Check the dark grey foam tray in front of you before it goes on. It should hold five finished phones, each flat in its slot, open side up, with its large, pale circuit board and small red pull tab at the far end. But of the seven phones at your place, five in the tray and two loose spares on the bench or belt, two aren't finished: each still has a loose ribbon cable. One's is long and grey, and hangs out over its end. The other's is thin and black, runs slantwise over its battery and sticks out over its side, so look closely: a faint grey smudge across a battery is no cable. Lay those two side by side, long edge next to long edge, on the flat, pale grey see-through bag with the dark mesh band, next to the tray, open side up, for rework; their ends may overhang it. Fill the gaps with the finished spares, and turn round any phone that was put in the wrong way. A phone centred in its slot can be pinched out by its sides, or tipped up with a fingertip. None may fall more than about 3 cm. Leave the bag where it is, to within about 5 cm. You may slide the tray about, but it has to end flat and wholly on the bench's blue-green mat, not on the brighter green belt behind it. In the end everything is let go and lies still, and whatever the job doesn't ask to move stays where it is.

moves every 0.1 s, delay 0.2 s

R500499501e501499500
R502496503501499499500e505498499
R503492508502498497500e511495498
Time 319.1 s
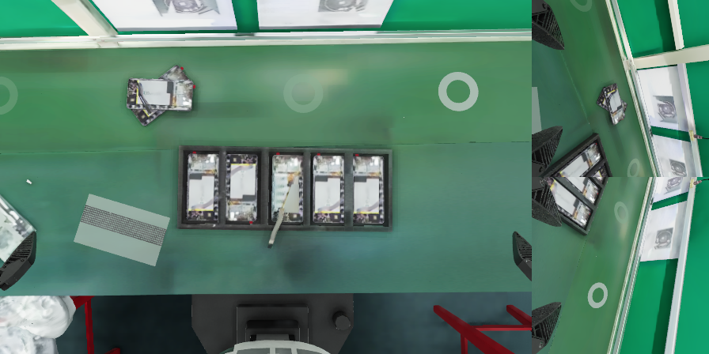C587 R616655244471559575593500536093e581634134 L392655243529560575593503462092e427635133

R505489511503497495500e518491496
R505485515503496494500e523487496
R504483518504495494500e528484496
R501478523505494493500e532481497
R497476525505494494500e536477499
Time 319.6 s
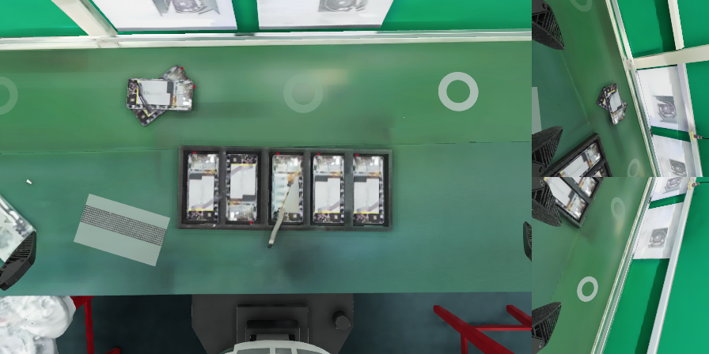C587 R618649250471556577591491540093e588630133 L392655243529560575593503462092e427635133

R492473529506492494500e539473501
R487472532506492495500e541469504
R481471535507492496500e543465509
R473470536507491498500e542462513
R467473537505491501500e542460519
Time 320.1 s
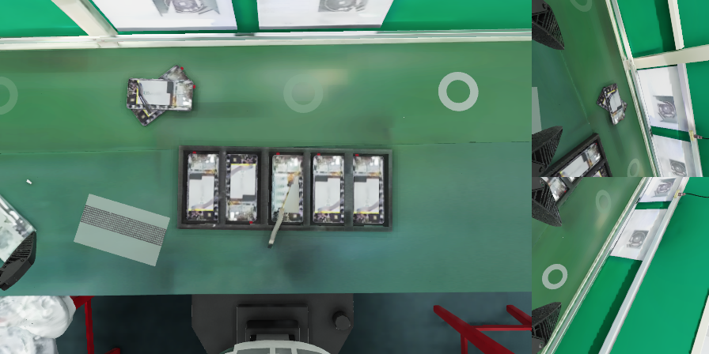C587 R614635265467549581584477548093e607617135 L392655243529560575593503462092e427635133

R460474538504492503500e541458526
R454478537503493505500e537457531
R449483536502494507500e533457537
R446489535499496509500e529459544
R443497533496498511500e524461550
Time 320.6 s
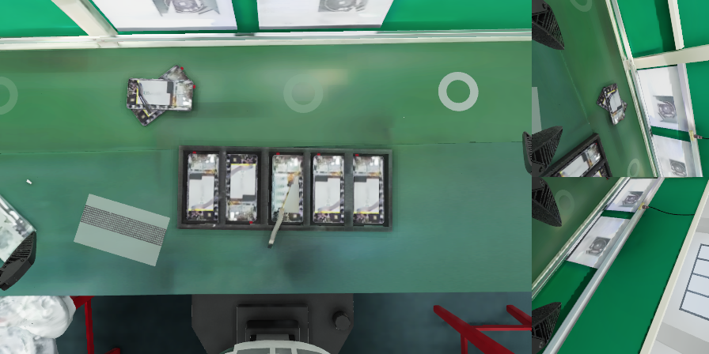C587 R595619285455538580579476556093e627597148 L392655243529560575593503462092e427635133

R441503531494499511500e518464556
R441514527490502512500e511469560
R442524524487504512500e505474564
R442535519484505510500e498479566
R444545513481507508500e491486567
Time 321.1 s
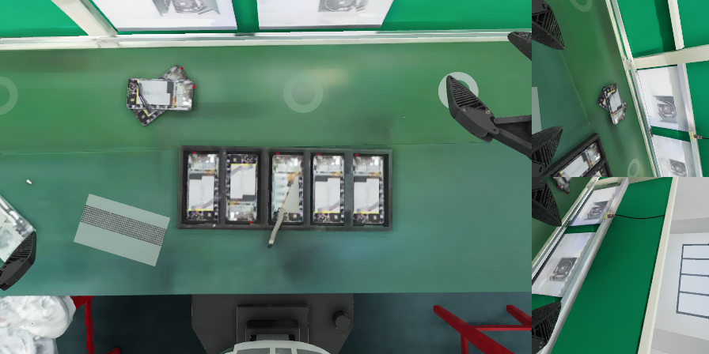C587 R569617301448534578582495557093e636580171 L392655243529560575593503462092e427635133

R444553505479508506500e485492566
R448561496478509503500e479497564
R451567486476509501500e474503561
R454574473474509498500e469508557
R458574464474509495500e466512552
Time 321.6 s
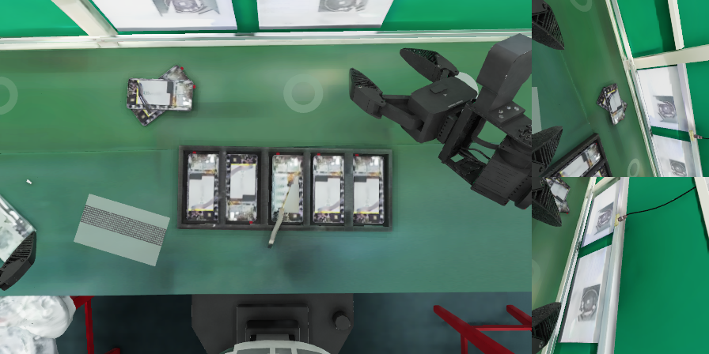C587 R539642306455555571589525537093e629574206 L392655243529560575593503462092e427635133

R462572453474508493500e463516547
R467567444475507491500e461518541
R473561438476506489500e461519535
R477554434477504488500e461520530
R482546433479503488500e462520524
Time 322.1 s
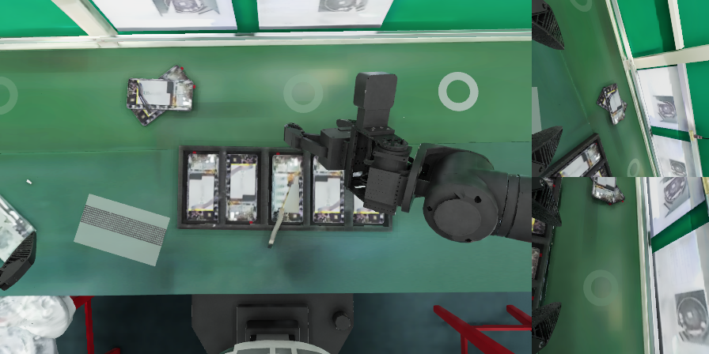C587 R522677285474586545597524509093e612580230 L392655243529560575593503462092e427635133

R487537435481502488500e464520519
R491529438483501488500e467518515
R493521445485500489500e470516512
R495515452487499490500e474514508
R498510463491500492500e480512506
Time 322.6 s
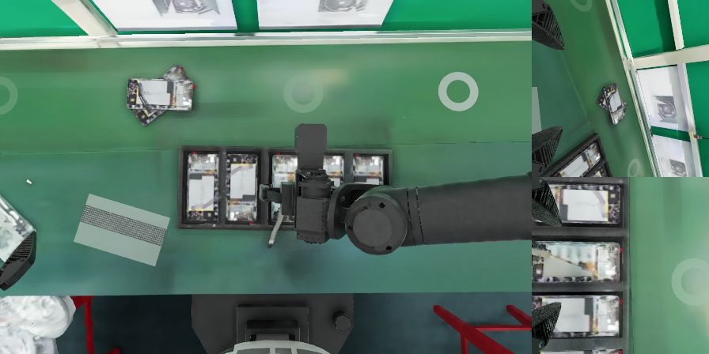C587 R515696253497599513600503499093e594589241 L392655243529560575593503462092e427635133

R498506473494500495500e486508503
R499504483496499497500e491505502
R499502492e496503501
R500501497
hold
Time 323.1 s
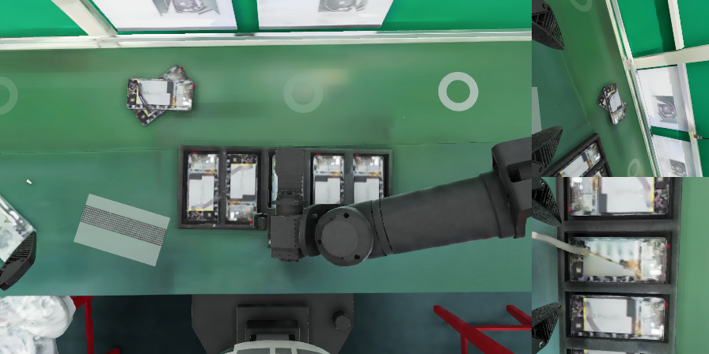C587 R515700239507600501600493500093e586593244 L392655243529560575593503462092e427635133

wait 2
L499500500e499499500
L497502500499501501500e494498499
L494504500498502502500e488494498
L491505500496503503500e481491498
L488507500495504503500e475488498
L485508501494505504500e470484499
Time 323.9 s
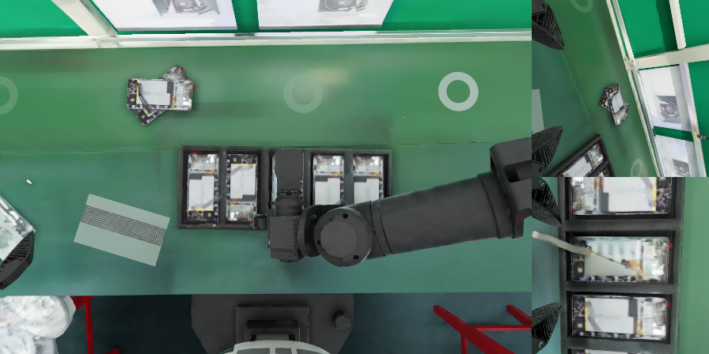C587 R515700238508600501600492500093e586594244 L390655243529561573592504461092e424633133

L483509501493506505500e466481500
L481509503493507506500e462477502
L479510503492507507500e459472504
L477510504490508507500e457468508
L477510506489509507500e456465514
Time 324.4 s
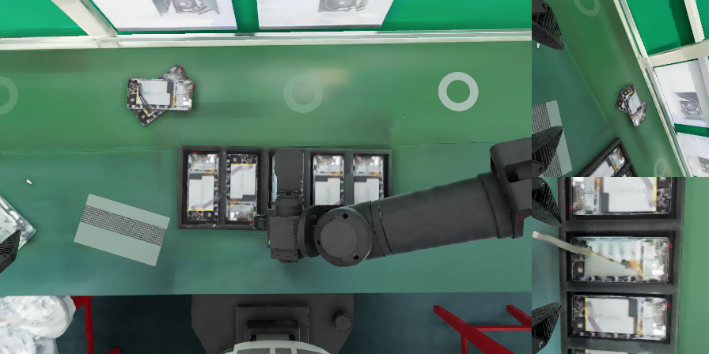C587 R515700238507600501600493500093e586594244 L382659244530571564587507452092e408624133

L476509509490509508500e456462519
L477510511489509508500e458460523
L478510513488510509500e460458531
L480509517488510509500e463457537
L482509521489510509500e468457544
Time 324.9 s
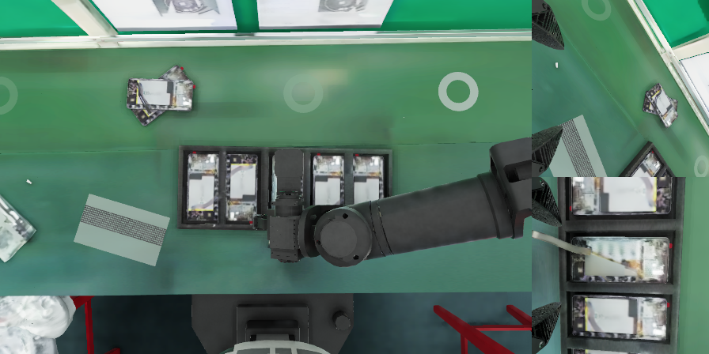C587 R515700238507600501600493500093e586594244 L371663249528585546578508438092e387606142

L484510524489511510500e473458550
L489511527489512510500e479461556
L494512531489511509500e486464561
L499513534490511509500e493469565
L505514537490512510500e500474567
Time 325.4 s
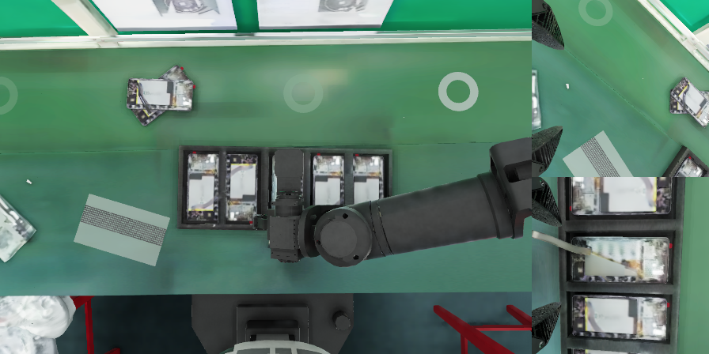C587 R515700238507600501600493500093e586594244 L364667259521594527565507425092e373588162

L512516539491513509500e508480569
L520519542493513508500e515486569
L523521541494512508500e521490566
L531523541494513508500e527496564
L539526539495513507500e533502561
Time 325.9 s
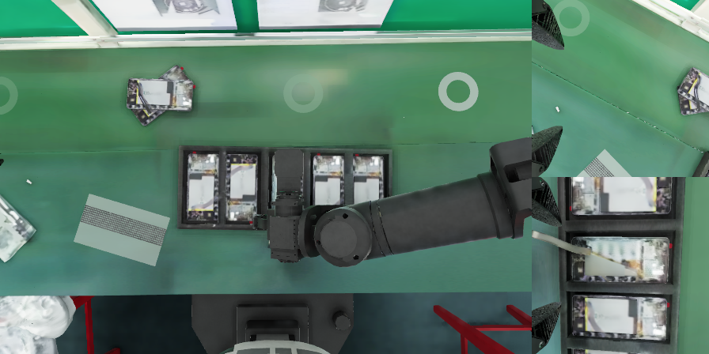C587 R515700238507600501600493500093e586594244 L369675281509599508546503411092e376576198

L546528537496513505500e537507556
L549529533497512504500e540510550
L553530530498512504500e542513544
L556529526498512503500e543516538
L558528522498511502500e543518533
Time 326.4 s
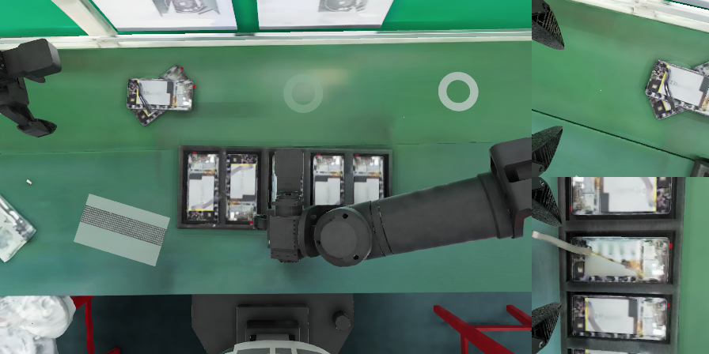C587 R515700238507600501600493500093e586594244 L390688300501600501526501403092e392577226

L557527518499510501500e542518527
L557525514500510500500e539517522
L552523510500509500500e536516517
L548520507499507500500e533515513
L541517504499506499500e528513510
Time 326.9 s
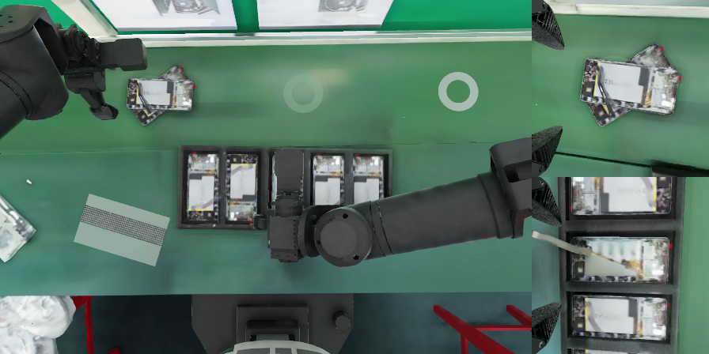C587 R515700238507600501600493500093e586594244 L416699309499600500509500400092e410584239

L535513503500505499500e522509506
L523509502501504500500e515506504
L514506500e509504502
L505503499e504502501
hold
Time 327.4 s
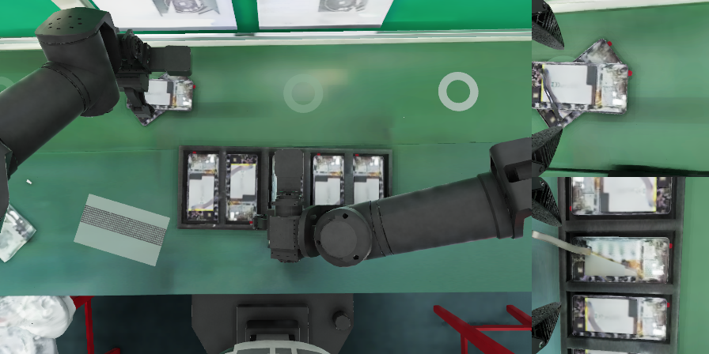C587 R515700238507600501600493500093e586594244 L435707312500600500499500400092e423590244

hold
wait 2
R500512500 L501510502499501500495
R500524500500501500500 L501521503499503500495
R502530498 L500523501500502500495
R502529498499502499500 L499519499
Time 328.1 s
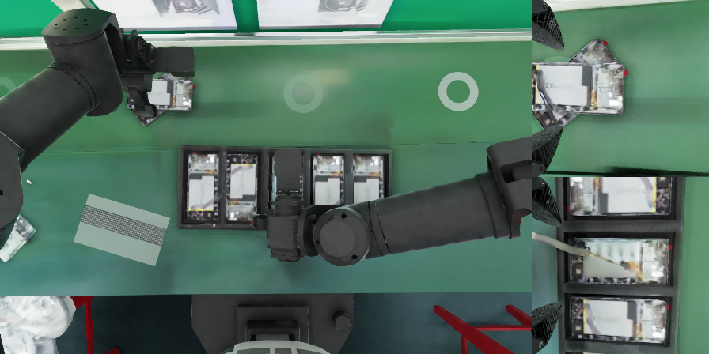C587 R514702238507600501600493500093e586595244 L436710313500600500497500400091e425592244

R502522499 L500512501
R501516500 L501509500
R501511501 L501503500500500500495
R501508500 L500500500500500500495
R501504500 L501498500500500500495
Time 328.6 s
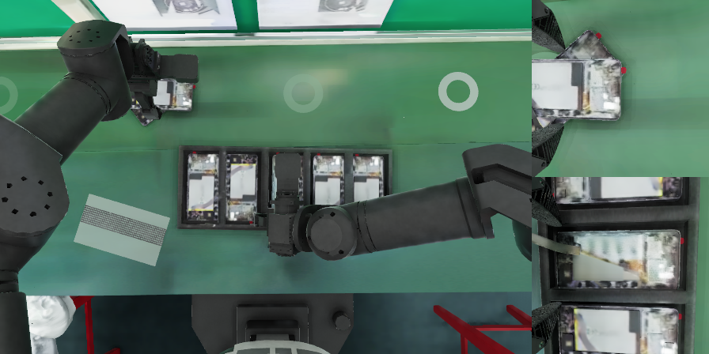C587 R515713238508600500600492498093e583601243 L436717313500600500496500400087e431600243

L500497500500500500494
R500500501500500500495 L499497500500500500494
R500500501500500500495 L498498501500500500494
R500499501500500500495 L499499500500500500494
R500499501500500500494 L498500500500500500494
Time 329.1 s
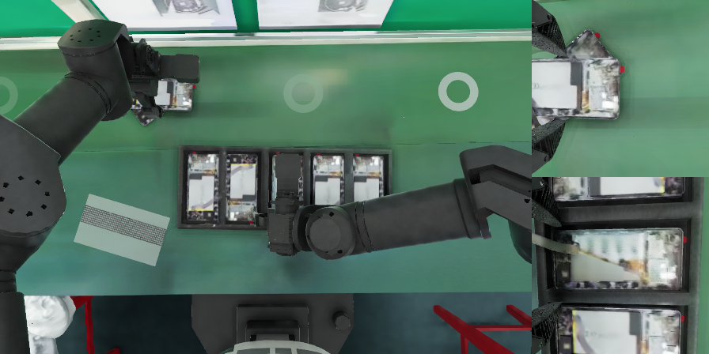C587 R515714238508600500600492498091e582601242 L437716313500600500496500400079e430599243

R501498501500500500494 L499500500500500500494
R501498501500500500494 L498500501500500500495
R501498500500498500494 L498500500500500500495
R501499499500496500494 L500500500500500500495
R500499499500495500494 L501500500500500500507
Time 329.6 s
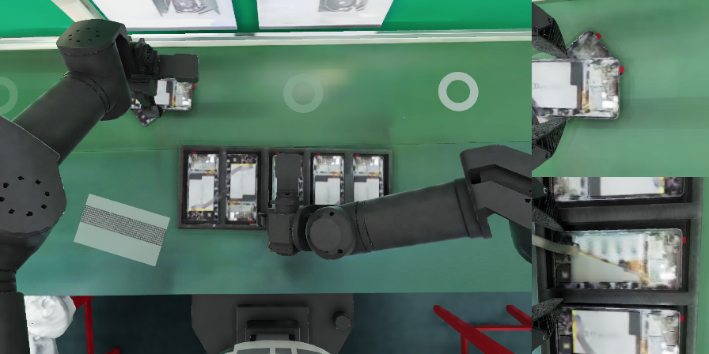C587 R515714238508600500600492499084e582601242 L436716313500600500496500400076e430599243

R500499499500495500495
R500499499500496500495
R500499499500496500507
R500500500500497500514
R500500500500499500511
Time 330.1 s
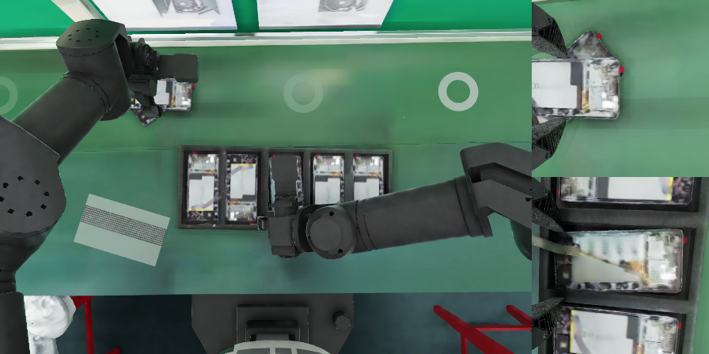C587 R515714237508600500600492506082e582600243 L436716313500600500496500400076e430599243

R500499500500500500509
R500499500501500500505
hold
hold
hold
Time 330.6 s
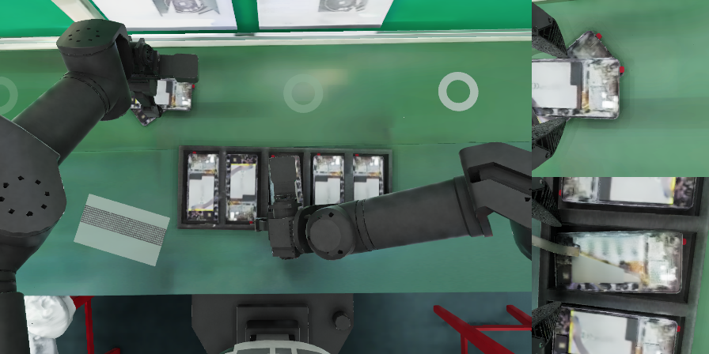C587 R515714237508600501599492508092e582600243 L436716313500600500496500400076e430599243

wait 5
R500495501 L500497500500500500490
R500489501 L500494500
R499485500 L497482493500495500490
R499484500 L494473487500490500490
R499484500 L493474465500483500490
R499485501 L493483445500478500490
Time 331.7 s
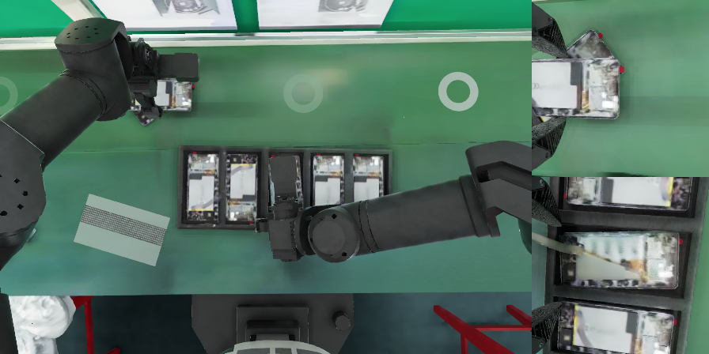C587 R515711237508600501599492508092e583598244 L437714311500600499499499400076e427596244

R485485501499501502500 L493492429498474499490
R472484502499502504500 L493495429499471499490
R450489504500504507500 L493497429500469499490
R437496505500505508500 L494498429500469498490
R439508501499504508500 L493499429499469498490
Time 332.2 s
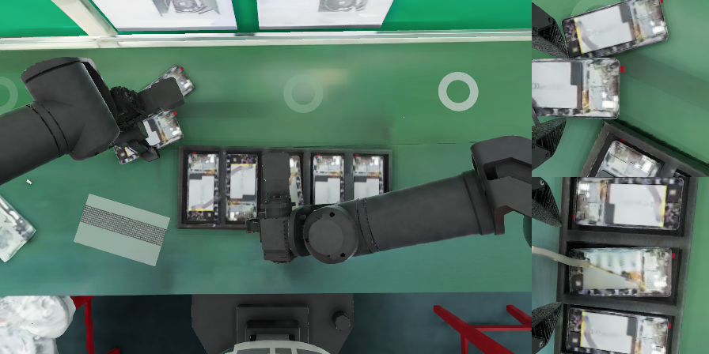C587 R508702238505600500600495506092e581596245 L432706282499600500546501411076e404583235

R448515501499504507500 L491499429499468499490
R470521499499504504500e483526491 L490500430499470500490
R483521498500502503500e493525490 L489501429499472499490
R495515497 L491503437499477499490
R497505497 L491505443499481500490
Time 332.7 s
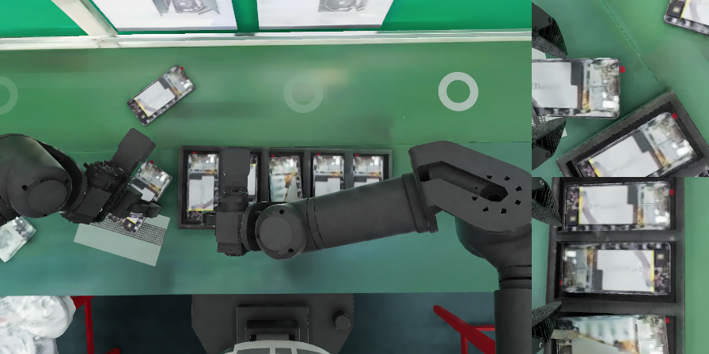C587 R485707240494600501600506499092e567604244 L428706248500600501586500449076e384587214

R498500499 L496509461499488500490
R498500498 L497512471498492500490
R498500498e503507496 L498508487499496500490
R498500498e503507496 L498503493
R500501498
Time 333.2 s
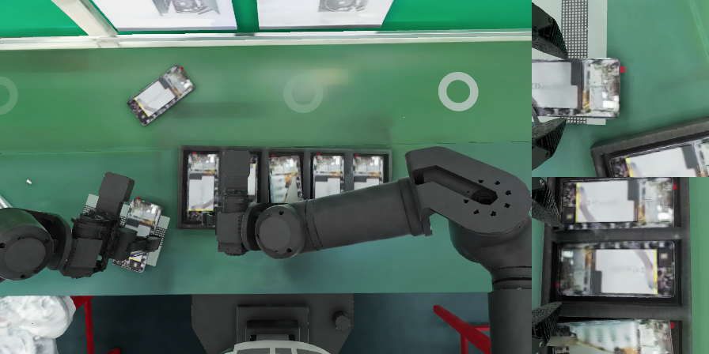C587 R484710239493600501600507499092e567608242 L426710229500600500596500472076e376588198

R500501501
hold
hold
hold
hold
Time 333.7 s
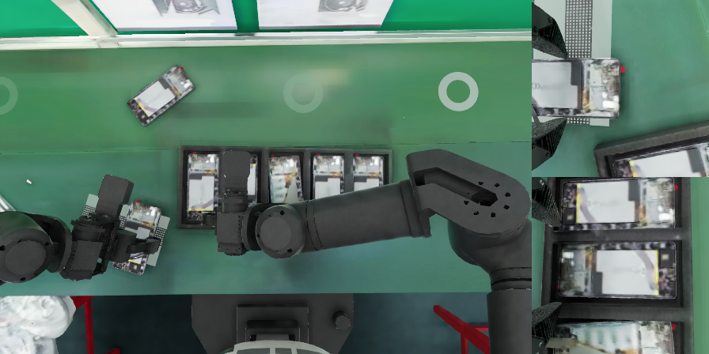C587 R484710239493600500600507498092e568609242 L426710228500600500596499473076e376588197

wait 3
L499503502
L497506504501501500490
L497509503
L499510500
L500509499
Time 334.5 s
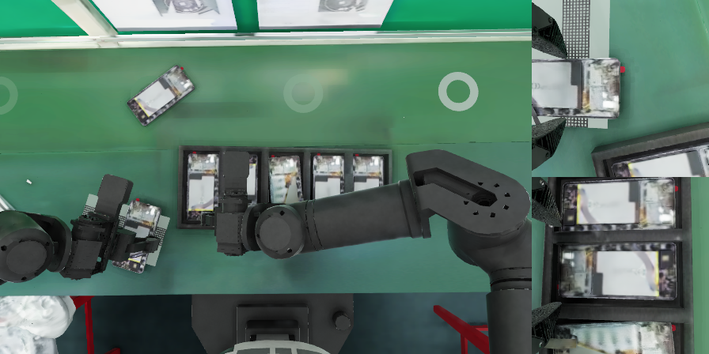C587 R484710239493600500600507499092e568609242 L425711229501600500596500472076e376588197

L500507500
L500505500
L500503500
L500501500499500500514
L501501501500500500512
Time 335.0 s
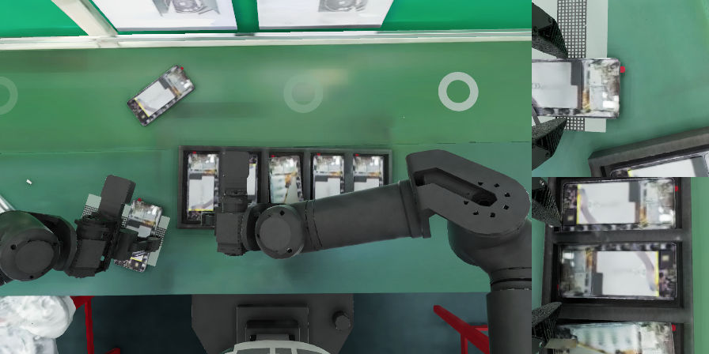C587 R484710239493600500600507499092e568609242 L425715228501600500596500472076e377589199

L501500501500500500510
L500500501500500500505
hold
hold
hold
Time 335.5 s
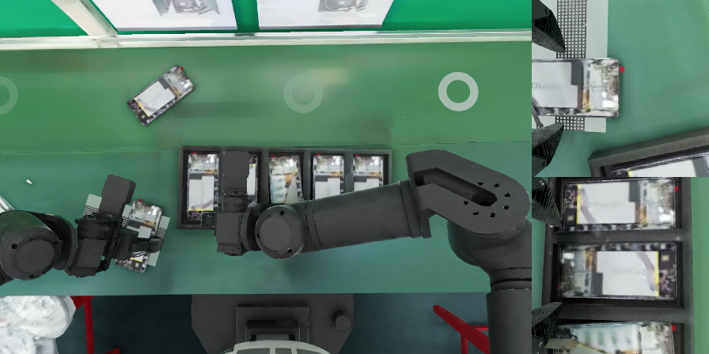C587 R484710239493600500600507499092e568609242 L425715228501600500596499472087e377589199

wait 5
R500504500 L500496500
R501508499 L500491500
R500510499 L500476500
R499510498 L500463500
R499508499e501511493 L500463503
R499507498e503512493 L500468503
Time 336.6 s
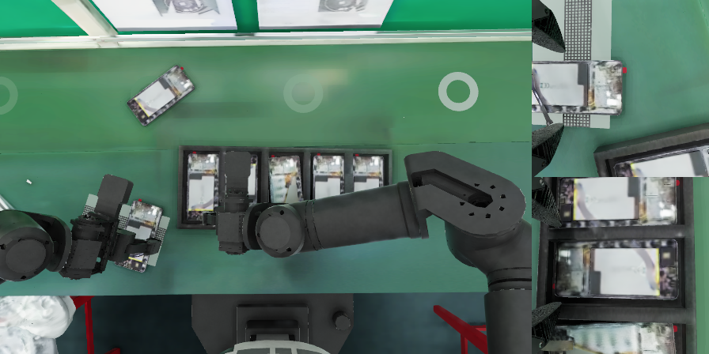C587 R484712239493600501600507498092e567610241 L425711228500600499596499472087e376588197

R500505498 L499482502
L500494502
R500499500500500500495
R499498500500500500495
R499498500500500500495
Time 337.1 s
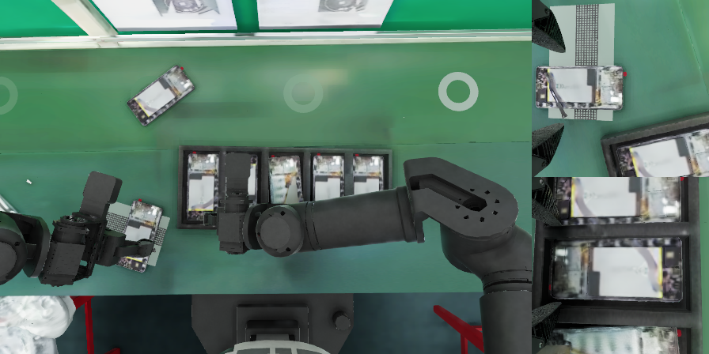C587 R484715239493600500600507499092e568614239 L425698229501600500596499472087e374583192

R499498500500500501494
R498498500500500501494e503505496
R499498500500500500494e503506496
R499499499499502500494
R500500498499504500494
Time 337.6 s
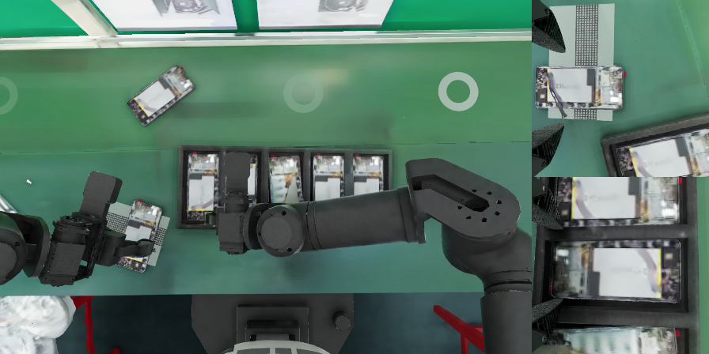C587 R484714239493600501600507499085e568614239 L425698229501600500596499472087e374583192

R500500498500505500495
R500500498500505500495
R500500498500504500507
R500500498500504500500e504510492
R500500499500502500514e503509493
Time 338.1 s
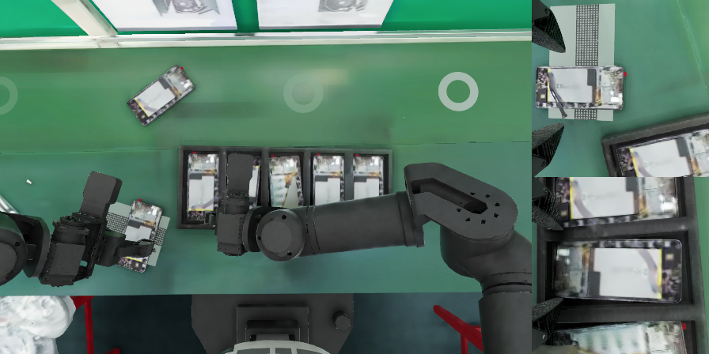C587 R484714238493600501599507492084e569616237 L425698229501600500596499472087e374583192

R500500499500501501509
R500500500500500500508
hold
hold
hold
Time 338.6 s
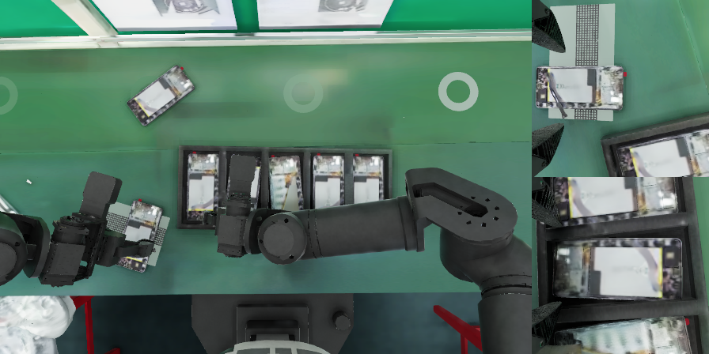C587 R484714238493600501599507490092e570618236 L425699229501600500596499472087e374583192

hold
hold
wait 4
R500495500
R500489500
R504477501 L511500503500499500494
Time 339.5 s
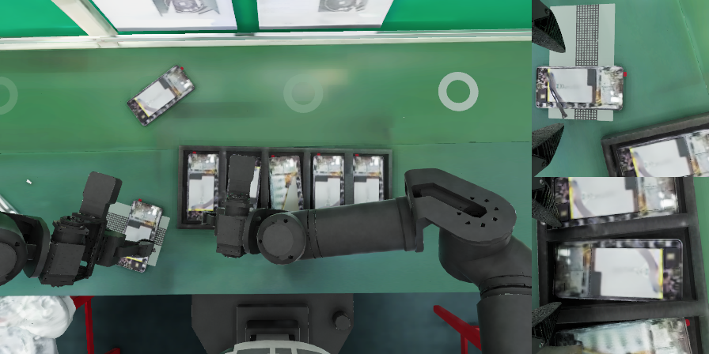C587 R484714238493600501599507490092e570618236 L425699229501600500596499472087e374584193

R509469502 L523501507500499500494
R530471503 L545502513500498499495
R549476502 L559503517500496500500
R565487502 L569504520500496500500
R567493501e560470487 L572504521499495499500
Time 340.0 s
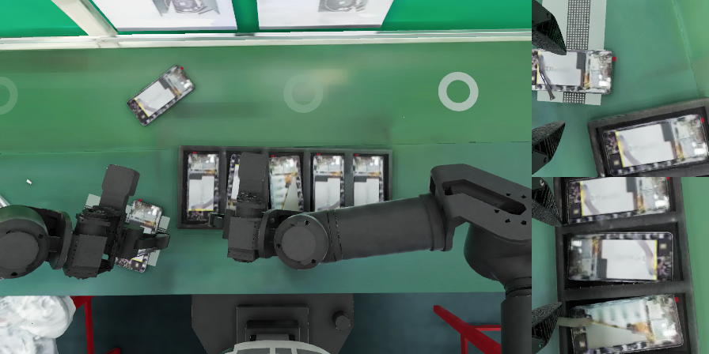C587 R492703238493600500599507490092e580613236 L437699233500600500597500477082e378587202

R569497500e559468482 L574503522500494499500
R570497501 L574503523501494500500
R569497501 L575503522500495499500
R568497501 L575503523500494499500
R567497502 L573503524500494500500
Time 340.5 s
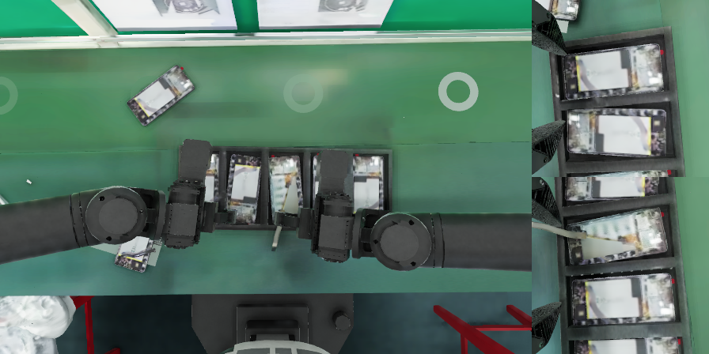C587 R523701238493600500599507490092e607602229 L468701242500600500599500488081e395596225

R567497502 L574503522500494499500
R558497503 L565506520501495499500
R550497504 L556509517501496500500
R535498503 L536514510
R526499503 L522516506500498499500
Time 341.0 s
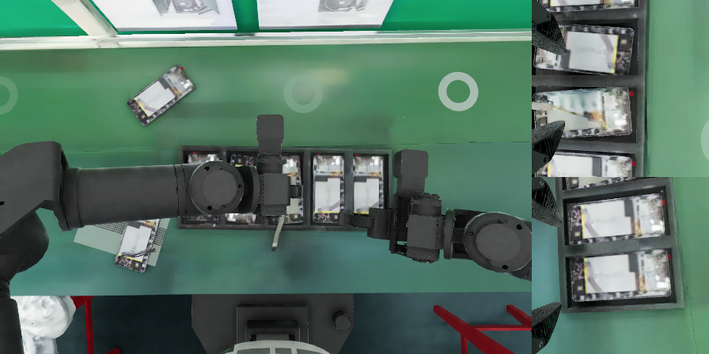C587 R556700238493600500599507490092e627589209 L502703253500600500600500499081e424604240

R512499502 L508512503
R504499502 L504504501
L502500500
L502499500
hold
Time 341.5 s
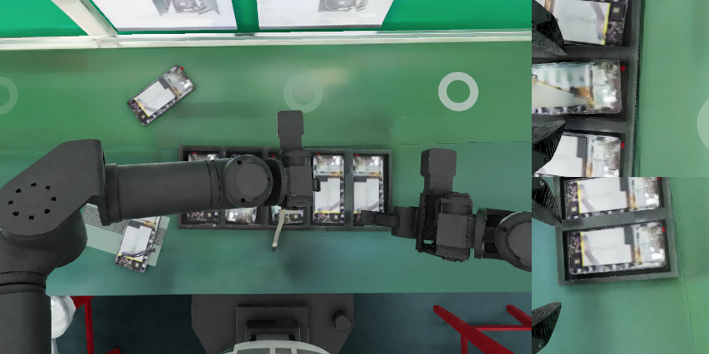C587 R567700239493600500599507490092e631585202 L512708256500600500600500502081e435608241

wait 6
L500506500
L499511499
L497514498
L497512497
L498509498
L498507498
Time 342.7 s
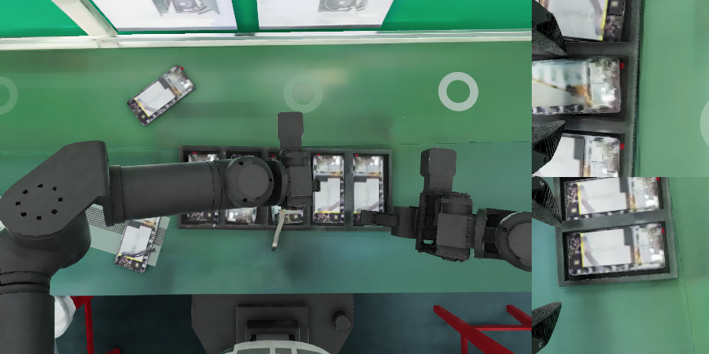C587 R566699239493600501599507490092e631585202 L512711256501600500600499502081e436609240

L498506498
L498505499
L499504499
L499504499e500508496
L499503499e500508496
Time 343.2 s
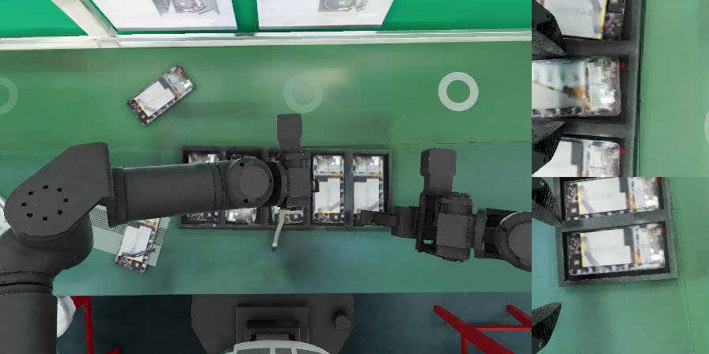C587 R566699239493600501599507490092e631585202 L512714256501600500600499502081e437610240

L499503498
L499503499500499500495
L499503499500500500495
L499504499500500501495
L498504499500500501495
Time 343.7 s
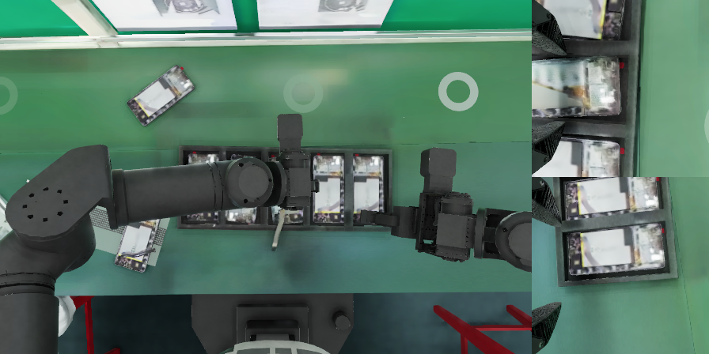C587 R566699239493600501599507490092e631585202 L512714256501600500600499502081e436611239

L498504499500499500495
L498505499500499500495
L498505499500500500508
L497505499
L497503499500500501508
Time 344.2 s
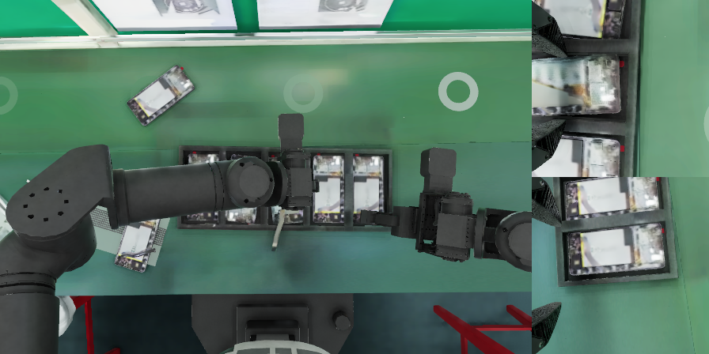C587 R566699239493600501599507490092e631585202 L513713256501600500600499501077e437611239

L497502499
L497502499
L498501499
L498501499
L498501499
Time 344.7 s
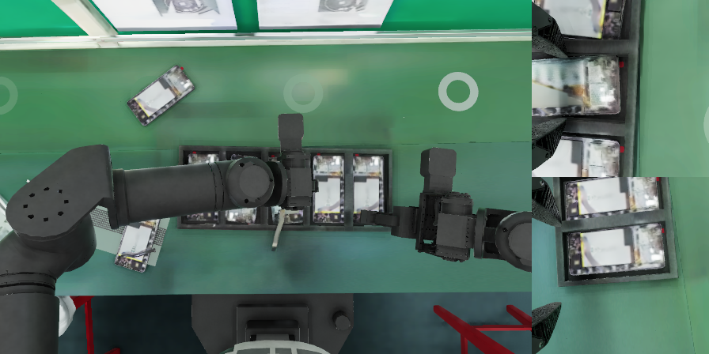C587 R566699239493600501599507490092e631585202 L512713256500600500600500502076e437611239

L498501499
L498501499
L499501499
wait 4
L499500500500502500505
L499500500500503500500
L499500501500504500500
L500501502500505500500
L500501503500504500500
L500501504500503500500
L500501504
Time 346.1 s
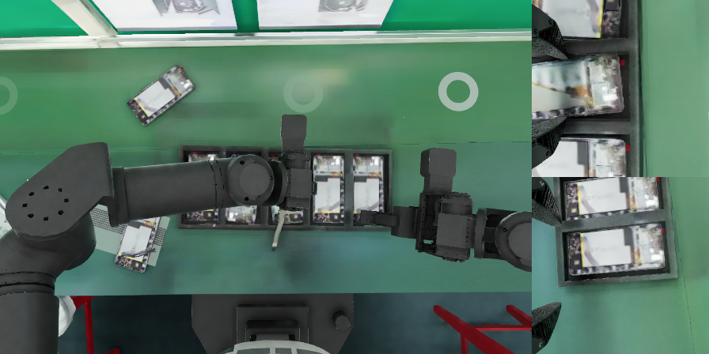C587 R566699239493600501599507490092e631585202 L512713256500600500600500496073e437610240

L500501505
L500499504501500499514
L500498504501499499508e497504497
L499496504501499500505e496504498
L501493503
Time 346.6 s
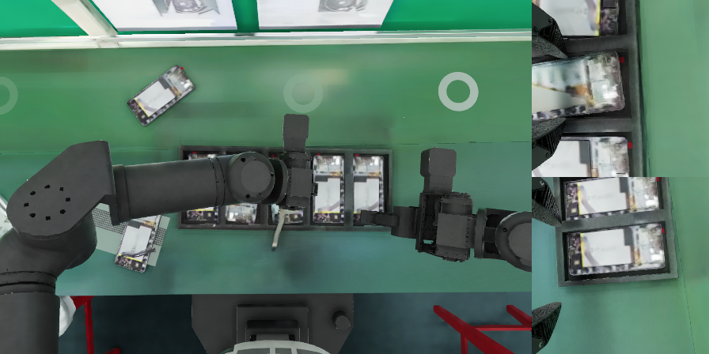C587 R566699239493600501599507490092e631585202 L512713255500600499600500492075e438610240

L502492500501496500500
L503491498501493499500
L504494497500495498500
L503496500
L503497502
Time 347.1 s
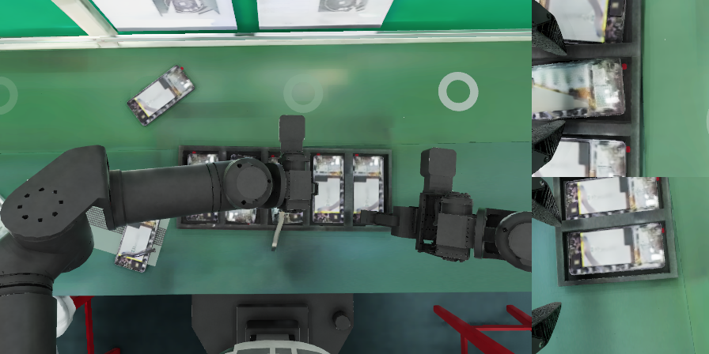C587 R566699239493600501599507490092e631585202 L511712255499600500600501498081e435611239

L504496502
L504497502
L503497503
L502498502
L502498502
L501499501
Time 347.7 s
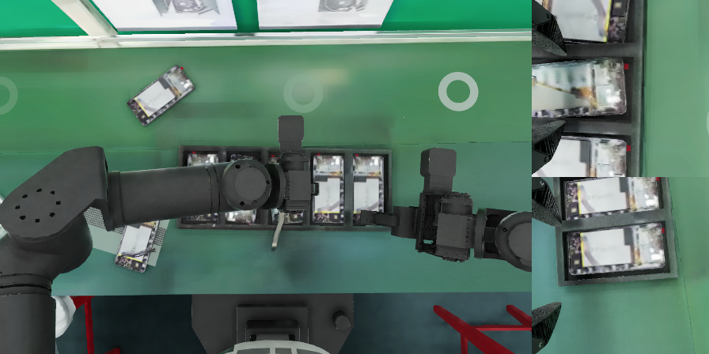C587 R566699239493600501599507490092e631585202 L512711255500600500600500500081e435612239

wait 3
L500501503
L500503505500498500500
L499504503
L499506499
L498506498
L497506498
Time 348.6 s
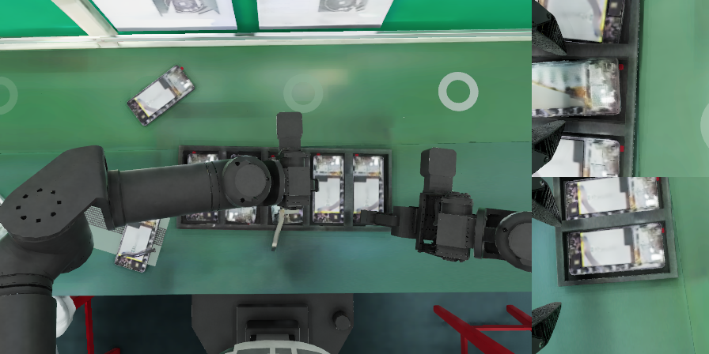C587 R566699239493600501599507490092e631585202 L512711257501600500600499501081e435612239

L498505498
L499505499
L499504499
L498504499
L498504498
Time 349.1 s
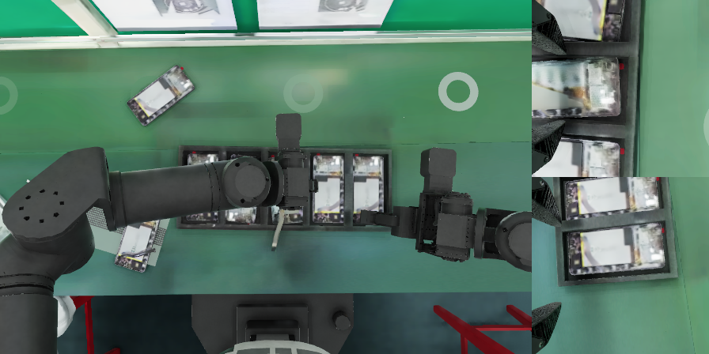C587 R566699239493600501599507490092e631585202 L512713256501600500600499502081e435612238

L498503498
L498503498500500501495
L498503498500500501495
L498503498500500501495
L498502499499500501495
L498502499499500501495
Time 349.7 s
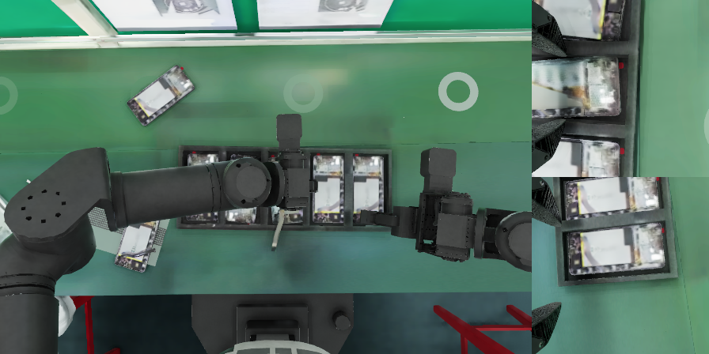C587 R566699239493600501599507490092e631585202 L512714256501600500600499501078e436613238

L498501499500500500495
L498501500500500500495
L498501500500500500508
L498501500
L498501500
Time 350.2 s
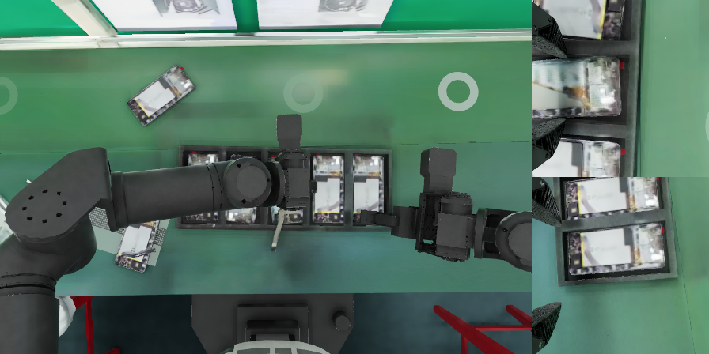C587 R566699239493600501599507490092e631585202 L512714256501600500600499501076e436613238

L499500500
L500500501
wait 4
L500499501500501501504
L500499501500503501500
L500499502500505500500
L500499502500505500500
L500499504501504500500
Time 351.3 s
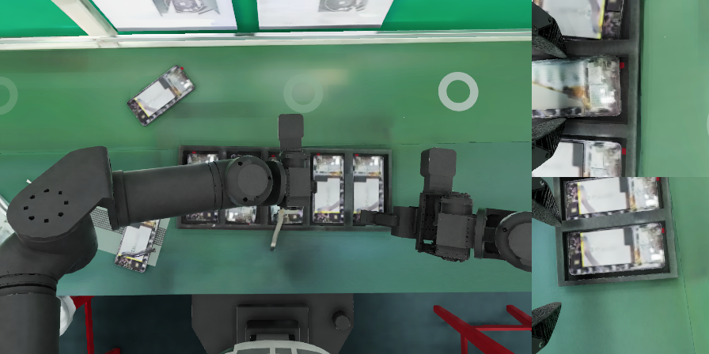C587 R566699239493600501599507490092e631585202 L512714256500600500600500500076e436613238

L500499504501503500500
L499499504
L499499505
L499498505501500500514
L499497505501500500505
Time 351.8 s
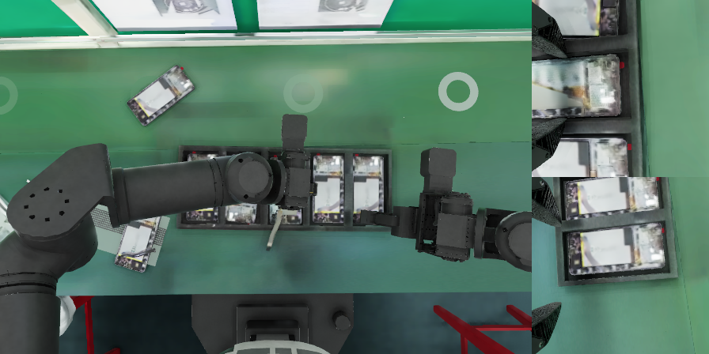C587 R566699239493600501599507490092e631585202 L512714255501600499600499493076e437611239

L499495504
L499492503
L501492498500496500500
L503493494500493500500
L505495493499496499500
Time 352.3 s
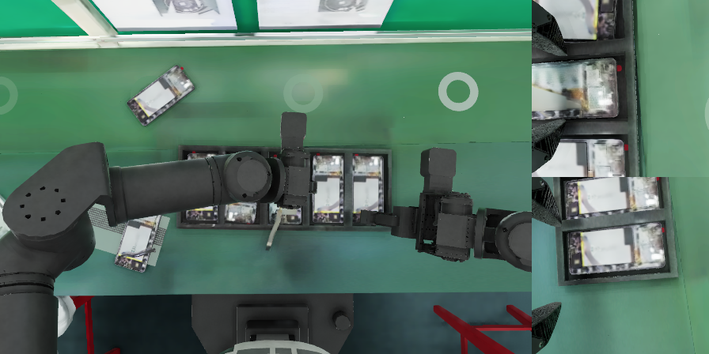C587 R566699239493600501599507490092e631585202 L511713257500600500600500493079e436611239

L505497494
L504498498
L503498498
L503498498
L503498498
L503498498
L502499499
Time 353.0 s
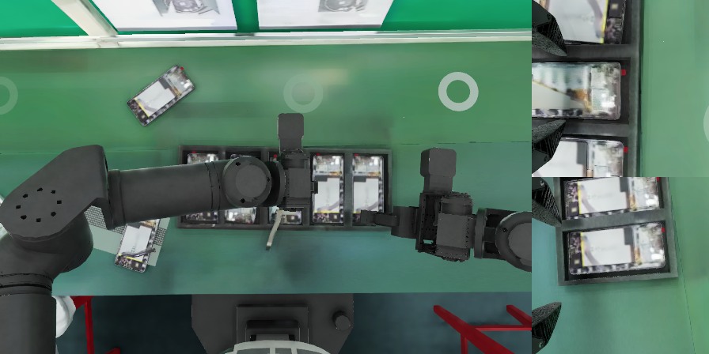C587 R566699239493600501599507490092e631585202 L511711256499600500600501499080e435611239

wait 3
L501502498
L501503496
L499504496
L498505496
L497506498
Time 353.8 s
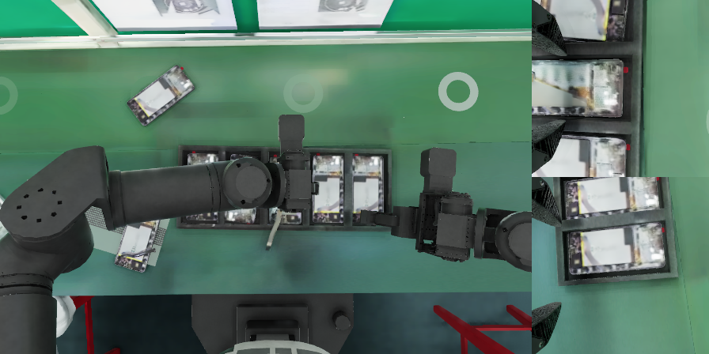C587 R566699239493600501599507490092e631585202 L512711255500600500600500499080e435612239

L497506499
L497505500
L498505500
L498504500
L498503500
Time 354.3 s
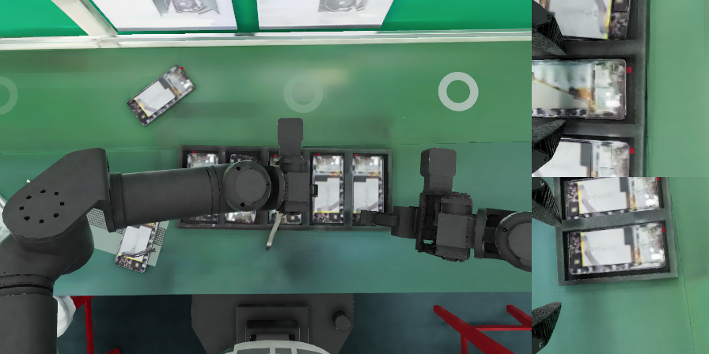C587 R566699239493600501599507490092e631585202 L511713254500600500600500499080e435613238

L498503500
L498503500
L497503500501499500495
L497502500501499500495
L497502500500500501495
L497502499500500501495
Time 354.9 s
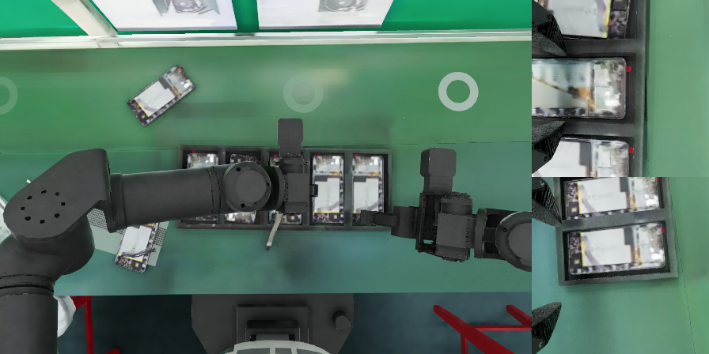C587 R566699239493600501599507490092e631585202 L512714254501600500600499499080e435613238

L498502500500500501495
L498502499500500500495
L498501499500500500495
L498501500500500500508
L498501500
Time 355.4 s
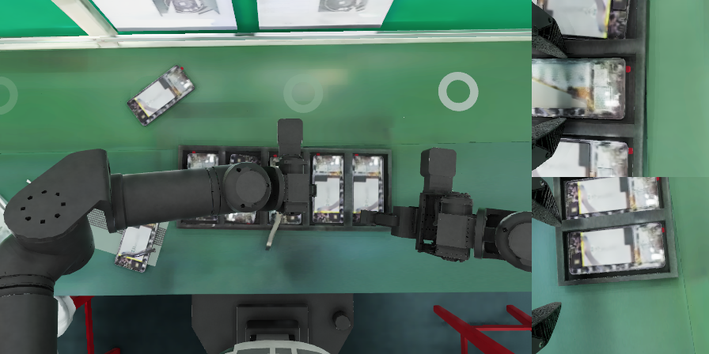C587 R566699239493600501599507490092e631585202 L512714254501600500600499499076e435613238

L498501499
L498501499
L499501500
L500500500
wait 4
L500498501500500501490
L500496503
L500489503500500500504
L501482504
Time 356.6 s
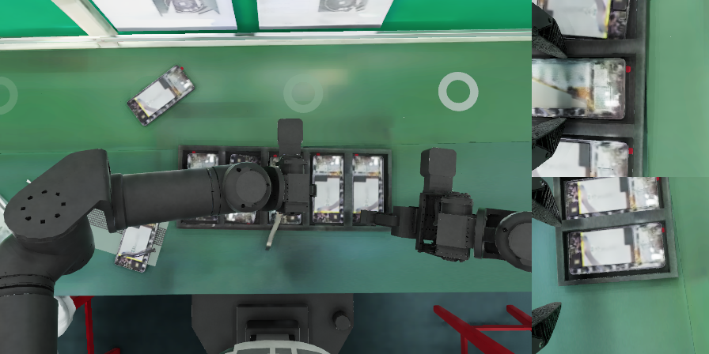C587 R566699239493600501599507490092e631585202 L511714254501600500600499499076e435613238

R490500502500500500489 L490477502500501499500
R480501504500500500489 L479475499
R461502506500499500490 L453483494501503499500
R449503508499498499495 L438489490501504499500
R436503509 L426496487500504500500e438475481
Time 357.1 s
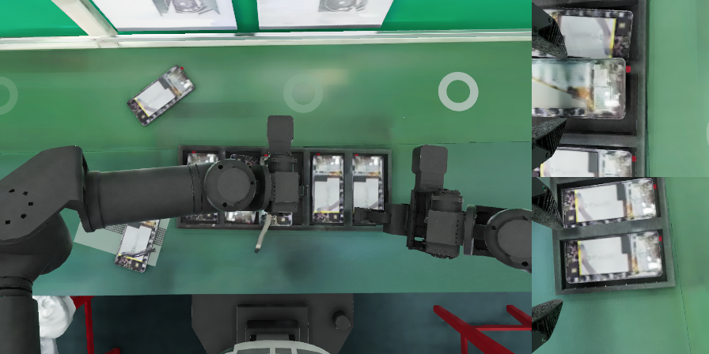C587 R561700241494600501599506489084e628587207 L504706253500600500600500497076e426608237

R434504512500498499500 L427496486500505500500e442473477
R433504512500498498500 L425497487501506500500
R433504512 L425497486501505500500
R433504513500498499500 L425497486500504500500
R433505513500498498500 L426497487500505500500
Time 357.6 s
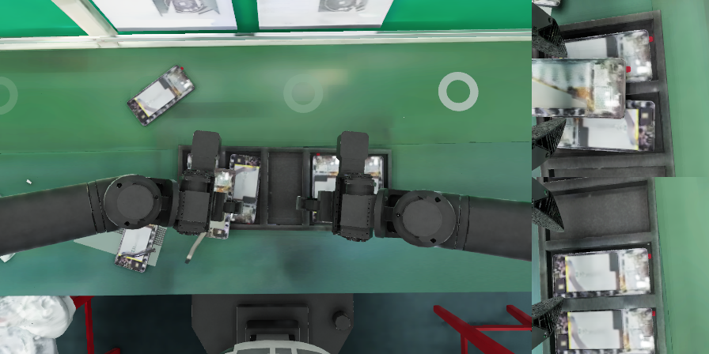C587 R533701246496600501600504492081e611596227 L471705247501600500599499488076e400599228

R434505513499498498500 L426497488501505500500
R436505513 L426497487501504500500
R446508512500499499500 L426497487500504500500
R455511509 L427497489500504500500
R473515505 L435500492
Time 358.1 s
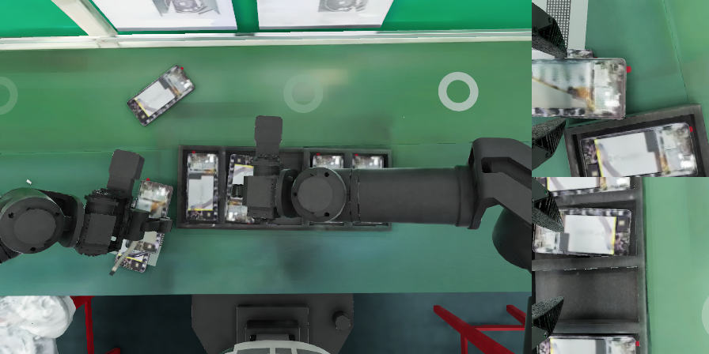C587 R500703253499600500600501495081e580604242 L434705239501600500598499478076e380588206

R485517503 L444504493501501500500
R496513500 L464510495
R499506499 L479514498501501500500
L494509500
L500503501
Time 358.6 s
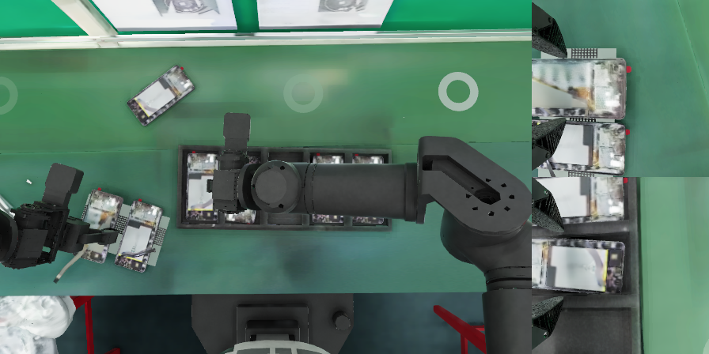C587 R487709255499600500600501495081e565608243 L403709233500600500596499473076e373583190

L503499504
L503499504
L503499504
L503499504
L502499504
L501499503
L501499502
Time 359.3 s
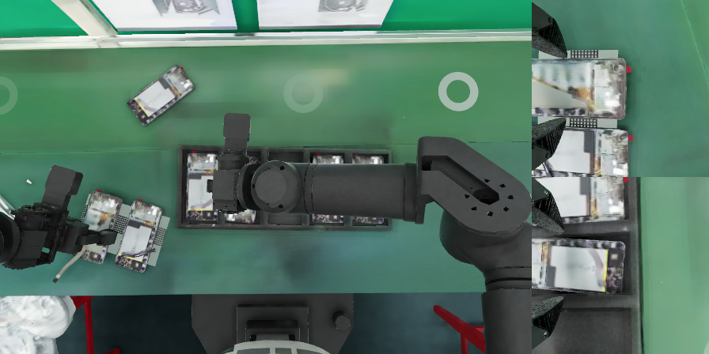C587 R487709255499600500600501495081e565608242 L402710232501600500596499472076e374584190

hold
hold
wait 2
L502503500
L503507499
L501510497
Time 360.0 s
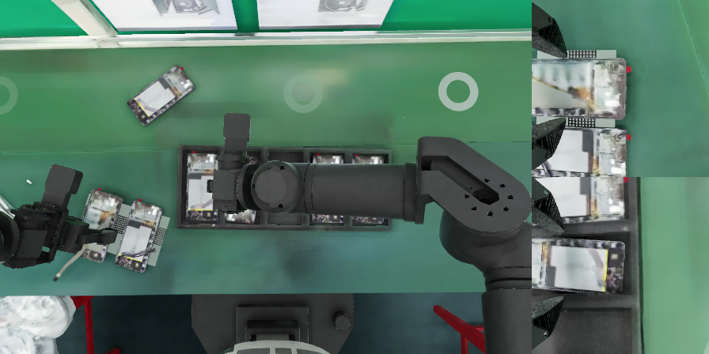C587 R487709255499600500600501495081e565608242 L402710233501600500596499472076e374584190

L498512496
L498510497
L499508497
L499505497
L499503498
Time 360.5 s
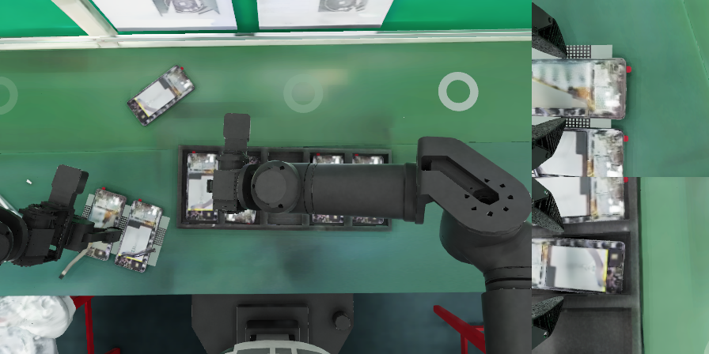C587 R487709255499600500600501495081e565608242 L403714233501600501596499472076e374585192

L499502498499499501514
L499502498499499501512
L499501498500500500510
L498501498
L499501497
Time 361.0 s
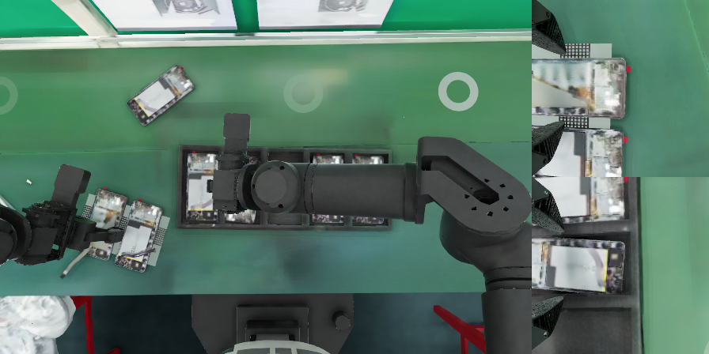C587 R487709255499600500600501495081e565608242 L403715233500600500596500472083e375585193

L500501498
hold
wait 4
R500504500500500499500 L500495500
R501508500 L500491500
R501509499 L500475502
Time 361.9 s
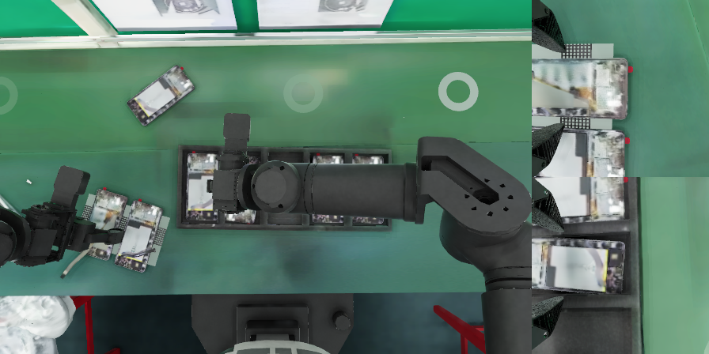C587 R487709255499600500600501495081e565608242 L403715232501600500596500472087e374585192

R502509499 L500462503
R501507499 L500461506
R501506499 L500466506
R501504500e501509495 L500481504
R501504500e501510494 L500493505
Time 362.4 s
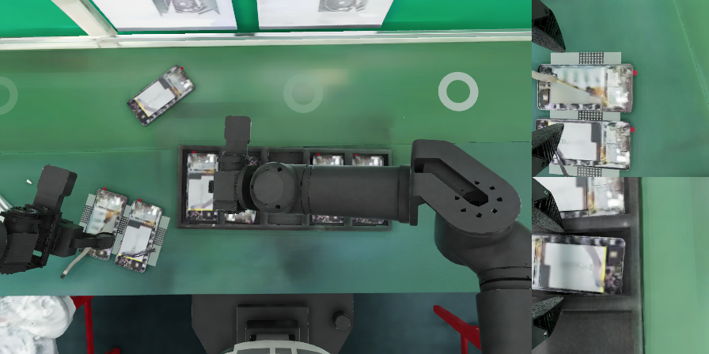C587 R487713255500600500600500495081e564610242 L402702232500600499596499472087e373582186

R501503500 L500499502
R502503500
R502503500
R502503500
R502502500500500499495
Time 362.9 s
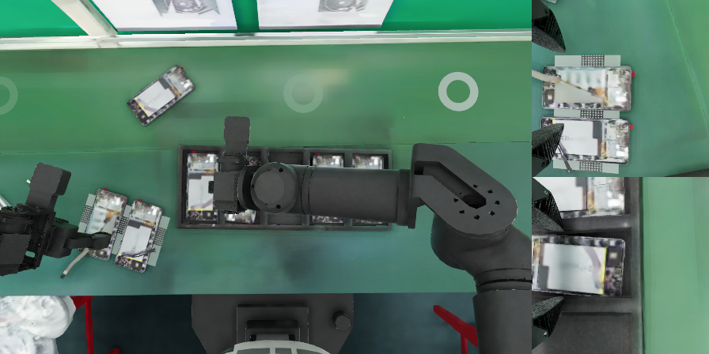C587 R487714255500600500600500496081e564612240 L402699232501600500596499472087e372581184

R502502500500500499495
R502503500500500500495
R502503500500501500495
R503503500500501499495
R503503500500501499495
R502503500500500500508
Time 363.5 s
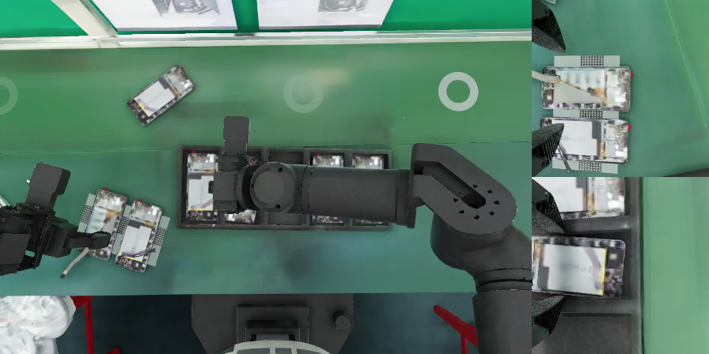C587 R486714255500600500600500496079e564612240 L402699233501600500596500472087e372581184

R502502500500500500508
R501501500
R500500501
R500500501
R501500500
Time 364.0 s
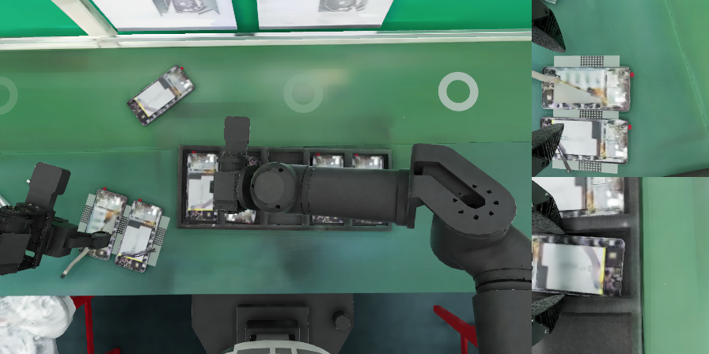C587 R487714255500600500600500496077e564612240 L402699233501600500596500472087e372581184

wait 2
R501498501500498500490
R501496502500495500490
R500488502500494500490
R500482504501494500490
R502482504501488500490
R505486503500482500490
R511490505501474500490
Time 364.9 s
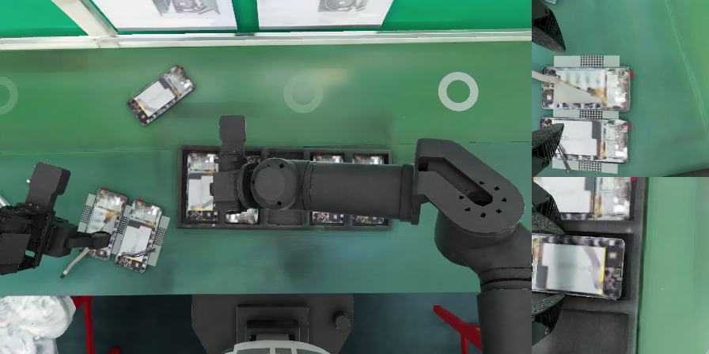C587 R487710255500600500600500506076e564609242 L402699233501600500596500472087e372581184

R516492506501467500490e500482508
R518494507501464500490e496482508
R516495507501464500490
R515495506502463500490
R515496506502463500490
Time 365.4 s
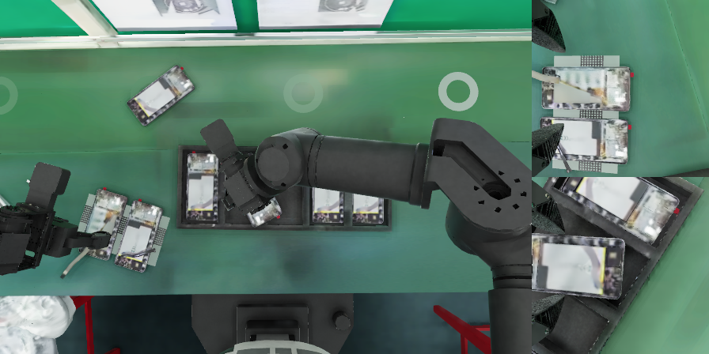C587 R494707254500600499582501558076e564601246 L402699233501600500596500472087e372581184

R515496505501463500490
R513496503501463500490
R513496502501462500490e502488503
R513496500501462499490e505486503
R505496500500463500490
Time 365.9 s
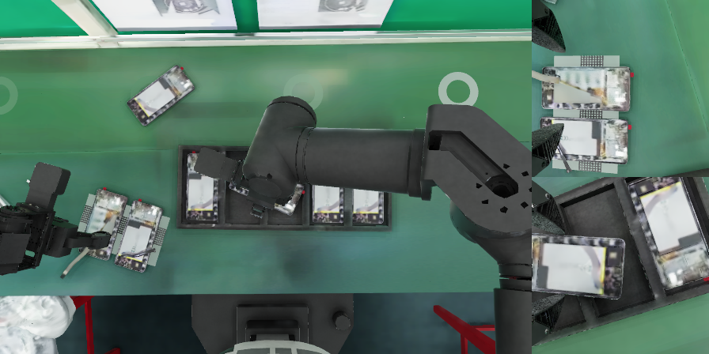C587 R502707256499600500527500596076e560591249 L402699233501600500596500472087e372581184

R498497501500462500490
R492497502501461500490
R490498502501461499490
R489498502502462499490e488486501
R489498503502462499490e495494500
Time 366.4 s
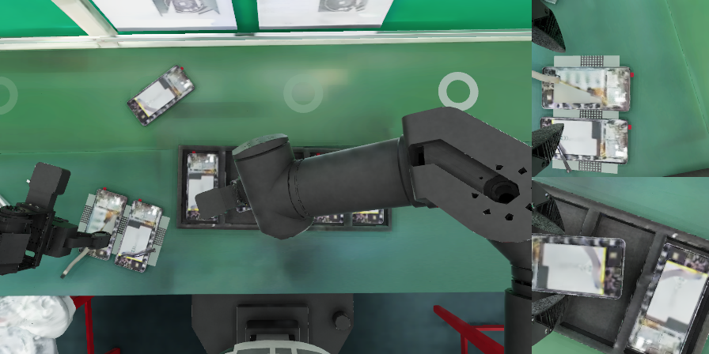C587 R502707256498600499467500594076e558583250 L402699233501600500596500472087e372581184

R486499499500463500490
R486499501500463500490
R486500504501463500490e502510499
R484501504501464500490e503516499
R484502500500469500490
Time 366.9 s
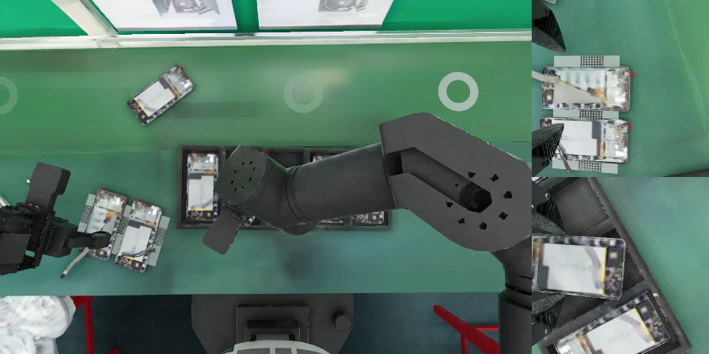C587 R494706256499600499410500544076e554580250 L402699233501600500596500472087e372581184

R484502501500474500490
R487503502500481501490e500519497
R490504501500487501490
R495502500500494501490
R496499500e501505499
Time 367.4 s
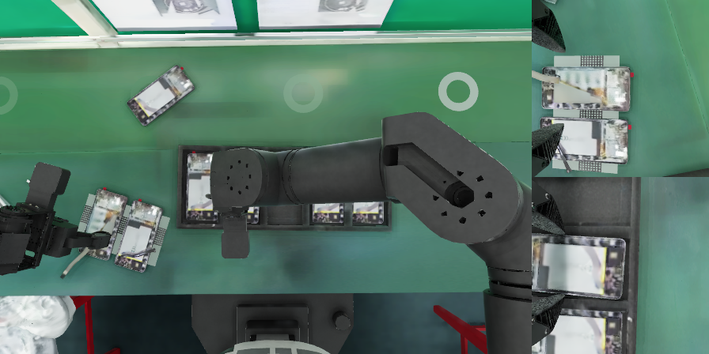C587 R488708257500600500400500497076e554587249 L402699233501600500596500472087e372581184

R497498500
R497499499
R498499500
R498499500
R498499500
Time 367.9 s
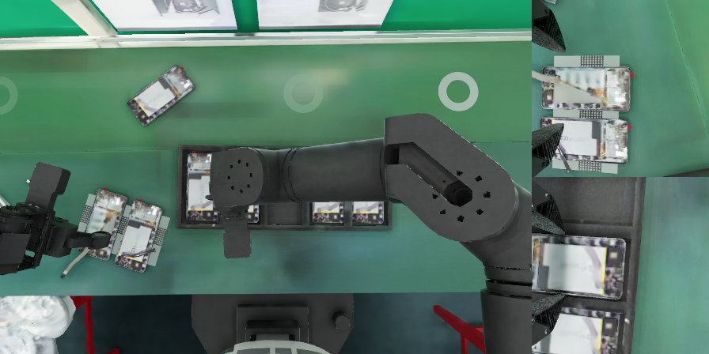C587 R487709257500600500400500494076e554589249 L402699233501600500596500472087e372581184

hold
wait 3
R500504501
R500508502
R500510501
R501511499e507523495
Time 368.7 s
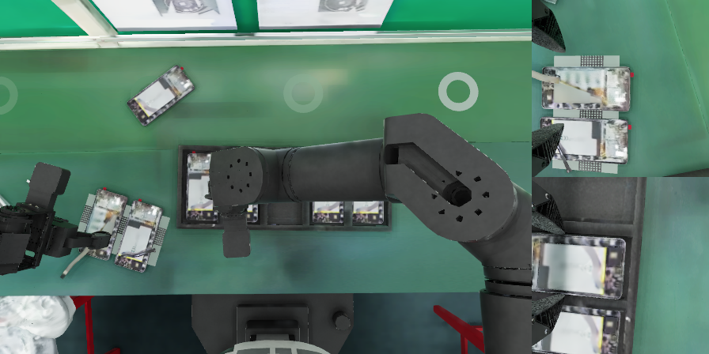C587 R487709257499600500400499493076e554590249 L402699233501600500596500472087e372581184

R501509499e510525494
R500509497
R498504498
R500502499
R500501500500501500514e505512496
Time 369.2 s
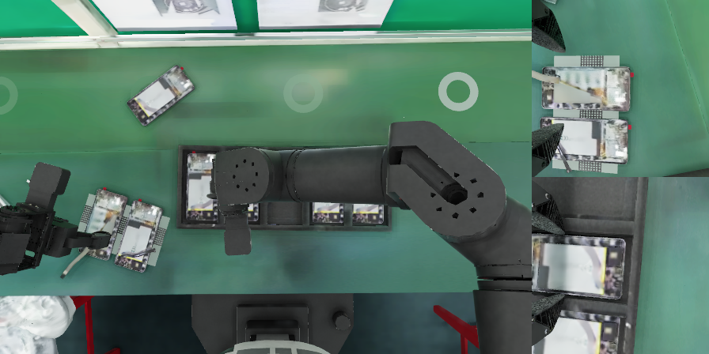C587 R487713257500600500400500493076e556597247 L402699233501600500596500472087e372581184

R500501500500501500506e505511496
R500501498
hold
hold
hold
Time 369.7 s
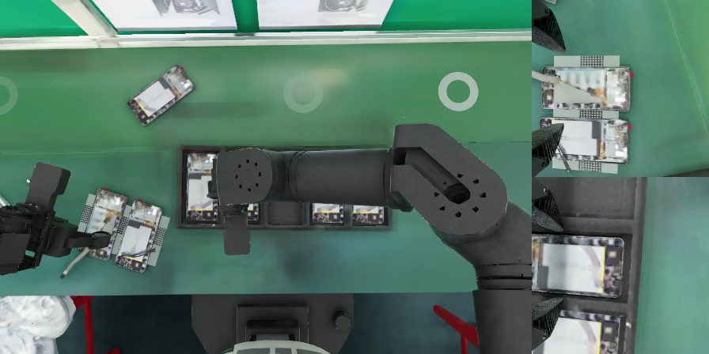C587 R487714257499600500400499494083e557600246 L402699233501600500596500472087e372581184

hold
hold
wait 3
R500498500 L504501510500502500500
R500496500 L508502520500503500500
R500491501 L517503540500507500500
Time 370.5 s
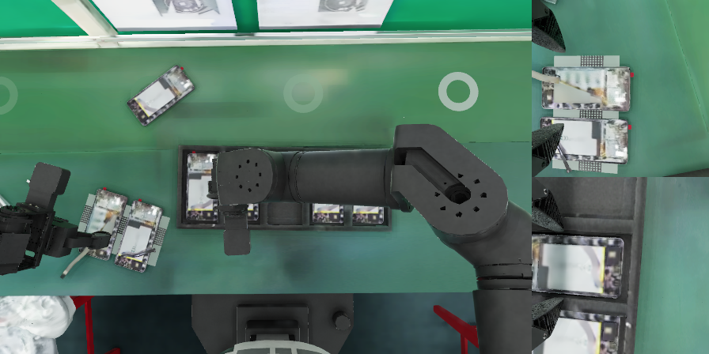C587 R487714257500600500400500494082e557600246 L402699233501600500596500472087e372581184

R500486502e509503499 L522504552500510500500
R510479502e522499500 L527505564501513500500
R520475499 L526506566500514501500
R545477501 L528505568500515501500
R563480504 L528505568501515500500
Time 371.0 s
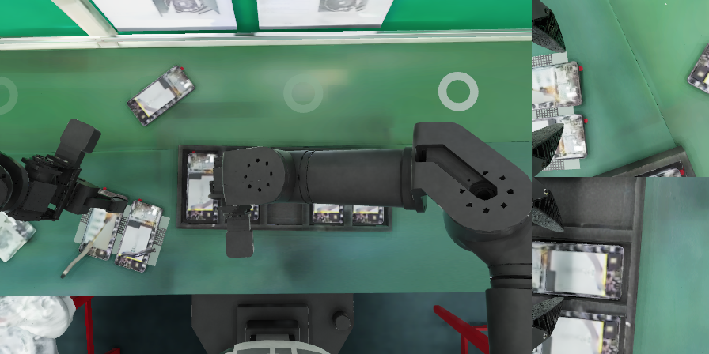C587 R490707256500600499400500494082e565599246 L412701255501600499590499457087e381583208

R575485503 L527505567501515500500
R574486501 L526507566500515501500
R575487501e556469481 L527507565500515501500
R575487501e552467477 L526507564500514501500
R577487503 L519511553500511502500
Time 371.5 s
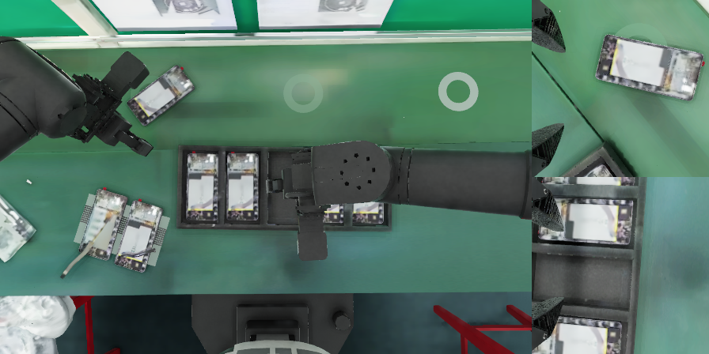C587 R522699257499600499400499494082e593589241 L426704289501600499575499434087e405587235

R576487503 L515516544501508502500
R567489503 L507521525500505502500
R558490503 L503522513500504501500
R542492503 L498515503
R531494504 L497506499
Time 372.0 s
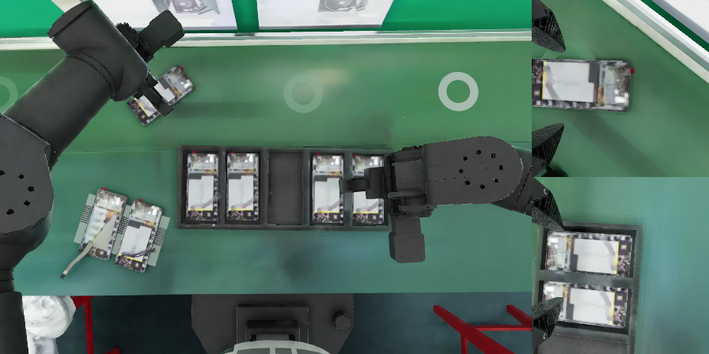C587 R555694257500600499400500494082e615578228 L435709311501600500564499423087e433595245

R514496502 L498501500
R506498502
hold
L499501498
hold
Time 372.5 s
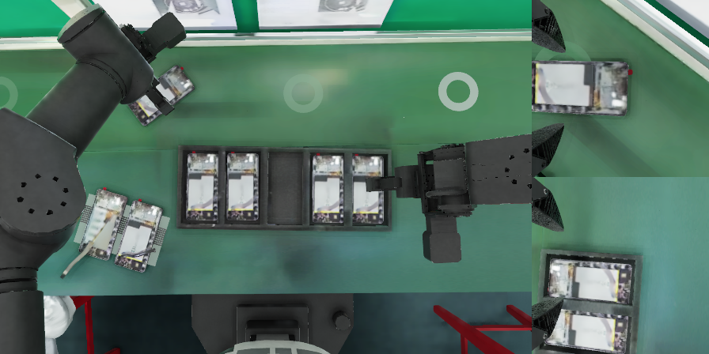C587 R568692258500600500400500494082e622575221 L435712312500600500563500422087e437600245

hold
hold
hold
L499504503
L500508505500501501500
L503514502
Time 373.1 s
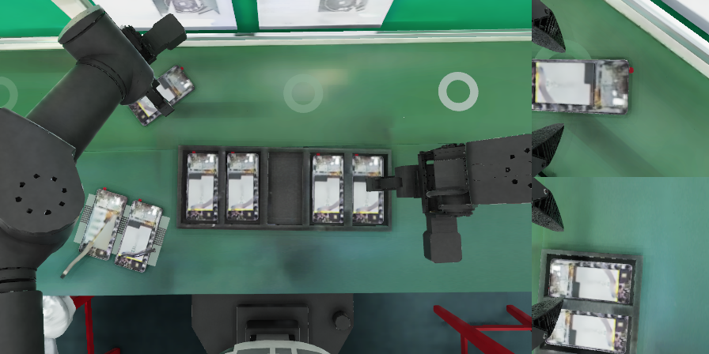C587 R568691258500600500400500494082e622575221 L434713312500600500563499422087e438601244

L503516499
L500513498
L501509498501500499500
L504505500
L502502499
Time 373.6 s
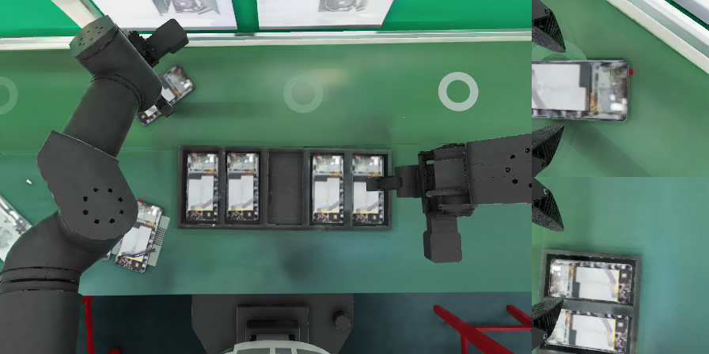C587 R568691258500600500400500494082e622575221 L434718313499600501562501421087e447609241

hold
hold
L501501500499500500494
L502501500499500500494
L502500500498500500484
L502499500498501500486
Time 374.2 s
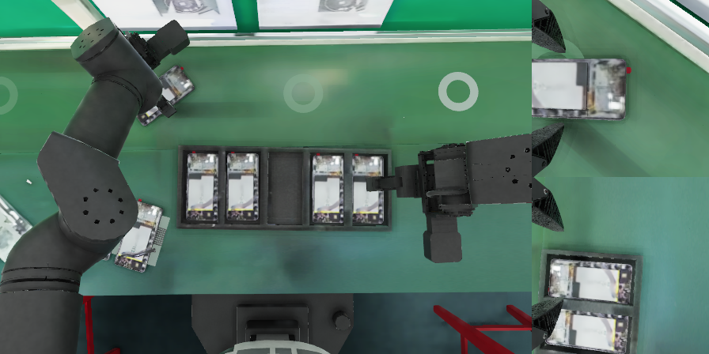C587 R568691258500600500400500494082e622575221 L435718313500600502562501421085e447609241

L502499500498501500490
L502499501498500500495
L502499501499500500495
L502499501499500500495
L502500501499500500505
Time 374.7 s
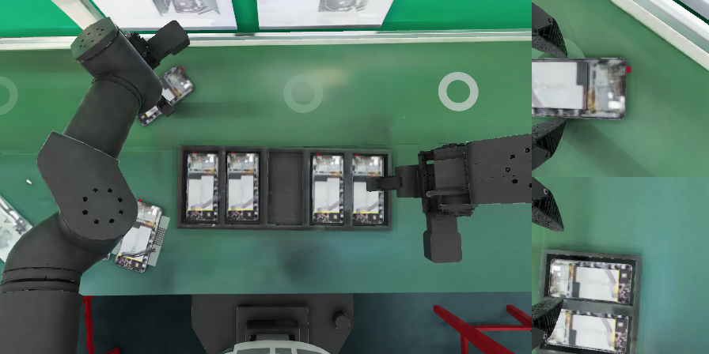C587 R568691258500600500400500494082e622575221 L435718312500600501561501421076e447609241

L501500501
L501500501
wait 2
L500497500500500500490
L500494500
L504480496500497500490
L507468492501493500490e442448515
L530465475500488499490e448453509
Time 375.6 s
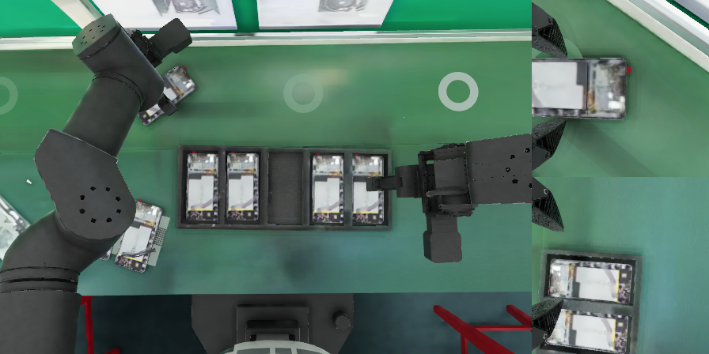C587 R568691258500600500400500494082e622575221 L436717312500600500561500421076e445607242

L555472464500485498490
L569488453499484497490
L566496454500482498490
L564501450499479498490
L567501448499478498490
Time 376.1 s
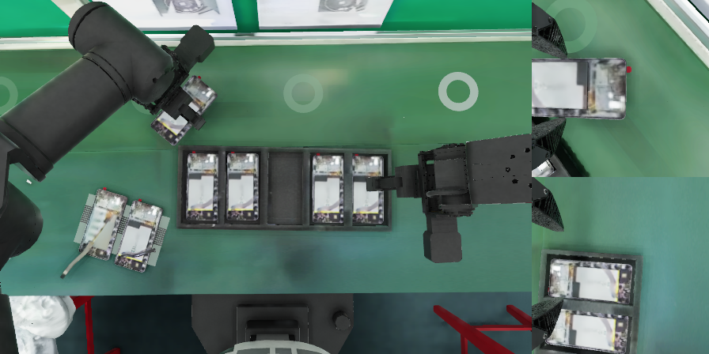C587 R568691258500600500400500494082e622575221 L455706298498600502579503438076e428595244

L546500461498483499490e492526487
L548499456498482499490e492527485
L554501454499480499490
L561503446498481499490
L562502446498482499490
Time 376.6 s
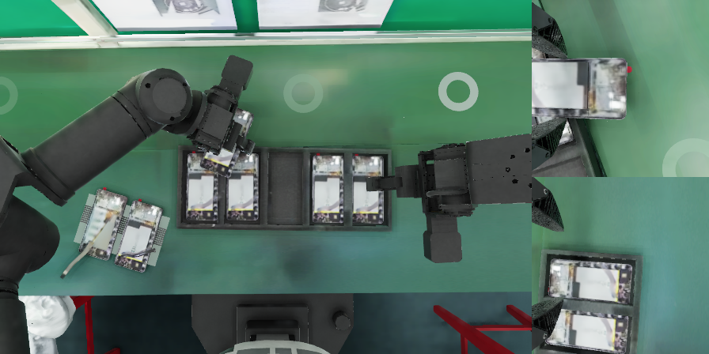C587 R568691258500600500400500494082e622575221 L480706280499600503595502467076e425607238

L558501452499486498490
L551502457499489498490e519514496
L535504470499492499490e517504502
L524506478499497501490
L510505490
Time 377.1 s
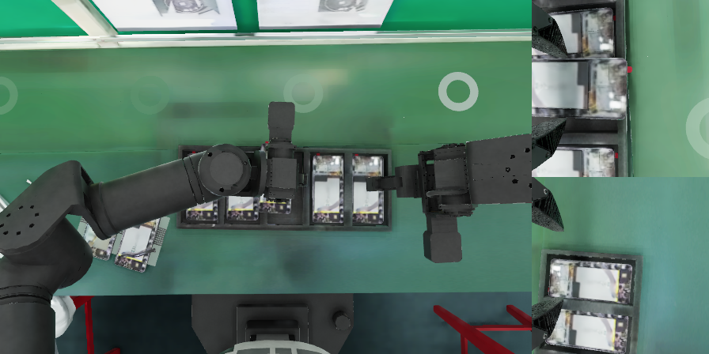C587 R568691258500600500400500494082e622575221 L507706259500600501600500496076e430619233

L503503494
L497502498
L497502499
L498502499
L498502499
L498501499
hold
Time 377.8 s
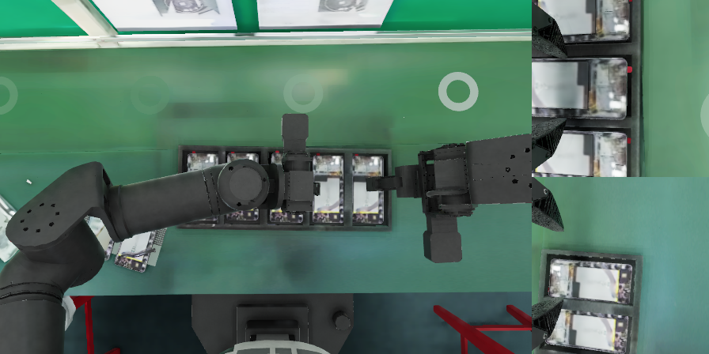C587 R568691258500600500400500494082e622575221 L512708255499600501600501498076e434620233

hold
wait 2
L500505498500499499490
L500511498
L499513498
L499511500e503495505
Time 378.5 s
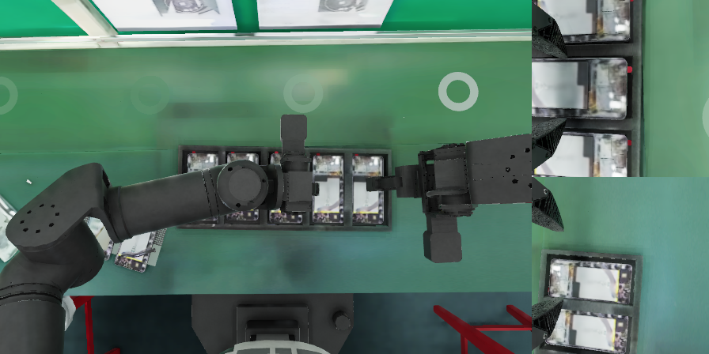C587 R568691258500600500400500494082e622575221 L512709255500600501600500498076e434620233

L502508500e503492507
L500505503
L501503502
L501501501
L501501501500500499514
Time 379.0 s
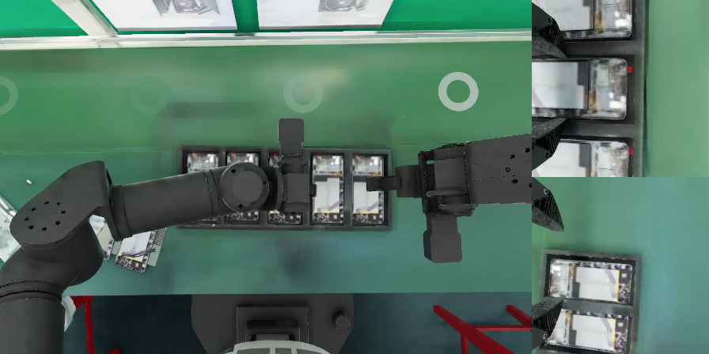C587 R568691258500600500400500494082e622575221 L511714254500600500600500499076e434619234

L501500501500500499506
hold
hold
hold
hold
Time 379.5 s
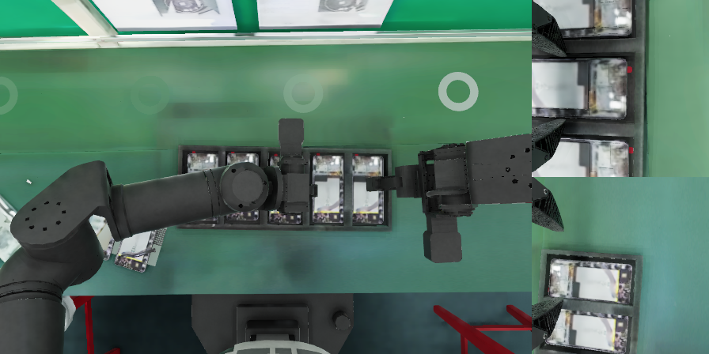C587 R568691258500600500400500494082e622575221 L512714254500600500600500499079e434619234

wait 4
L500498501
L500495501
L500490500
L501487498
R489503505 L491482499e488485507
R478506510 L481479499e478480508
R458510519500500499500 L458479500
R445514525500501499500 L444481497
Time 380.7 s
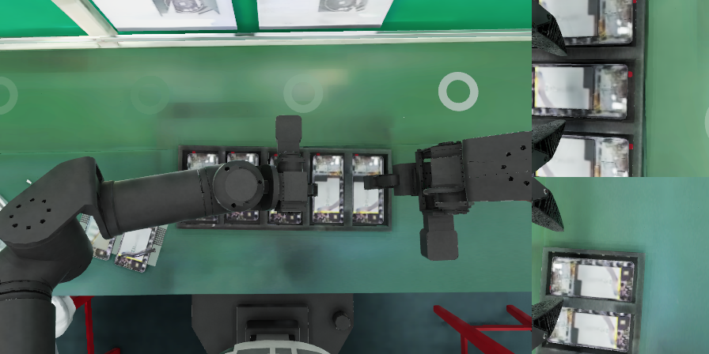C587 R566692259499600500400499495082e619576223 L509707255501600500600499499080e429615234

R434516528500501500500 L434483498
R434517529499502500500 L434483499e446469485
R433517530499502500500 L434483499e449466482
R433517531500502500500 L433484498
R441518526e435516519 L443487497
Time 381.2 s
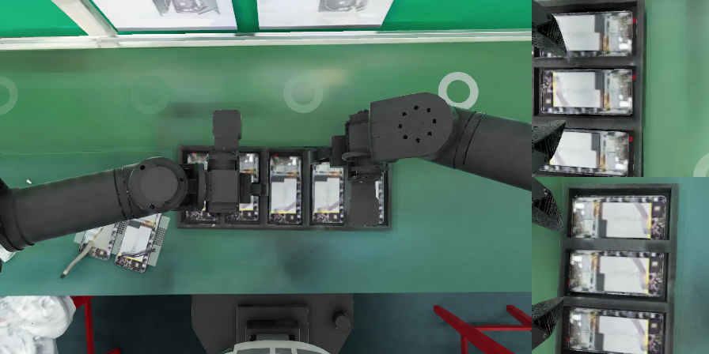C587 R537699273500600499400500498082e596582241 L481698255501600501600499499080e406604230

R450519521500502500500e440517511 L452489498
R469520515 L466491498
R481521507 L474494498
R492513502 L488497498
R498506499 L496499498
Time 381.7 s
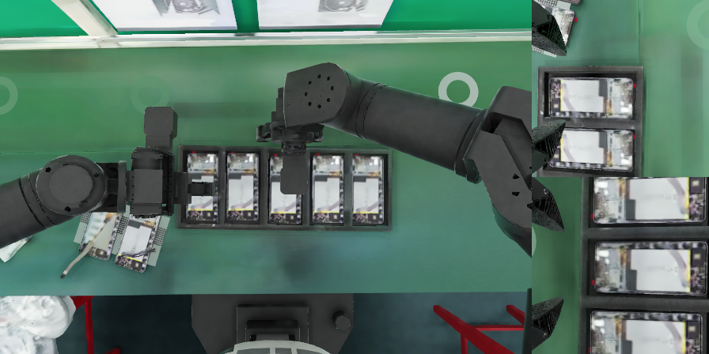C587 R513707284500600500400500501082e569590249 L457692254501600501600499499080e390594219

R500502499 L501500498
R500502498 L501501498
R500502498 L501501498
R500501498 L501501498
L501501498
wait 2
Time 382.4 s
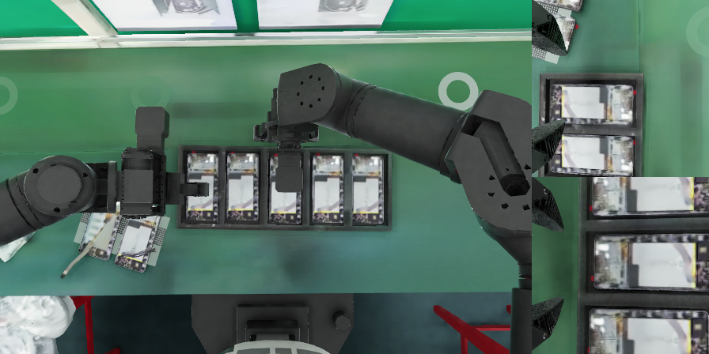C587 R512709284500600499400500501082e566592248 L455692254500600501600500499080e388592218

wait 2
R500512499
R501524499
R501523497
R501516498
R499507498
R499503495e506509497
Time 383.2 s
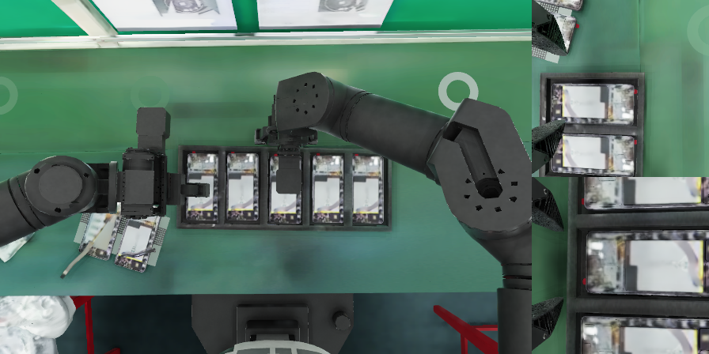C587 R512716284500600499400500501082e564596247 L455692254500600500600500499080e388593218

R499500494e510508497
R498500492
R497499492
R497499490
R497499488
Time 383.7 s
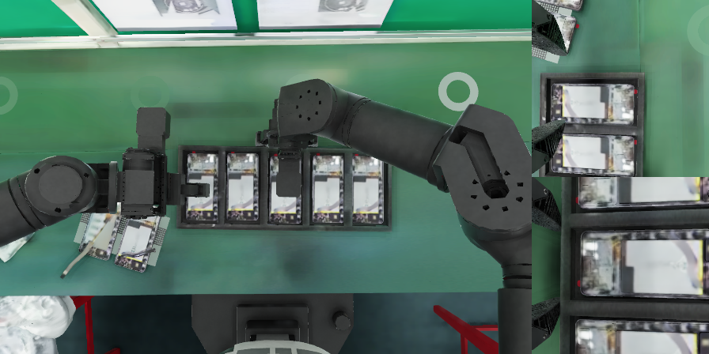C587 R513717283500600500400500502082e566599246 L455692254500600500600500499080e388593218

R497499487
R497500487e508507497
R497500486e508508496
R497501485
R497502485
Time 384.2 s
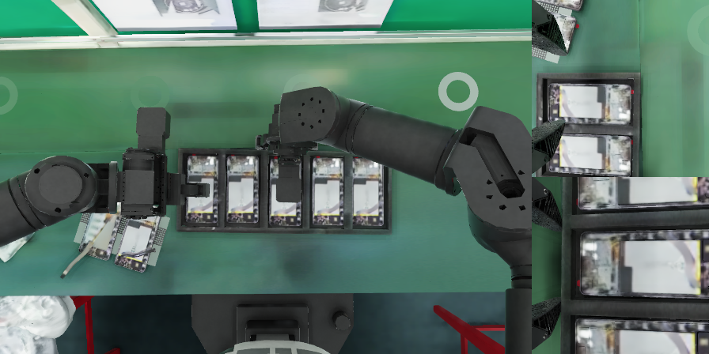C587 R513717281501600501400501501082e569599246 L455692254500600500600500499080e388593218

R496502484
R497502483
R497503484
R497503487
R497503488
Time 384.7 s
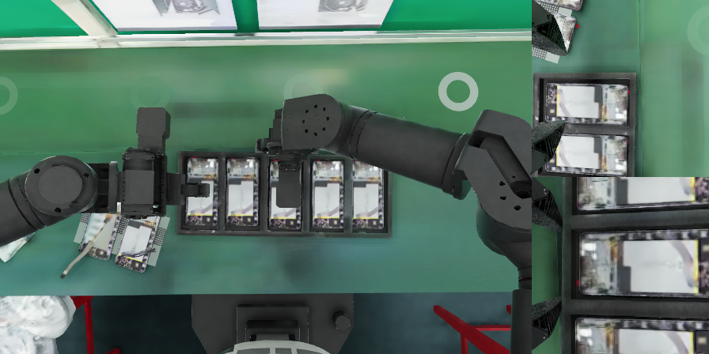C587 R513716279500600502400500502082e572600245 L455692254500600500600500499080e388593218

R497503487
R497503487
R497503488
R497503488
R497503488
R497503488
R497503488
R497503488
R497503488
R497503488
R499501496
R500498504
R500490505
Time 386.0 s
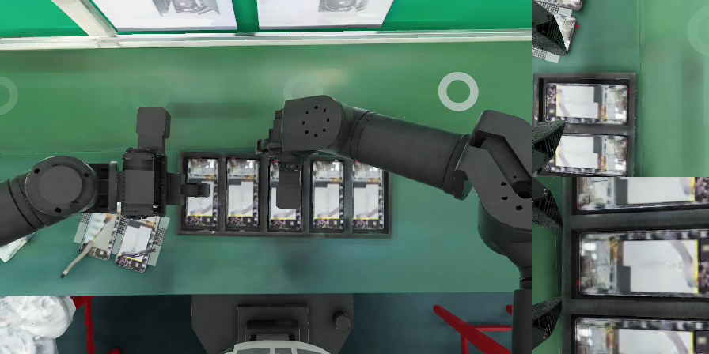C587 R513716279500600502400500502082e572600245 L455692254500600500600500499080e388593218

R500483505
R499474504
R499469502
R498464503
R498461503
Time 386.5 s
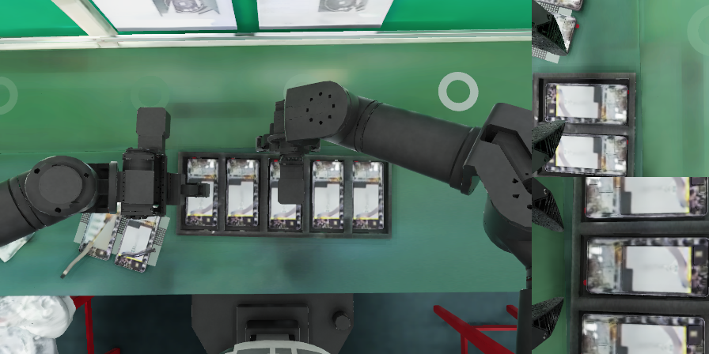C587 R513709279500600499400500501082e573596246 L455692254500600500600500499080e388593218

R498467503
R499475503
R499487501
R499494502
R499498501
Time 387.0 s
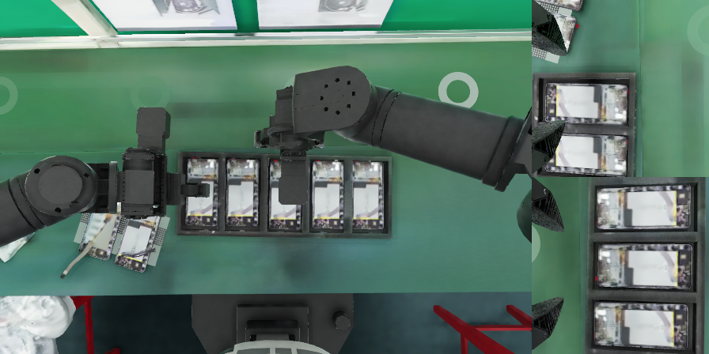C587 R513696279500600499400500501082e578589247 L455692254500600500600500499080e388593218

R500498501
R500498501
R500498501
hold
hold
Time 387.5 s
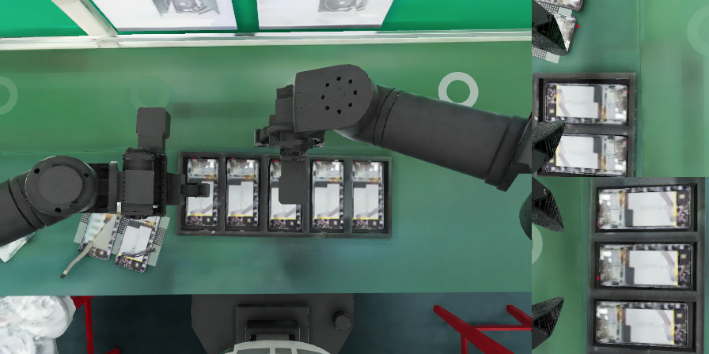C587 R513695280500600499400500501082e579589247 L455692254500600500600500499080e388593218

hold
hold
hold
hold
hold
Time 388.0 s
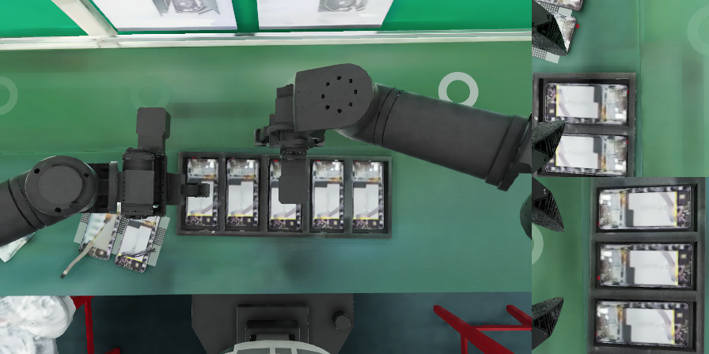C587 R513694280500600499400500501082e579589247 L455692254500600500600500499080e388593218

hold
hold
hold
hold
hold
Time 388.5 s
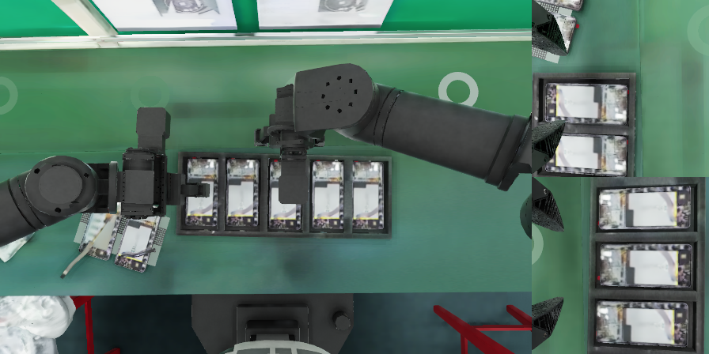C587 R513694280500600499400500501082e579589247 L455692254500600500600500499080e388593218

done
